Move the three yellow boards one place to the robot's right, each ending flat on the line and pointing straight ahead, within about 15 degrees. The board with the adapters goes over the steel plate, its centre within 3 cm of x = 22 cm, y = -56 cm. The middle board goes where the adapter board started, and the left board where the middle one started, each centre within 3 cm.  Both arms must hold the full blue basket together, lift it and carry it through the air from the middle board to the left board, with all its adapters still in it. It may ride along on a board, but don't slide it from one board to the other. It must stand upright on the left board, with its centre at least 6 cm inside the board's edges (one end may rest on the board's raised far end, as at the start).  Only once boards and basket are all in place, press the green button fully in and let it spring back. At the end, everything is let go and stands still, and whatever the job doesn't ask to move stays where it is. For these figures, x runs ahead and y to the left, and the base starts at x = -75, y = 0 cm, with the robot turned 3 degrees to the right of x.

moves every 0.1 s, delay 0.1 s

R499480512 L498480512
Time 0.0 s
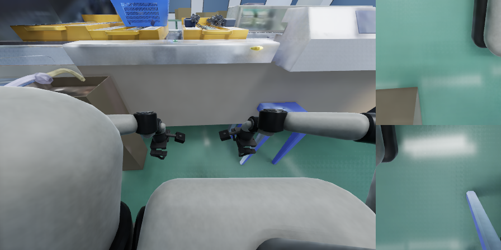C545 R563616322501600499502501600089e615527269 L470617319502600496501496400089e415528268

R500460524 L497460525
R500447535 L495448537
R500449532 L495450532
R498451526e490475504 L497451528e508475502
R498448526e490474503 L498449528e509475502
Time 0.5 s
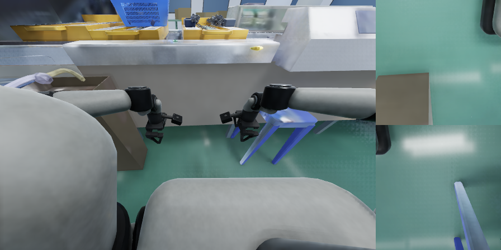C545 R562596333501600498503502600089e613520271 L467598331501600495502495400089e416521268

R499444523501499502500 L501445526502501498500
R498444520501499503500 L502445521502501497500
R501445514501500503500 L501445515501501497500
R500444510501500504500 L501444513501501496500
R501442506501499505500 L503443508501501495500
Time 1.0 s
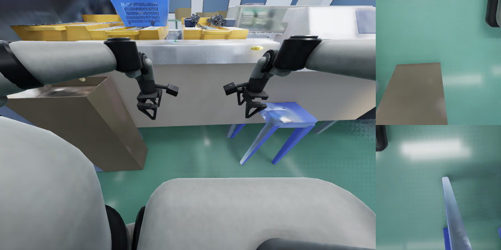C545 R560570343497600499502501600089e609510270 L465571342505600496502496400089e419510267

R502442504501500505500e493476487 L503443505501500495500e508478492
R503443502500500506500e491476487 L503442503501500495500e510477491
R503440503501500506500 L503440503502500496500
R499440502501499505500 L505442502502501495500
R499441502501499505500 L505442503502502495500
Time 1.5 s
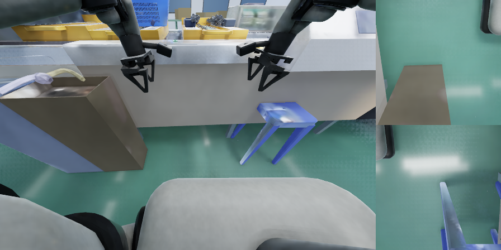C545 R561541345487599499501501600089e605499265 L465542344513599498503497400089e424500263

R499441502501499506500 L504442503501501495500
R498436502503499505500 L506436502503501496500
R495430504504498504500 L510429504505502497500
R492428505505497503500 L511428505505502498500
R492424509511499501500e427454492 L512426508510501499500e575453493
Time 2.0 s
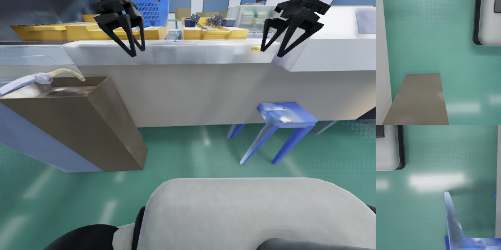C545 R562519346476597494501506600089e586481259 L463518345524597496504495400089e443482257

R493434507509499499500e457459496 L511438508506502501500e545459499
R489456502503497498500 L514461503503504502500
R495468502500498500500 L509469504500502500500
R503476503497499501500 L502478504497501499500
R502460506503500502500 L502463507502500499500
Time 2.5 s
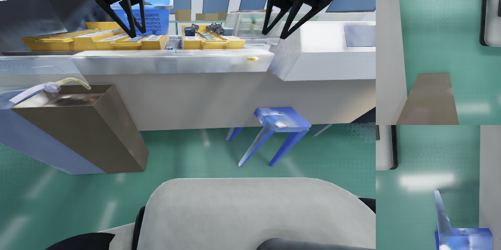C546 R563507345477597501500499600089e571474255 L469506345524597501501501400089e462474254

R501466504499500502500 L503470505499501499500
R501460506503501502500 L502461506502500499500
R499471504499499502500 L504472505497502499500
R500480503497499501500 L504482503497502499500
R501470506500500501500 L504471506500501500500
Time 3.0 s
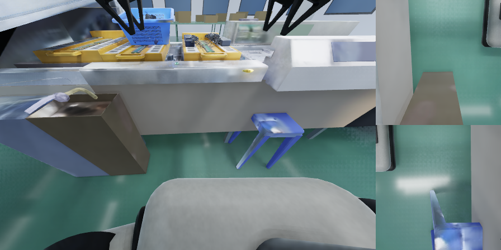C546 R560510349475597502501498600089e568479258 L464510349525597503503502400089e459479258

R500471505498499500500 L504474506498501500500
R500460507503500500500 L505462508502500500500
R500468506501499500500 L503470506498501500500
R502480503497499500500 L502483503497502500500
R502472506500500500500 L501473507499501500500
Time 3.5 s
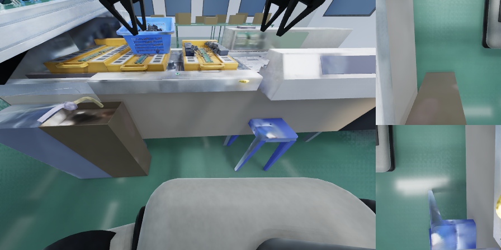C546 R558509352474597502500498600089e567478261 L464508350526596503503502400089e459478259

R502473505498499500500 L502475506498501500500
R502460508503500500500 L503462508502500501500
R502467506499499500500 L503470506499501501500
R502461508503501500500 L504462509502500500500
R502473505499500500500 L501473507499500500500
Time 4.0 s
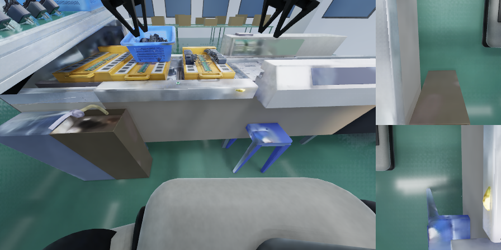C546 R563511355474597503500497600089e570480264 L468510354527596504503503400089e463480263

R502481503496499500500 L501483503496502501500
R502470506500500500500 L502472506500501501500
R502472506497499500500 L503475506497501500500
R501460507503501500500 L504463508502500500500
R502469505500500500500 L502471506500501501500
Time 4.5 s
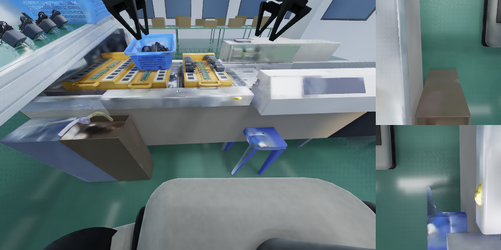C546 R559508358475597502498498600089e569477267 L465507356527596504504503400089e461477264

R503480503496499500500 L501483504496502501500
R503472506500500500500 L502474507499500500500
R502473506497500500500 L503475506497501500500
R501460507503501500500 L504462508502500500500
R501469505501500500500 L502471506500501500500
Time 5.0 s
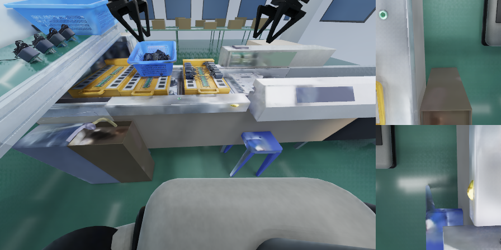C545 R560511361475597502500498600089e568479270 L466510360527596503502503400089e461479269

R503480503496499500500 L501483503496501501500
R503471507500500500500 L501474506499500501500
R502473506497499500500 L503475506497501500500
R501460507503501500500 L504463508503500500500
R503468505501501500500 L502471506500500500500
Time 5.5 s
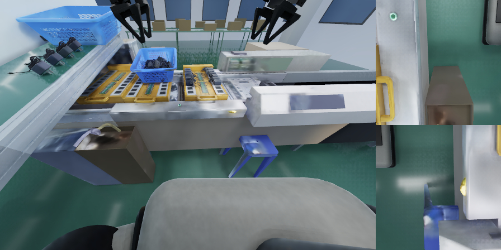C546 R561510364475597502500498600089e568478273 L467509363526596503502503400089e462478272

R503481503496499500500e506473506 L500482504496501500500
R502472506500500500500 L502474507500500501500
R503474505499501501500 L502475506499501501500
R506480503497501501500 L504481504497502500500e496473507
R504489501 L502491502497501500500
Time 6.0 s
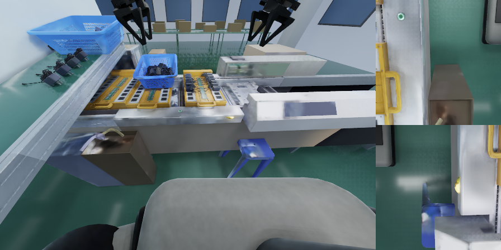C546 R558519361475597501499498600089e566487270 L464518361526597503502503400089e460487269

R504494500
R503496499
R503497499
R503497500
R503497500
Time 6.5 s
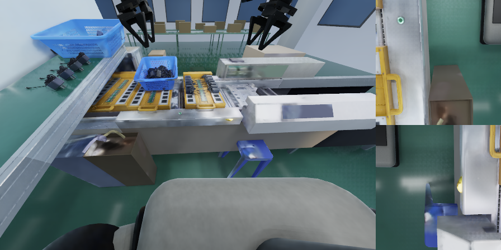C546 R558517367474597499497500600089e567483276 L465516365526596502502501400089e460483274

R503498500
R502499500
hold
hold
hold
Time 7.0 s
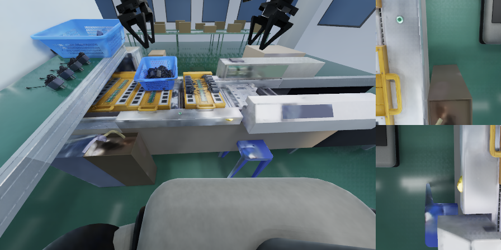C546 R558517366474597499498500600089e568483277 L465516365526597501503501400089e460483274

B505501500
B510502501
B515502501
B518503501
B519503501
B519504501
B519504501
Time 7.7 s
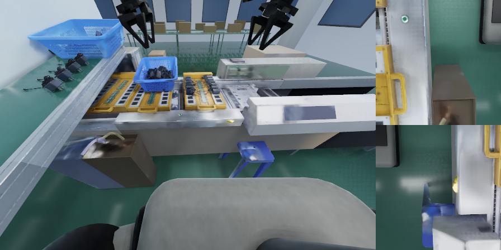C546 R558519366474597499499500600089e567485276 L465518365526597501502501400089e459485275

B519504501
B519504501
B519504501
B519504501
B519503501
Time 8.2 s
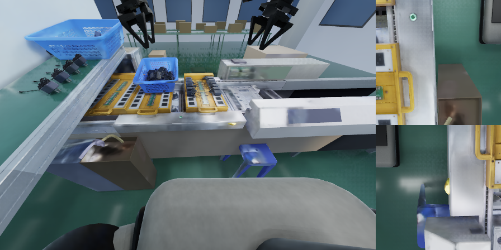C546 R558518367474597499498500600089e567484277 L465517366526597501502501400089e460484275

B519503501
B519503501
B519504501
B519504501
B519504501
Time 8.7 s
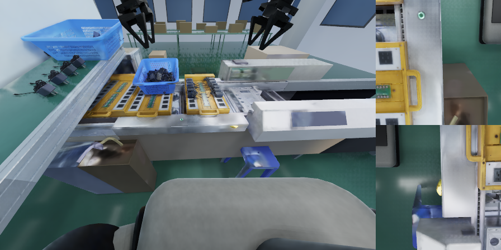C545 R560515368474597499499500600089e568480278 L466513368526597501501501400089e460480277

B519504501
B519504501
B519503501
B519503502
B519503501
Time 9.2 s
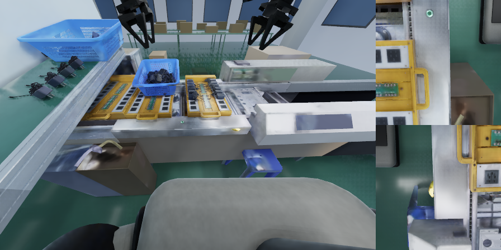C546 R556518368474597499498500600089e565484278 L463517367526597501502501400089e457484276

B519504501
B519504501
B519504501
B519504501
B519504501
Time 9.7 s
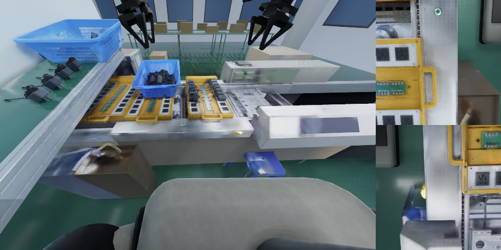C546 R560520366474597499499500600089e569485276 L467519366526597501501501400089e461485275

B519504501
B519503502
B519503502
B519503501
B519504501
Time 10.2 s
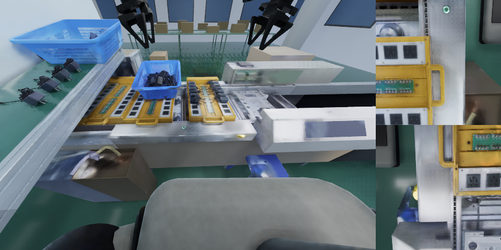C546 R558516365474597500500500600089e565482275 L465515366526597501500501400089e457481275

B519504501
B519504501
B519504501
B519503501
B518503501
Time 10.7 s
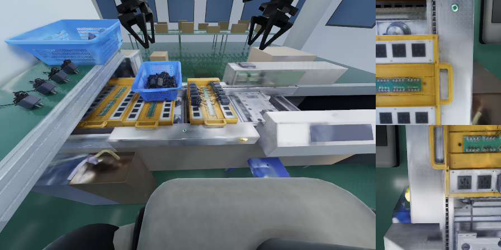C545 R560519367474597499498500600089e568484277 L466518366526597501502501400089e461484275

B518503501
B518504501
B519504501
B519504502
B519504502
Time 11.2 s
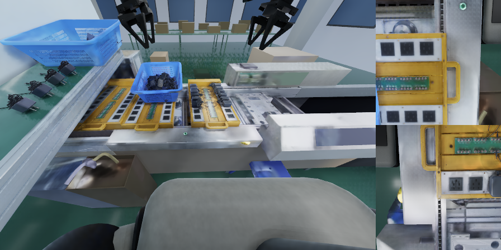C545 R561513367474597499497500600089e571479277 L468512365526597501503501400089e463479274

B519504501
B519504501
B519503501
B519503501
B519503501
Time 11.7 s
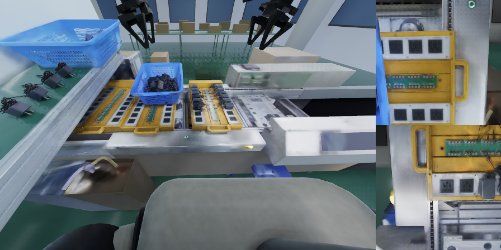C546 R560517364474597499499500600089e568482274 L466516363526597501501501400089e460482273

B519504501
B519504501
B519504501
B519504502
B519503502
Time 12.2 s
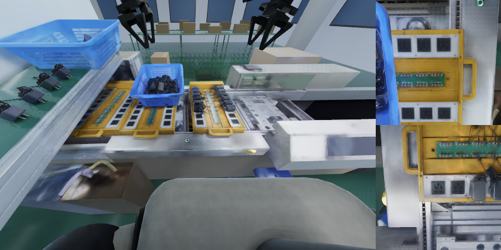C546 R562518368474597500499500600089e569484278 L468517368526597501501501400089e461484277

B519503501
B519503501
B519504501
B519504501
B519504501
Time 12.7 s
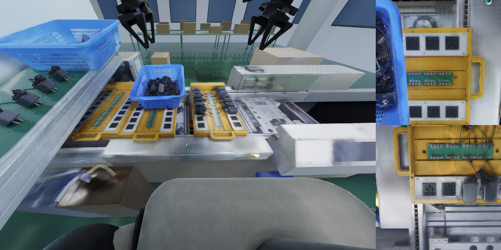C546 R560518366474597499499500600089e568484276 L467517366526597501501501400089e460484275

B519504501
B519504501
B519504501
B519503501
B519503501
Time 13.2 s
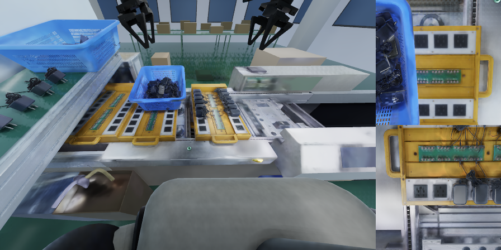C546 R559519367474597499498500600089e568484277 L466518366526597501502501400089e460484275

B519503502
B519504501
B519504501
B519504501
B519504502
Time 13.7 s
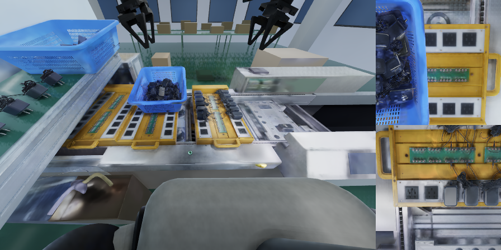C546 R559521368474597499499500600089e567487277 L466520367526597501502501400089e460487276

B519503501
B519503501
B519503501
B519504501
B519504501
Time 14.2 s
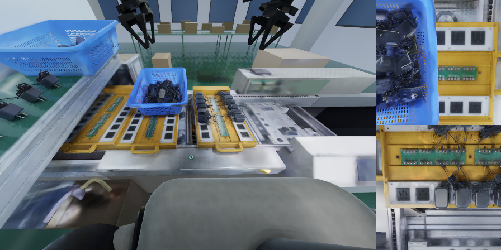C546 R560518367474597499498500600089e568484277 L467517366526597501502501400089e460483276

B519504501
B519504502
B519504502
B519504501
B519503501
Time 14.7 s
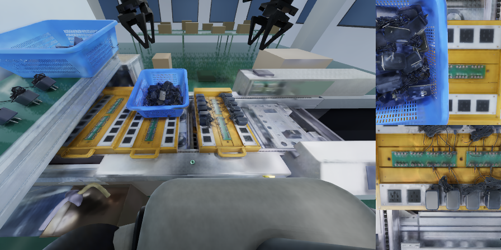C546 R559520364474597499497500600089e569485274 L466518362526597501503501400089e461485272

B519503501
B519503501
B519504501
B519504501
B519504501
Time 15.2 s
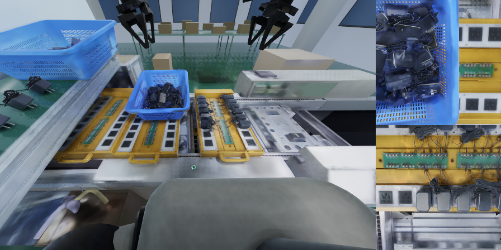C546 R560519366474597499499500600089e569485276 L467518365526597501502501400089e461485275

B519504501
B519503501
B519503501
B519503501
B519504501
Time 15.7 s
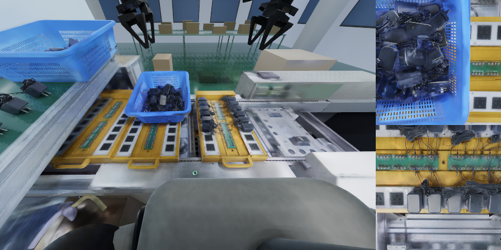C546 R559520369474597499498500600089e567485279 L466518368526597501502501400089e460485277

B519504501
B519504502
B519504502
B519503501
B519503501
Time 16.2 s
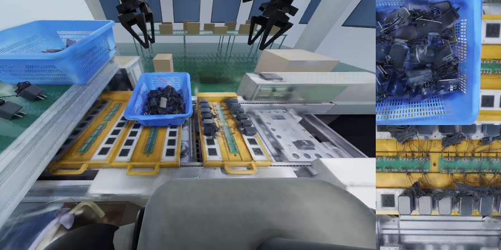C546 R561519367474597500499500600089e569485276 L468518366526597501501501400089e461484276

B519503501
B519504501
B519504501
B514503501
B509502501
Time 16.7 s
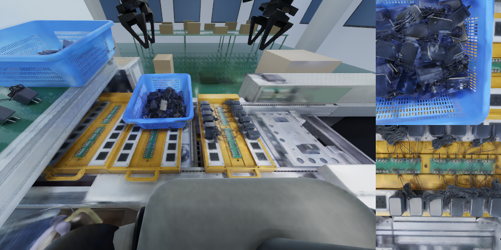C545 R562515365474597499498500600089e572480274 L469514364526597501502501400089e464480272

hold
hold
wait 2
R503510494502492498491 L491507496501494500500
R505520488505485496491 L483515492502488499500
R509524486506483496486 L476516490502485498492
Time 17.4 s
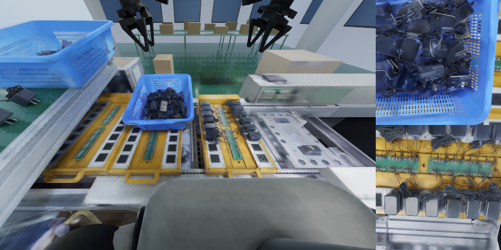C545 R564520369476597498490499600082e576481279 L470519368525597502507500400089e464481277

R511520487507483497491 L476512490503486499492
R510520487507482497486 L479512490504486499491
R509522486507482496491 L480514490503486499495
R508522486507483496486 L479514490503486499493
R507521487507483496491 L479514490503486498495
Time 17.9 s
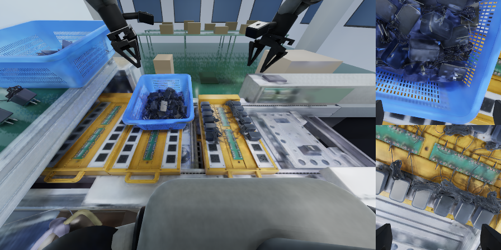C545 R569533362483599502458491590058e585481272 L458529363524596512532503405076e457480267

R507521487507482497486 L479514490503486498493
R507522486506482497491 L478515490502486499495
R507522486506483496486 L479515490502486499493
R506522487506482496490 L480515490503486499500e482504486
R505521486506482497485e514504491 L478515490503486499493e480506486
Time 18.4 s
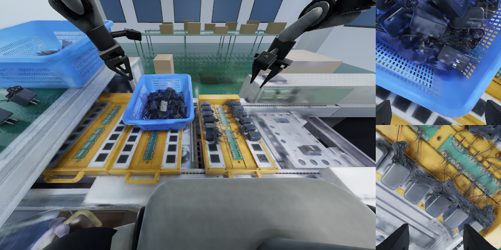C545 R572546355489599508430487570034e589482267 L447538358521596520555506417064e451480260

R506522486506482497491e516505490 L477515490503486499500
R506524486506482498487 L477519490502485499493
R506526485505482497491 L479520489502485498500
R499526484505482497491 L478518490502486498493
R493525484505483496500 L477519489501486499500
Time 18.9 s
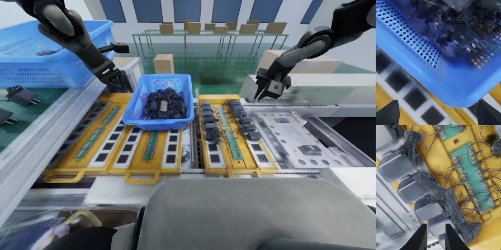C545 R575558348493598517410487541011e595484263 L436547353515594530574509433053e444483254

R484523484504484495500 L479518490501486499494e483510492
R478520487504485495500e507502496 L482518490502487498500e483511492
R482512492503489497500e507503497 L485513493502491499500
R479511492502492498494 L487513492500492499500
R476515491502492496494 L489513494501491499500
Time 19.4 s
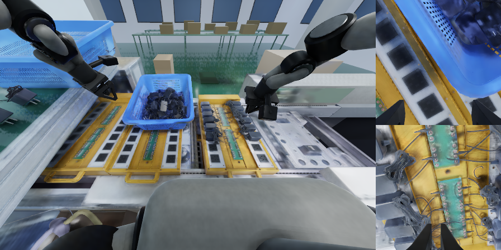C545 R567568341497598521401493515003e597484261 L427555349510593536586510450047e438487250

R468517487502489495500 L489517492501491498500
R479509494502492497500 L491512493500494498500
R479507494502493497500 L492513494501494498494
R474510494503491496500 L492516495502492499494
R465515488501488494500e493499513 L491521493502491498500
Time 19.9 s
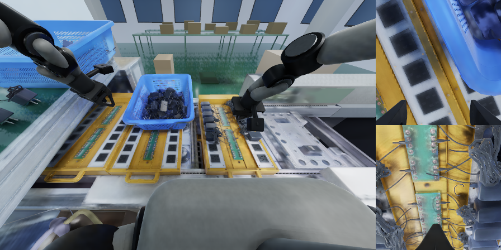C545 R556575337500597524400500502000e595484263 L422562346506592538592510462042e435489249

R476510492501492496500e496500511 L494515495501494498500e490508496
R479511493502494496500 L495515496502494498500e490509496
R475515492502492495500 L493519495502493498500
R468518488501489494500 L492523493502492497500
R478513491500493495500 L494518494501494498500
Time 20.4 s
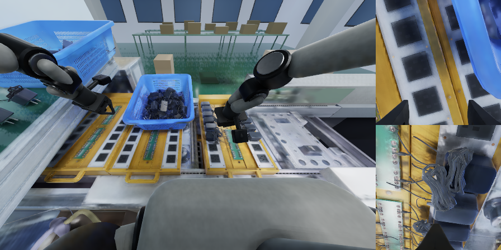C545 R542582332503596528401508486000e590483269 L419572343504591542596508474041e432493247

R479514495501495495500 L496516496502495498500
R475519497502495495500 L496519497503494497500
R470525493502493495500 L495526493502492497500
R480517494501494497500 L496518494501494498500
R483518497501497497500 L497516496502495498500
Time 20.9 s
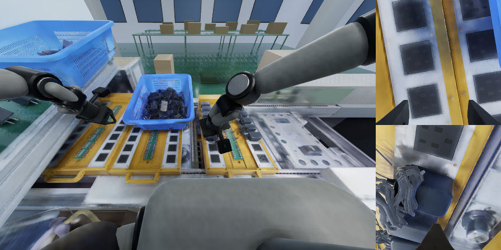C545 R530591330508595531404516476000e582485279 L416583340502590544599505484041e429496247

R480523502502498496500 L495519497503494498500
R475530499502497495500 L494525493502492497500
R483519499501498497500e488514522 L496518493501494498500e493508499
R489519507501499498500e491517521 L494518501502494498500e493509506
R491524517502499498500 L490523508502493498500
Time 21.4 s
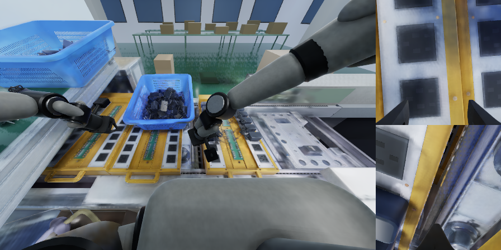C545 R521601330512593535406522473000e574491290 L415592338501588548600502494041e427500248

R491520512 L490521504501494498500
R497518512 L492513514501496499500
R501518522 L491507527502497500500
R506516519 L492503535
R507512506 L495505531
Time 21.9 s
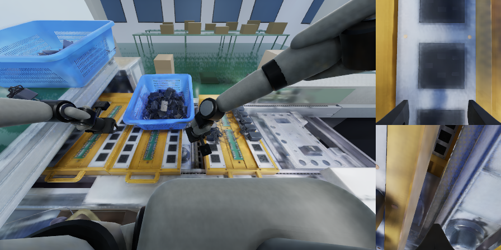C545 R520610341514592538406524474000e570498298 L409600345498587550600501502041e426503257

R508506500 L495502529
R509502501 L497501528
R512500500 L499501525499500499514
R516500500 L501501524499500498514
R519500500 L502501523500500498519
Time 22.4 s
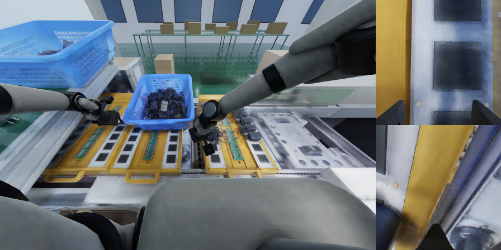C545 R523613342512592537407523473000e571500299 L406601359498587550600501502050e428507269

R524499501 L502501521500499499513
R522500501499502497500 L502501512500499499507
R524500502500502497500e513500496 L502499512500500499513
R526500503500502497500e515501496 L500499513500500499513
R528500505500503497500 L500498514500500499507
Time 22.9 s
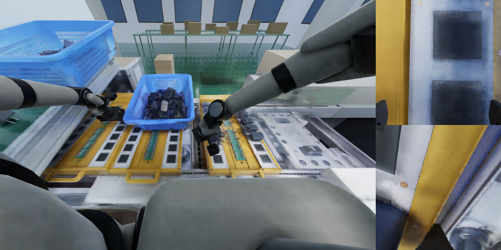C545 R527612341509593536407521470000e575499297 L406601367499587550600500502074e430510276

R523500506501503496500 L502500509
R521501505501502496500 L500499507500500500513
R521501505501502497500 L499499507500500500513e499504503
R523501504501502497500 L500498507501500500507
R525501504501503496500 L498500504
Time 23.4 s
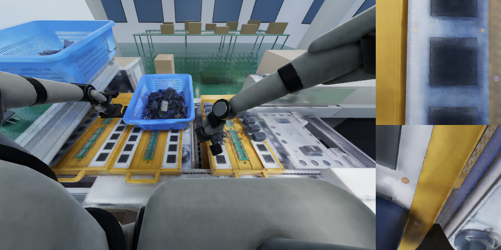C545 R529612341509593536407520470000e577499296 L407600373501586551600498501088e431512280

R525501504500503496500e512502497 L498501503
R523501504500503496500e512503497 L497500505
R523501505501503496500 L498499506
R520501505501502496500 L501499505
R518501505501502496500 L500498503
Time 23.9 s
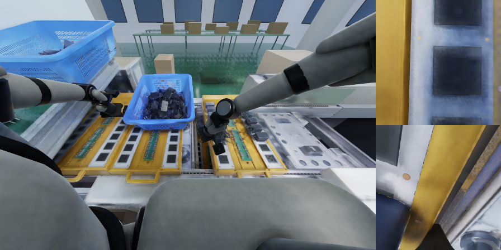C545 R532612342509593535407520470000e580500295 L406601374500586550600499502088e431514281

R518501504501503496500 L499498501
R518501504501503497500 L498498501
R518501505501503497500 L499498501
R517501505501503496500 L499498501
R516501504501502496500
R517501504501502496500
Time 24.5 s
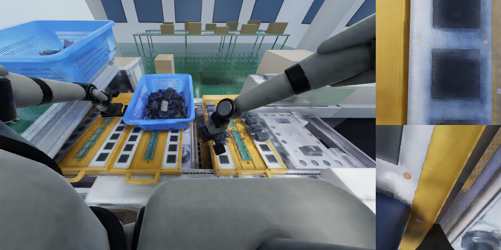C545 R533612342509593536407520470000e580500295 L406601374500586550600499502088e431514282

R517501504501502496500
R516502504501502496500
R516502504501502496500
R517501504501502496500
R517501504501502496500
R516502504501502496500
R516502504501503496500
R516501504501502496500
R508501503501502496500
R499501503501503496500
R493501513501506497500
R488501522500508499500
R490501530500510499500
R494502531499511499500
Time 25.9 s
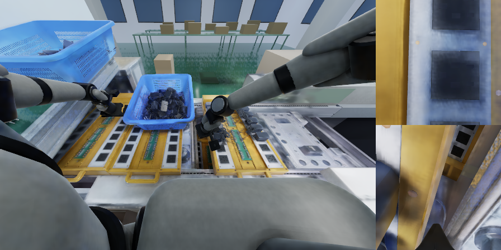C545 R531612349516592536405525480000e577503299 L406601374500586550600499502088e431514282

R499503531499511499500
R499503519499507499500
R501503516498506500500
R503503520498508500500
R508500516500506499500
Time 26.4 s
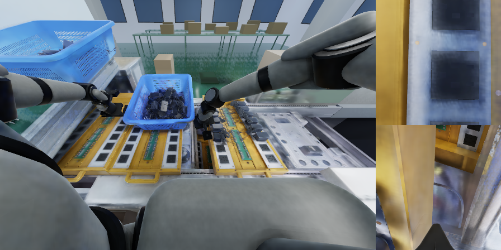C545 R531612363522592533403525495000e573508304 L406601374500586550600499502088e431514282

R509501502
R519501496498500498500
R534500498499500496500
R529501499499500496500
R540501499499502493500
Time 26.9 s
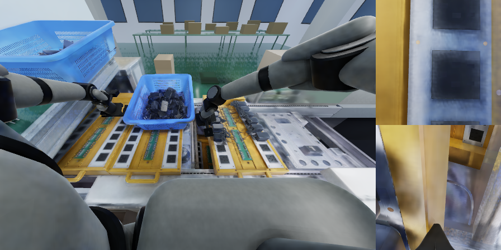C545 R534612366522592532403525496000e574509304 L406601374500586550600499502088e431514282

R550501500500502492500
R544500501500502493500e516498494
R548500501500504494500e519499493
R549499501500504496500
R537499500500503497500
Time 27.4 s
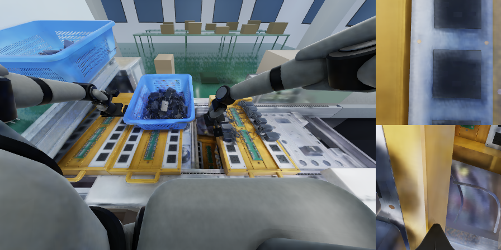C545 R547612366527591532405530497000e579508302 L406601374500586550600499502088e431514282

R541500500500503497500
R547500499500503497500
R541500499500503496500
R547499500500504495500
R550499500500504496500
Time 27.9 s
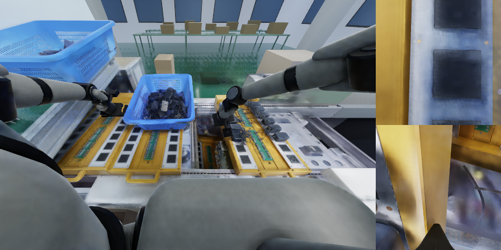C545 R559612366527591532404529498000e584507299 L406601374500586550600499502088e431514282

R540499500500504497500
R546498500501504495500
R550498500501503496500
R541498500500503497500
R546497500500504496500
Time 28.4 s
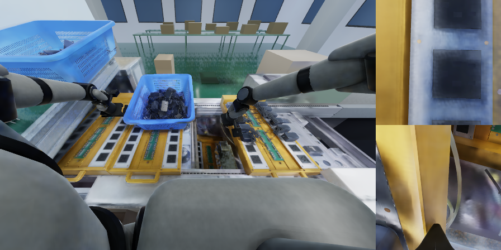C545 R571613366527591532404529500000e588507296 L406601374500586550600499502088e431514282

R549497500501504496500
R540498500501504496500
R545498499500504496500
R549498499500504496500
R540497499501504497500
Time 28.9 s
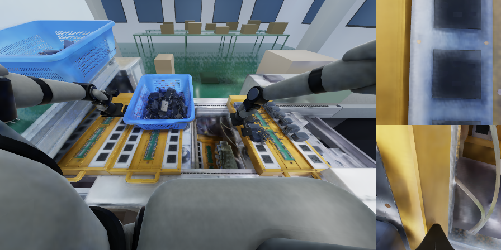C545 R584612367529590532405530502000e592507294 L406601374500586550600499502088e431514282

R546497498501504496500
R549498498500503497500
R541498498500503496500
R546498496500504495500
R550498497500504496500
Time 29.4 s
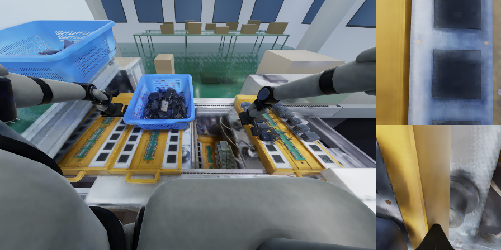C545 R597612368530590532405530504000e594507292 L406601374500586550600499502088e431514282

R540498497500504497500
R546498496501505495500
R549498496500504496500
R540498496500503497500
R546498495500504496500
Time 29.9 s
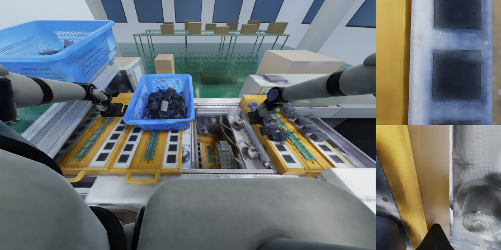C545 R609612369530590532405530506000e596509291 L406601374500586550600499502088e431514282

R549498495500504496500
R540498495500504496500
R544497494500504496500
R547497494500503497500
R539498494500503497500
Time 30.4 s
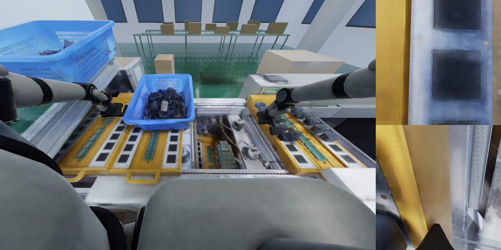C545 R622612370531590532405530508000e598511291 L406601374500586550600499502088e431514282

R536497494500504496500
R531497495500503497500
R529497495499502497500
R529497495499502496500
R520492494499502496500
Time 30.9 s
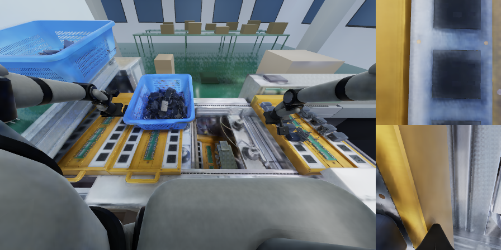C545 R632612370532589532405531509000e599513291 L406601374500586550600499502088e431514282

R509486494500502497500
R503465490
R501445490
R502457497
R502482500
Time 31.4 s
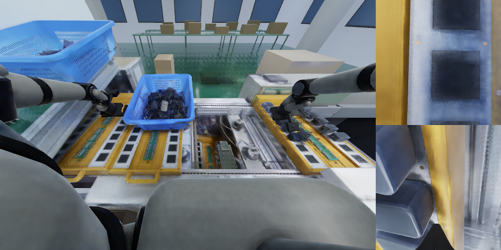C545 R634598367536588531407534510000e600507287 L406601374500586550600499502088e431514282

R499504496
R499504496
R500502497
R501501498
hold
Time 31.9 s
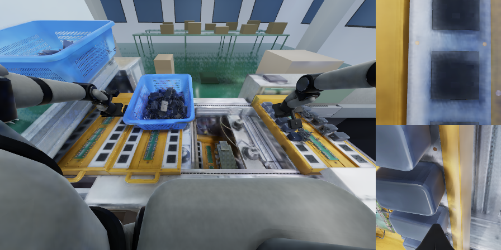C545 R634596367536588531407534511000e600504285 L406601374500586550600499502088e431514282

hold
hold
hold
R489498496500500500514
R478497493500500500505
R468495492501498501509
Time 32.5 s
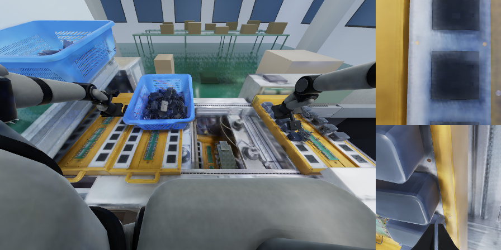C545 R632598364536589529407534511004e600504284 L406601374500586550600499502088e431514282

R468490493503498500505
R468492492503498500506
R480493496e507494488
R480493497503499501512e508496488
R475494493502499500512
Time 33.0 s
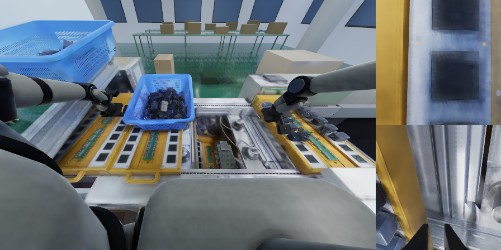C545 R616597359534589531406533508013e601499278 L406601374500586550600499502088e431514282

R467498488501498500506
R477495496
R478491498504499501511
R474492495504500500511
R464495491502498501507
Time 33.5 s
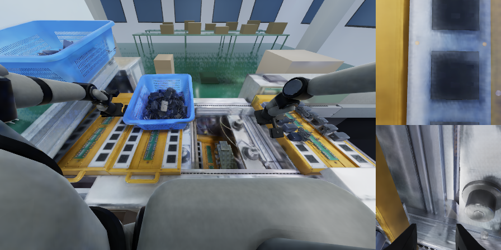C545 R603597353533589533406532507029e602497274 L406601374500586550600499502088e431514282

R477495497e505499494
R477494497503499500512e505500494
R472496493502499501511
R466499488501498501506
R478495495
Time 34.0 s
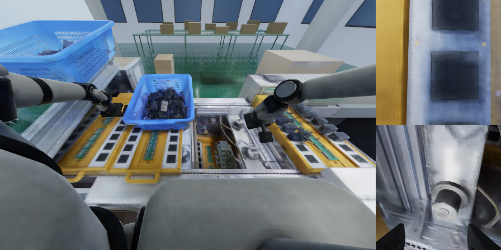C545 R588597348531589534405531504043e603495272 L406601374500586550600499502088e431514282

R477494497503499500512
R471495495503499500512
R461496490502497501507
R474495495502498501500
R476495496502499501511
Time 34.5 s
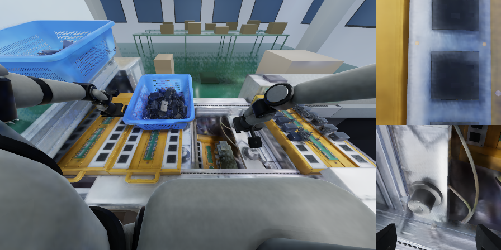C545 R574597342529589536405530502054e602494272 L406601374500586550600499502088e431514282

R471494495503499500511
R461496490502497501507
R473495496502498501500e499501505
R475494498503498500511e499501506
R470497493502499501511
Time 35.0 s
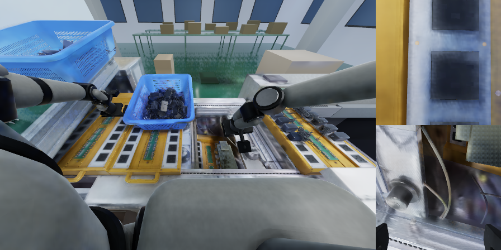C545 R561596338527588538404529501068e600494274 L406601374500586550600499502088e431514282

R464499488501498501506
R473498494
R473497496502498501509
R468498495502499501509
R459499492501498501505
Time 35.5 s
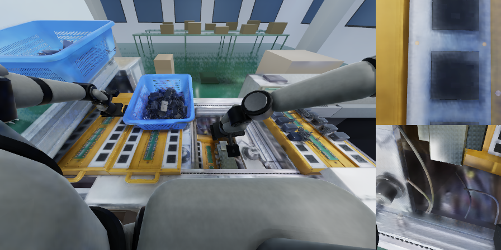C545 R548595333527588540404529500081e597494279 L406601374500586550600499502088e431514282

R471499495
R473499496501499501505
R467498497501499501505
R459499495
R471500496
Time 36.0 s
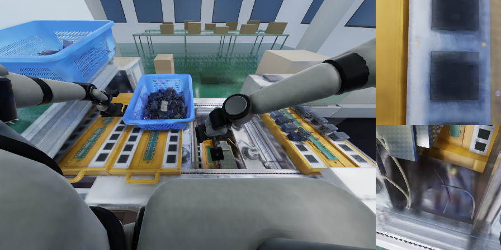C545 R532595330525588541404528498088e589496288 L406601374500586550600499502088e431514282

R473500498
R467499501
R459499501
R472500499
R473500500
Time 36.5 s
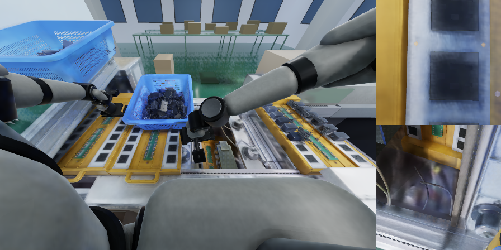C545 R517596328524588541404528497088e579500297 L406601374500586550600499502088e431514282

R467500502
R458499502
R471500499
R473500500
R469499502
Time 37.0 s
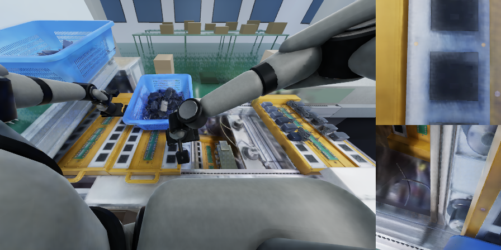C545 R503597328525588541404529497088e568504303 L406601374500586550600499502088e431514282

R463498501
R470500498
R478502501e477499501
R482502503e479496499
R483500505
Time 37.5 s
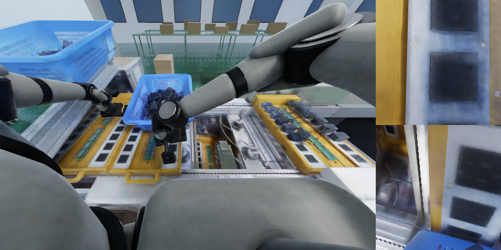C545 R491598328525588540404529497088e558508306 L406601374500586550600499502088e431514282

R486501504
R488501503
R490501502
R491500501e490496497
R491500501e490494497
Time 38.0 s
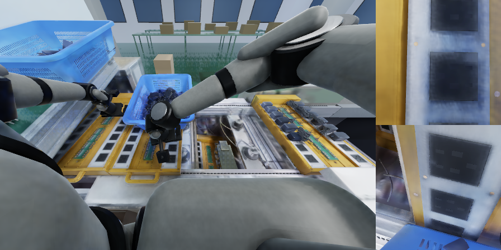C545 R486599330525588541404529498088e552508306 L406601374500586550600499502088e431514282

R491499502
R491499503
R493499503
R494498501
R496498501
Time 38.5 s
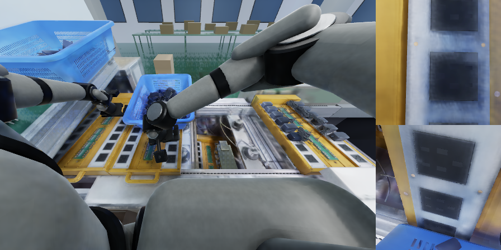C545 R484600330526587541404529498088e550508305 L406601374500586550600499502088e431514282

R496498501
R496498501
R496498501
R497498501
R498498501
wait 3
R501507503501500501500 L504502502499500498500
R502514506 L508505504499500497500
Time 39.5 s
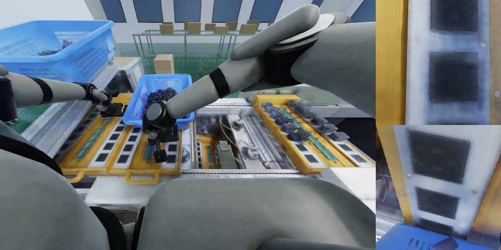C545 R483600331524588542404528498088e549508305 L406601374500586550600498502088e431514282

R504516506502500500500 L510507504499500496500
R502512505 L510509503499500496500
R501509503 L506508501500500496500
R502508503 L504508500500500496500
R506506502 L504506500500500496500
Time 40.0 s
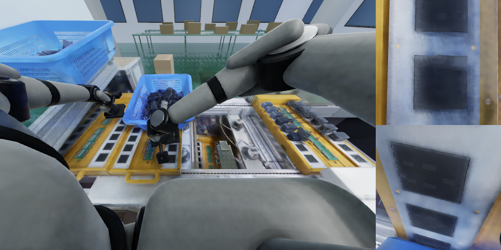C545 R484606333524587543404527498088e548511306 L409605375505587549600494502088e432516284

R507503502 L505503502501500496500
R508501502 L508500503501500496500
R510500501 L508499502501500497500
R511499502 L511498501
R511499502 L513498501
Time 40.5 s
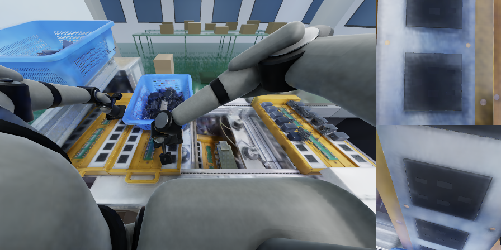C545 R487608332523587542404527497088e550511306 L411606375508587549599489502089e432517284

R516498503 L519498502500500497500
R521499503 L524499502500501496500
R527499503 L530498501500501495500
R532500504501502497500 L535497502500502492500
R537500504501502497500 L541497503500503489500
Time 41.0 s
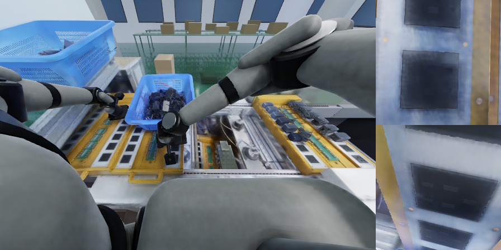C545 R491608332520588543403524496090e555509306 L415606375508586550599488505090e431516283

R541500504500502497500 L544498502500503488500
R544500503500502496500 L548497502500503487500
R545500504500503496500 L549496502500503487500
R545500504500503496500 L549497502500503489500
R544500504500502496500 L549498502500503491500
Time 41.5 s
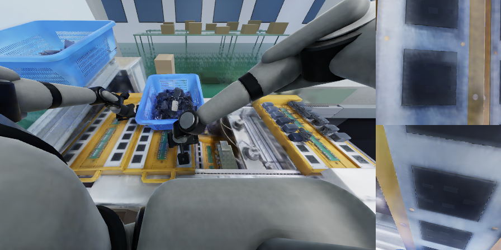C545 R504608332519588543403523495090e564505303 L427605375519584551597475505091e431515282

R545500503501502496500 L549500502500503494500
R545500503501503496500 L550501502500504495500
R545500503500503496500 L551502502500504496500
R545499504500503496500 L551502501500504496500e501506506
R545499504500503496500 L552501501500504496500e501507506
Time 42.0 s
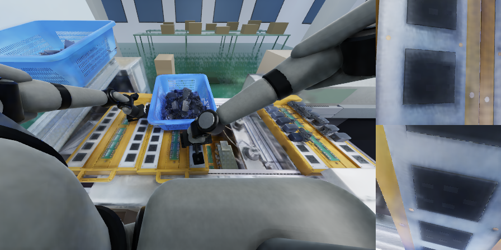C545 R519608333519588543403523495090e573500298 L441606376521583551596472506091e431516283

R543499503501503496500 L550499502500503495500
R541498503501502497500 L548499502500503496500
R541498503501502497500 L548498502501503496500
R543498503501503497500e525497484 L550498502501503496500
R545498503500503496500e527498483 L552498501500503496500
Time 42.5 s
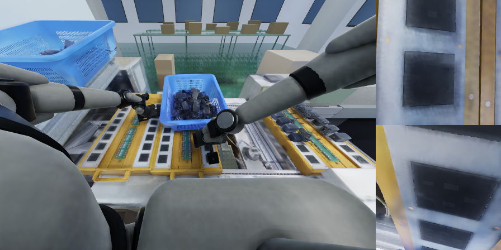C545 R533608333519588543403523495090e582497292 L456606377521583551596472506091e432518285

R546499503500504497500 L553497501500504496500
R546500502501504497500 L553497500500504495500
R545499502501503496500 L552497500500504495500
R543499502500503496500 L551497500501504496500
R543499502500503497500e525503480 L550497500501503496500
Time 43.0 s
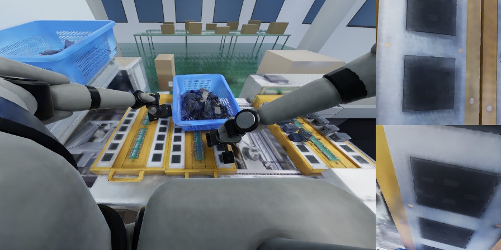C545 R548608334519588543403524495090e591496285 L471607378522583551596472505091e436519289

R543498502501502497500e528506479 L551497499500503496500
R545498503501504497500 L552497498500503496500
R545500502500504496500 L553497497500504496500
R544499502501503496500 L551494499500504496500
R542499502501503497500e521506479 L549494499500504496500
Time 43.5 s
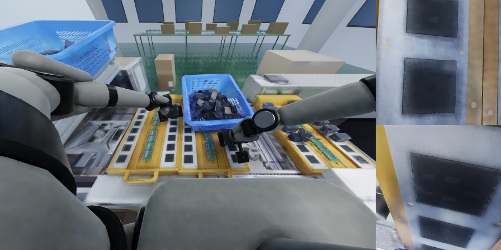C545 R562608335519588543403524495090e600497277 L485608378522583551596471506091e442519294

R532498502501503497500e520509483 L539495498500504497500
R515499501501504497500 L520495499500504497500
R498498500500502497500 L505495499500502497500
R492499499 L497494500
R490499500e504507504 L494495500
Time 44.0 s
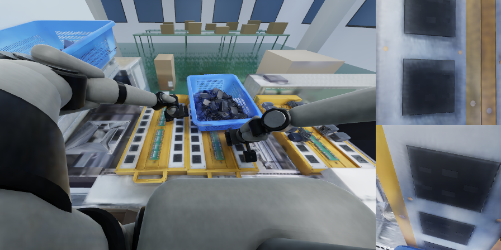C545 R569607335523587543404527497089e604498273 L493608378526583550595469503091e446517297

R491499499e506508503 L495496499e491502496
R495500497 L496497499e491503496
R499501496 L494499499
R497500497 L494502496
R496500498 L495501497
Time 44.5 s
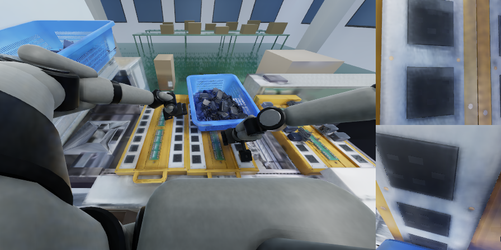C545 R565607336523587543404526498089e605500275 L491605379527581551594467503090e444517295

R495499499 L496500498
R495499499 L497500498
R497499499 L497500498
Re504503500 L499500498
Re504503499 L500500498
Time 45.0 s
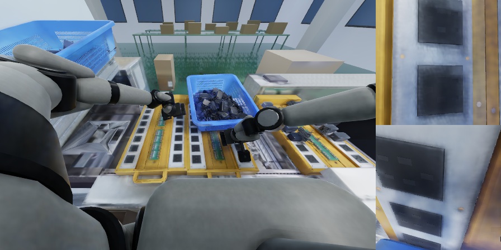C545 R563607335523587543404527497089e605501276 L489605379527582551594467503090e443517295

L500501498
R504499499
R503499499
R502499500
hold
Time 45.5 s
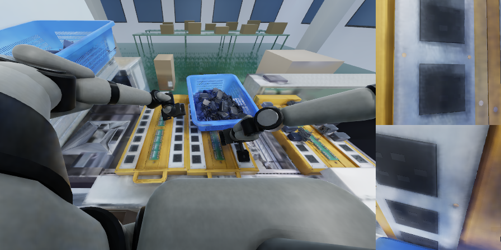C545 R563607336523587543404527498089e605502276 L489605378527582551594467502090e443517295

hold
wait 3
R498494497 L492487500500505503487
R495489494 L483475501500509507487
R496490496 L484475506501505505495
R501486495 L486472507502507506485
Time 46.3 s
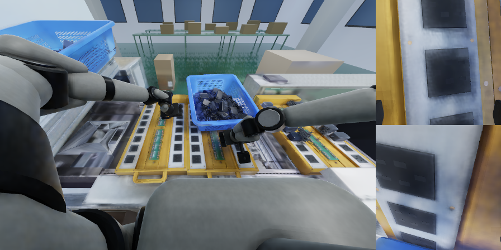C545 R562606333523587543404527497089e606501274 L486602376527584546596472495077e443513293

R504481491 L487470503501513510485
R505477490 L490469505502515511490
R507478489 L494473508503515510500
R509478491 L500480506503516509500
R509478493501501502500 L504482506503516509500
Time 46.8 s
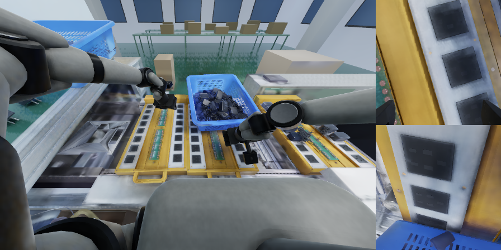C545 R564597329523587543404527497089e608497265 L480590377524588541595488471060e445505290

R511478497501501503500 L505483505503517509500
R511479498500500504500 L504481506503517510500
R513480502500500504493 L502483505502516510500
R514480506500500505493 L503483505503516509500
R515479508501501505493 L503483505503516509500
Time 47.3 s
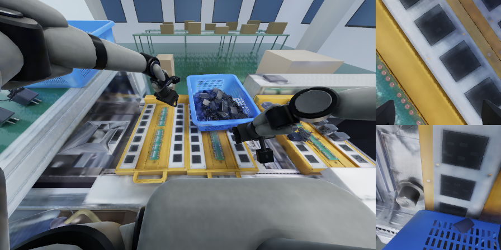C545 R570588326520588542403524496083e610495252 L482583379521590537582505443060e450500290

R514480507501501505500 L503483504503517510500
R514480506500500505495 L504483504503517510500
R515480507500500505500 L504483505503517509500
R514480508501500506495 L506482506503517508500
R513481508501500505500 L507482505503517509500
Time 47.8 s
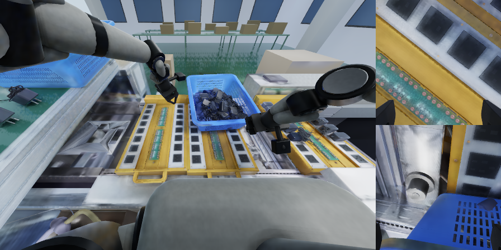C545 R578580329514590541402518495074e611495244 L482577379516593534559519421060e454495288

R514480510501500505494 L507483505503517509500
R513480511501499504500 L508485505503518509500
R512481514501500504495 L508487505503518509500
R510483515500500504500 L509487504503517509500
R508485517500499504500 L510487504503517509500
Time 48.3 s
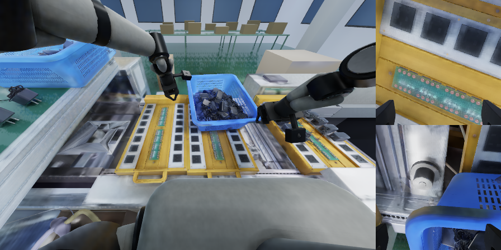C545 R586571334509590542401512496065e611494243 L485571380510594533528529408060e458491286

R504488518500498504500 L511488504503517509500
R503490520 L511489503503517509500e503496499
R501491522 L511489503503518509500e503497499
R498494523499499502500 L514491502502518508500
R496496523 L512490502502518509500
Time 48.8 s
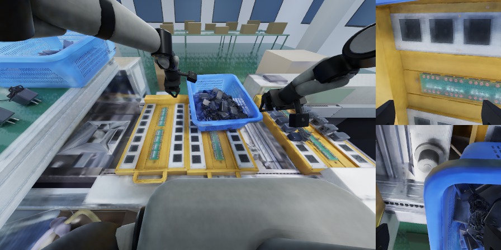C545 R589566344506590542400509495065e610493249 L489567382504594534493534406060e461489285

R494497523 L512491501502518509500
R492498523 L511489502503517509500
R491498523 L509489503503517509500
R491498523 L510489503502517509500
R491498523 L510490503502517509500
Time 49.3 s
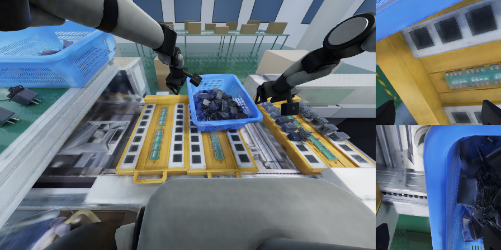C545 R589564356506591542401509495065e607493261 L493564382499593537459533415060e464487284

R491498523 L510491503503518510500
R491499523 L510494503502518509500
R491499523 L510495503502518508500
R491498523 L510498503501518508500
R492498524 L510500503501518508500
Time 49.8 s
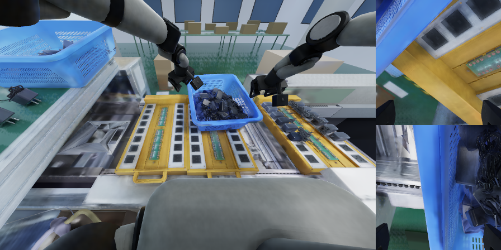C545 R587564367505591542400508495065e604494272 L497561383495592540430525433060e467486285

R492498524 L511501503501518507500e501504507
R491499523 L511502503501518507500e500504507
R492501523500498502500 L511504503500518507500
R492501524501498503500 L509503504501518507500
R493502514500499503500 L511501501500511503500
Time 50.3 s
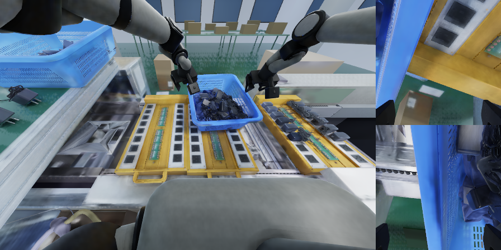C545 R586563379505590542400508495065e600497282 L499563384493590543409512459060e468488287

R493503511501499503500 L510501500500510503500
R494502514502498504500e500509510 L508500502501512504500
R495502516502498504500 L509501502500512504500
R496503509 L507501501500507501500
R495503506 L508500501500505501500
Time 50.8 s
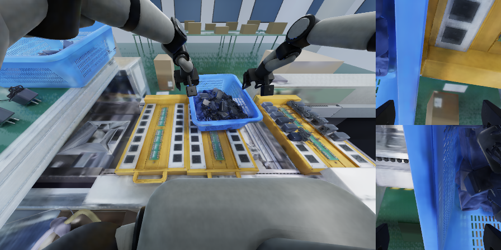C545 R585564386501589545400504493065e598500287 L502564385494589544403505477060e471489289

R495501507501499503500 L506500501500506502500
R495500508501499503500 L507500500499507501500
R496501507501499503500 L507499500500505500500
R495500508501499503500 L506499501500504501500
R494500507501499503500 L506500500500505501500
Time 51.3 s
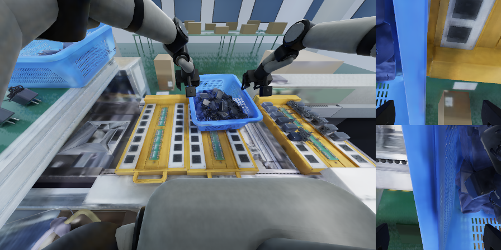C545 R585565388499590544400502493065e598502289 L503564385494589545401501485060e472489290

R494499507502499502500 L506500500500505501500
R495499506501499502500 L505499500500504501500
R495498506 L505499500499503500500
R495498504 L504499500
R494498502 L504499501
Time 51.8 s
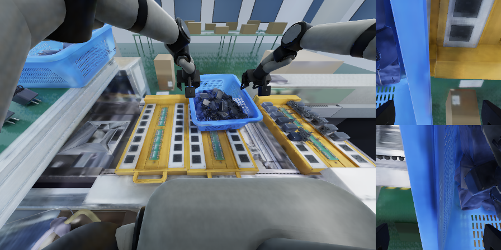C545 R585566390498589545400501493065e597503291 L504565385494589545400499490060e473490290

R495498502 L504499500
R495498502 L504498500
R495498502 L503498500
R496498501 L502499500
R498498501
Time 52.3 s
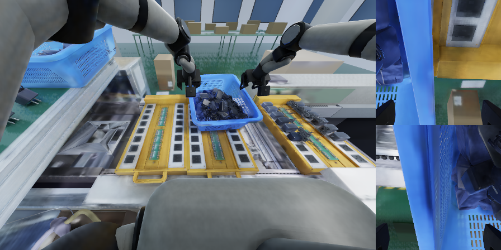C545 R584566391497589545400501492065e597503291 L504565385495589545400499491060e473490291

R499498500
hold
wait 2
R506510502500499500500 L506511500
R511522504 L512522501501499500500
R510529503 L510528500
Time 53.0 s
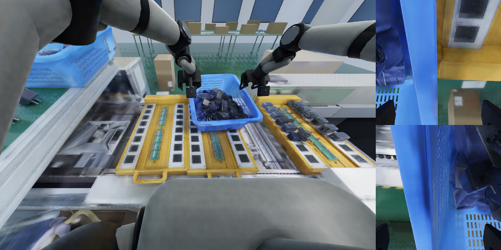C545 R585567391495589546400500490065e597504292 L506567386496589546400500490060e473491291

R504529500 L505530497
R502519500 L499521499
R501513500 L498513500
R502505501501499499460 L500505500500500500460
R502503500501499499460 L500502500500500500460
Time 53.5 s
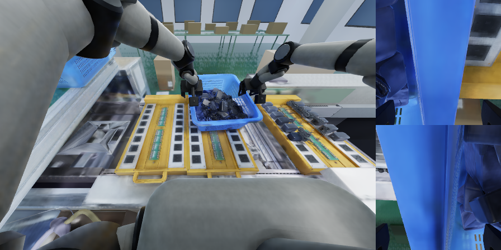C545 R586577392495589546400499491057e598509293 L508577386496589545400500490053e474494295

R500501499500500500460 L499501500501500500460
R501501499500500500471 L499500499501500500476
R499501499500500500478 L500500500500500500478
R499501499499500500478 L500500500500500500478
R498501499499500500478 L500500499500500500478
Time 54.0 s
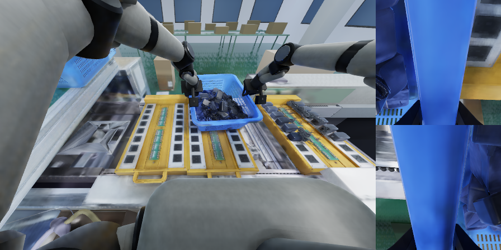C545 R587577392496588546400500491023e598509293 L508577386496589546400500491022e474494295

R499494500 L500494499
R499488499 L500488500
R499479498 L499478500
R500468499 L499469499
R499457504 L501458502
R496447510506500501490 L501448509505499500490
R495450514508500500490 L500453513507499500490
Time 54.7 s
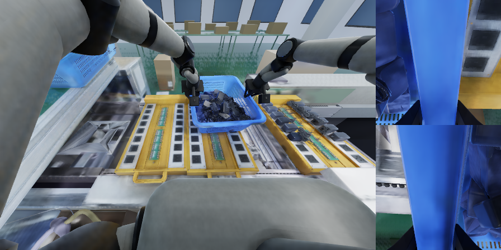C545 R588576388496592538400500491023e597507293 L509575381496592539400499493022e474493294

R496457516509500500490 L500462514507498499490e497491493
R496467513507499500490 L501472511506499499490e496494496
R497472511506499500490 L501477510505499499490
R497472510506500500490 L501477510505499499490
R497472511507500500490 L501476510506499499490
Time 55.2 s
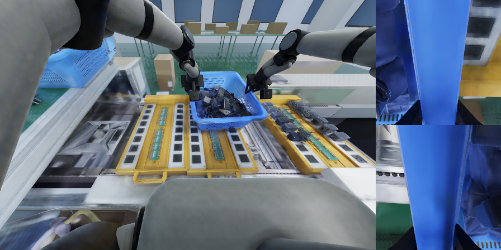C545 R588571389496592540400500491023e596506293 L509570382496591540400499492022e473491292

R498475510506500500490 L501478509505499499490
R498481508505500500490 L501485507504499500490
R499491503 L502493503
R499497501
R498499500
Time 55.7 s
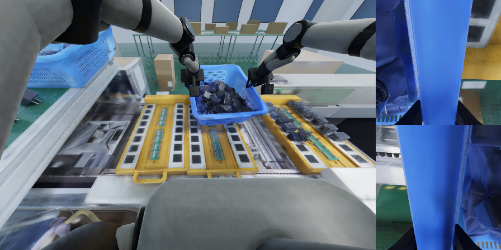C545 R587564392496589545400501491023e596504292 L508564385495589545400499491022e473490291

hold
R484499500 L486500500
R469499500 L471500499
R465498501 L466499499
R462497502 L464498500
R462496501 L463498500
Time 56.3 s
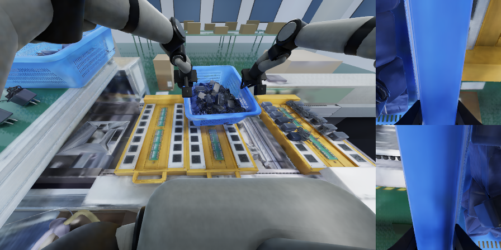C545 R578565391497589545400501492023e595503292 L499565385495589544400499491022e469490290

R467496501 L468498499
R466498501 L467499499
R464498500 L465499499
R466497500 L468500499
R465497501 L467500499
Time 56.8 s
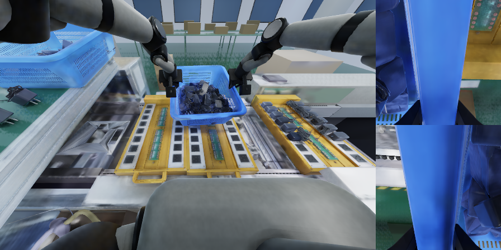C545 R562565390497589545400501492022e591501294 L483564384495589545400499491022e463490287

R464498501 L464500500e483504497
R466498500 L468501499e484504498
R465498501 L466501499
R465498500 L465501499
R468498500 L469501499
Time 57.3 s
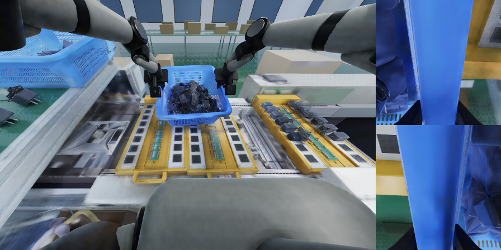C545 R546565390497589545400501492022e585501297 L467564384495589545400499491022e456491285

R466498500 L467501498
R465499500 L465502499
R467499500 L469502498
R465499500 L468501498
R463498500 L464500499
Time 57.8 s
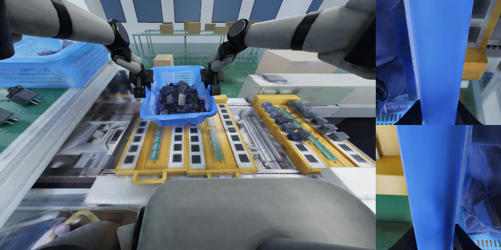C545 R530565390497589545400501491022e578501300 L451565383495589545400499491022e452493284

R467498500 L468500500
R466501500 L469504499
R466504500 L467507499
R474505500e489509509 L475506499
R481513499e495512509 L483514498
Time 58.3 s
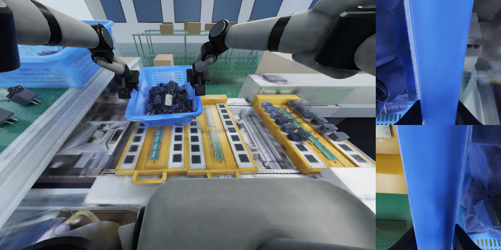C545 R514565389497589546400501491022e570502303 L434566383495589545400500490022e449496286

R486522500 L486521499
R491525501 L489525500
R493523500 L492524498e490511503
R496519501 L495518498e490509501
R497515501 L500515499
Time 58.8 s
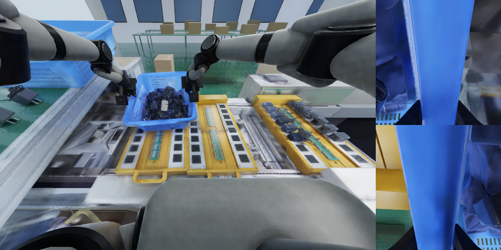C545 R509574389497589545400501492022e568507306 L430575383495589545400499491022e446500287

R498514501 L500512499
R498513500 L501513499
R498510500499499501534 L501511498499501499533
R499508499499499501534 L502509497498501499533
R500511496498499500529 L501512494497500500528
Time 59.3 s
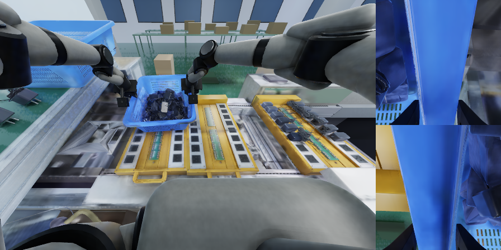C545 R507574391495588548400499492037e568509307 L430575385496587548400500491036e445502287

R507524493495499498509 L497522487494500500508
R509528492494499497500 L497524487493500500500
R508527492494499497500 L498525486493500500500
R506520494496499498500 L498520488494500500500
R504499494 L501499491497500500500
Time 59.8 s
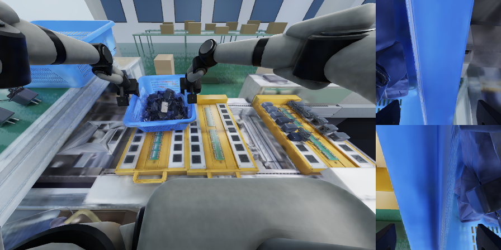C545 R507576390495588547400499491055e568508307 L429575385495588548400500491053e445501287

R504482492 L503483491
R506473491 L503473491
R508470494 L500469492
R506482497 L499483494
R504493498 L499495497
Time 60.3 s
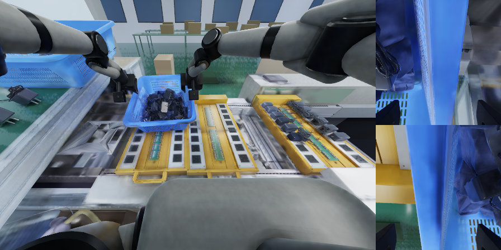C545 R508568387495589546401499490055e570505305 L431567381496588546400499492053e445497283

R503500498 L500502498
R503501499 L500503497
R504501499 L500503497
R504501499 L500502498
R503500499
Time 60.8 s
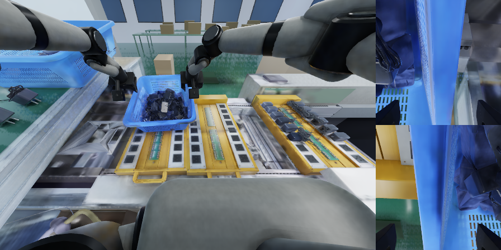C545 R508567387495588546401500490055e570504304 L431566381495589546400499492053e445497283

hold
hold
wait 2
R513499494 L500499492498496499500
R527499488 L501498485497493498500
R538498489 L502497482497492497500
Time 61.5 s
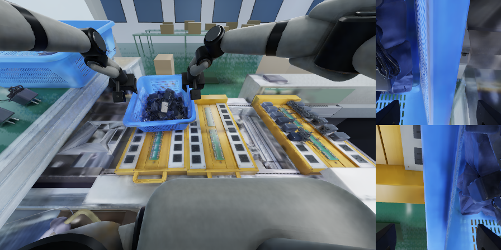C545 R511568384496589545401501489055e573503303 L431568378495590543401500487053e445496282

R524494497 L501492491499495498500
R521496495501502501500 L501493490498495499500
R524499489 L502495486497493498500
R532501487500501500500 L502494483497493497500
R524497496 L500494490499496499500
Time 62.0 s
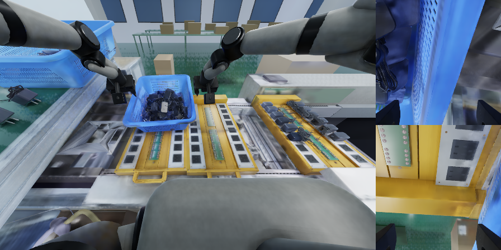C545 R526569378497590544401502490055e583499297 L432567371494593537403504475053e443494277

R519504495499503497485 L501495489499495499500
R518514489497504494485 L504495485498493497500
R523520486496505492492 L502494483498492497500
R521522489495506490485 L501493482497491498500
R517524491495507488485 L502493481497490497500
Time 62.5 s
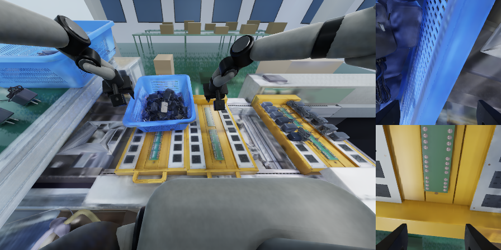C545 R538576372509592539401511496035e587499293 L433567362494595531407506463053e441491271

R508521493496506491493 L502493486498492498500
R507523492495505492486 L501493486498492498500
R512528491494507489486 L503493482497490497500
R510525492495506491494 L502493485498492498500
R506527493496504494494 L500493486499492498500
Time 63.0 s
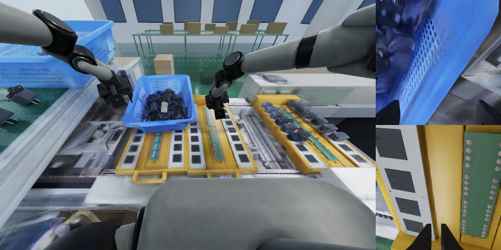C545 R546588367531591528405531505007e584502297 L434566352494597522415507448053e440489263

R509529496497504494493 L502494482498490497500
R508526496497503495500 L501495485498492498500
R505525498e502515508 L502493484498491498500e491501480
R504525502e504516507 L504494478496488497500e489503476
R505524502 L505497474496487495500
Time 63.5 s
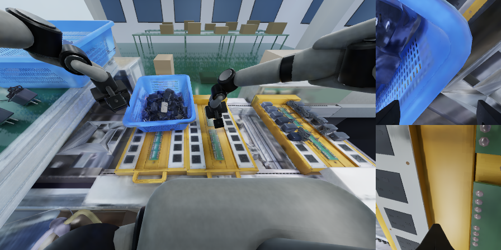C545 R549600365538590522408538507000e582508301 L435565342495599515424506435053e438488255

R505520501 L505499476496487496500
R505514503 L509504476495487496493
R505512503 L513507477496487496493
R506509502 L516512478496488496488e490509479
R508508502 L518516478496488497492e488511481
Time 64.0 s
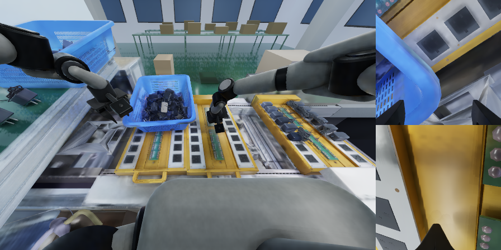C545 R552608365539590522408538507000e584512302 L441568329501600505442505419045e435490244

R505504503 L510511486498492498500
R507502503 L510514486497492498490
R509501503 L514518486497489497490
R508501502 L516516486497493497495
R509501502 L515513488498493498490e493507494
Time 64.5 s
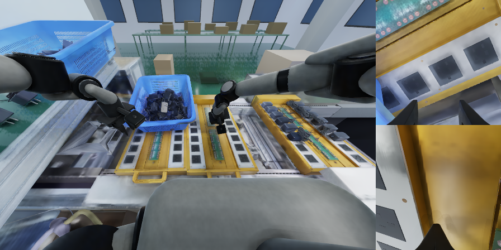C545 R555610365539590522408538507000e585513302 L449578319506600498456501410028e432493238

R508500502 L517517486497490497490e492509494
R508500502 L514518485496492497495
R508500502 L512518485497491498492
R511500501 L519518485498490497492
R512500501 L517514487498493497495
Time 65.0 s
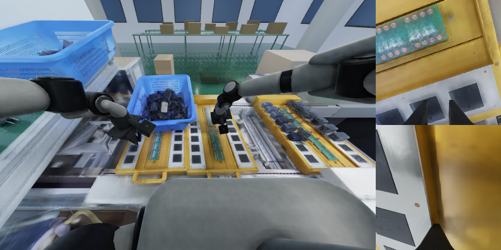C545 R557610365537590522407537507000e586513301 L457586312511599495471498404012e430496236

R516500501 L516511489498493498500
R519501501 L521514486498492498500e494506502
R519501501 L519513487498495498500e493507502
R524501501 L518511488499495499495
R527500501 L521511488500493500495
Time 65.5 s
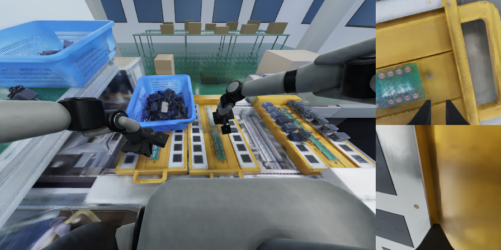C545 R560610365536591522407535506000e588512300 L467594304517598490482494402008e428498237

R526500501 L522507489500496499500
R528499502501502497500 L522507488499497499500
R528499502 L527507489500496499500
R524499502 L525506488
R526499502 L523506489499498500500
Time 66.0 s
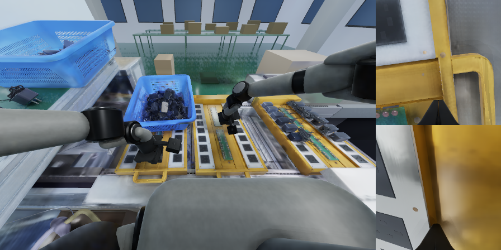C545 R568611365536591522407536507000e591512298 L479597299521598492490494401000e428498242

R528498502 L527506489500496500500
R525498503 L525504489
R525498503 L523504490500499500500
R524498503 L527506489500497500500
R520498502 L526505488
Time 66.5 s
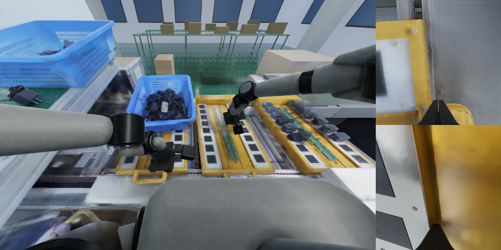C545 R575611365537590522407536507000e593511297 L491601293522597492496493400000e428499253

R518498502 L524505488499499500500
R516498502 L528506489500497500500
R513498502 L525505487e514502534
R505486502501501499514 L523508487499500499500e518502534
R500476502501501499513 L522509495
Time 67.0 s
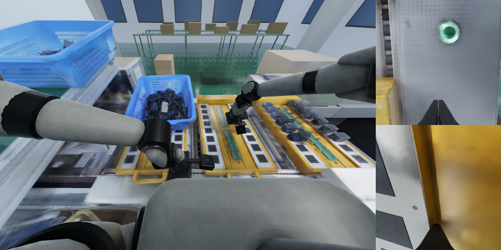C545 R578610365536591522407536507001e594511296 L505604286524596490500490401000e431503271

R500477503502501498512 L516508497
R498480503501500499529 L509506497
R495481501500499500528 L505505502
R496480503501500500515 L505505502e513496512
R496481504 L504504502e514493510
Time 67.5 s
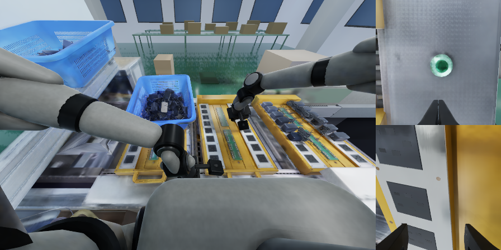C545 R578601365539590521408538507039e593506294 L512608283525596490500490401000e436507281

R498486501 L503502504
R498489501 L503501504
R498489502 L503501503
R498491502 L502501503
R499491502 L502501502e509493504
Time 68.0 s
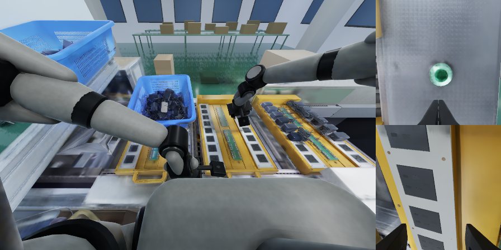C545 R577596366539590522408538508040e593504292 L513609283525596491499490400000e440506285

R499492501 L502501503e510492503
R499492502 L501500505
R498492502 L501500505
R499494502 L501500504
R500496502 L501500504
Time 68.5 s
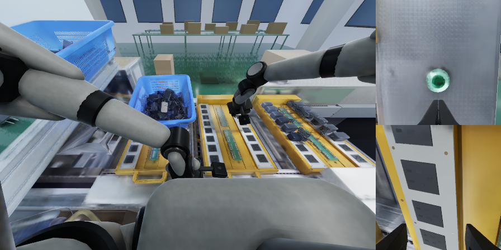C545 R576594366539590522408538508040e593503292 L514610283525596490499490401000e442505286

R500497501 L500499504
R500497501 L500499504
R500497501 L500499503
R499498501 L500500503
R499498501
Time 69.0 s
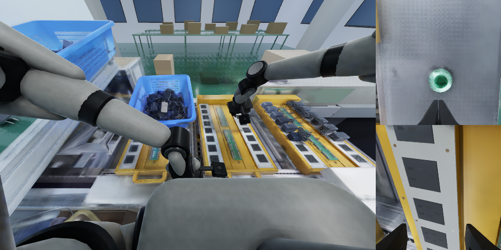C545 R577593366539590522408538508040e593503291 L514610283525596491500491400000e443505286

hold
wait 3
L503505498501499500500
L505510496
L504509493
L502508494
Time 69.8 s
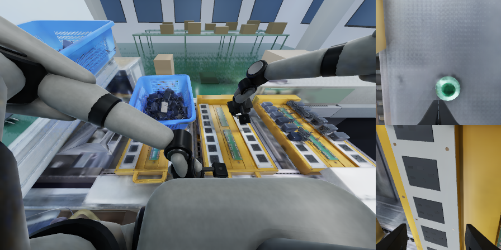C545 R576593366539589522408538508040e593503291 L515612284525597494500494400000e444507289

L502508496
L503508495e509504509
L502504496e508500506
L500503498
L499504500
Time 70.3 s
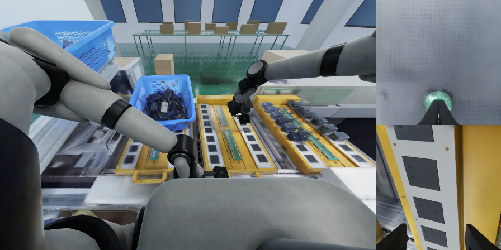C545 R576593366539590522408538508040e593503291 L517616282525597492500492400000e447510293

L499504499
L499504499
L499505498
L499505497
L499504497
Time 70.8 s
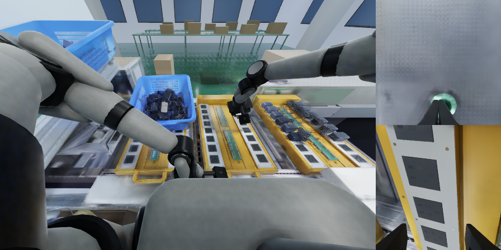C545 R576593366539590522408538508040e593503291 L517617283525597493501493400000e447511293

L499503497
L499503497
L499504497
L499503497
L499503497
L499504497
L499504497
L499503497
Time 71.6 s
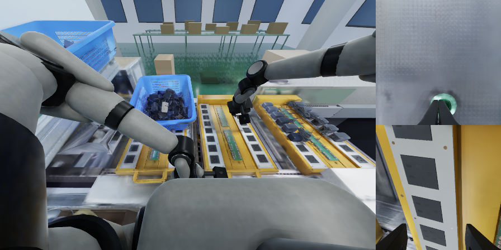C545 R576593366539589522408538508040e593503291 L517617283525597494500493400000e447511293

L499503497
L499503497
L498504498
L499504497
L498495498499500501505
L498487498498500501505
L492473507499500500525
L486464516500500500524
L482461524502499501537
L483461523501499501526
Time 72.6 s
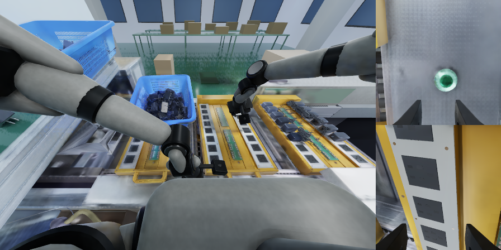C545 R576593366539589522408538508040e593503291 L514607286525596491500491400029e443502284

L489476513501500501514
L495492505
L499499497
L499500497
L499500497
L499500498
L500500498
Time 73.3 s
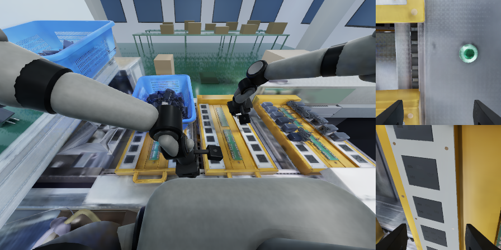C545 R576593366539589522408538508040e593503291 L510599292525597493501493400049e440494273

hold
hold
hold
hold
hold
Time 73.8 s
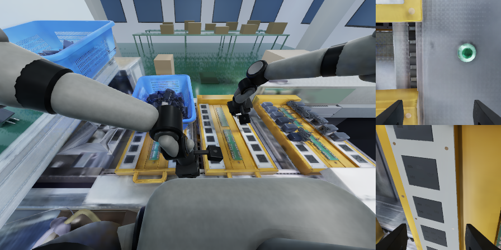C545 R576593366539589522408538508040e593503291 L510599291524597493501493400049e440495273

hold
hold
hold
hold
hold
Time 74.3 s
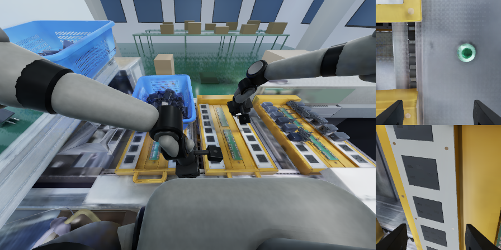C545 R576593366539589522408538508040e593503291 L510599291524597493501492400049e440495273

hold
hold
hold
hold
hold
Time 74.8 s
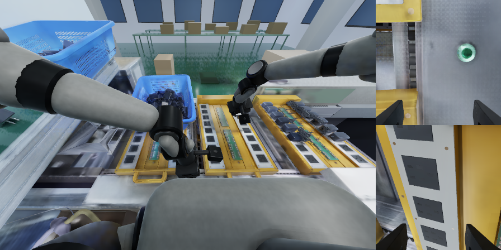C545 R576593366539589522408538508040e593503291 L510599291524597493501492400049e440495273

done
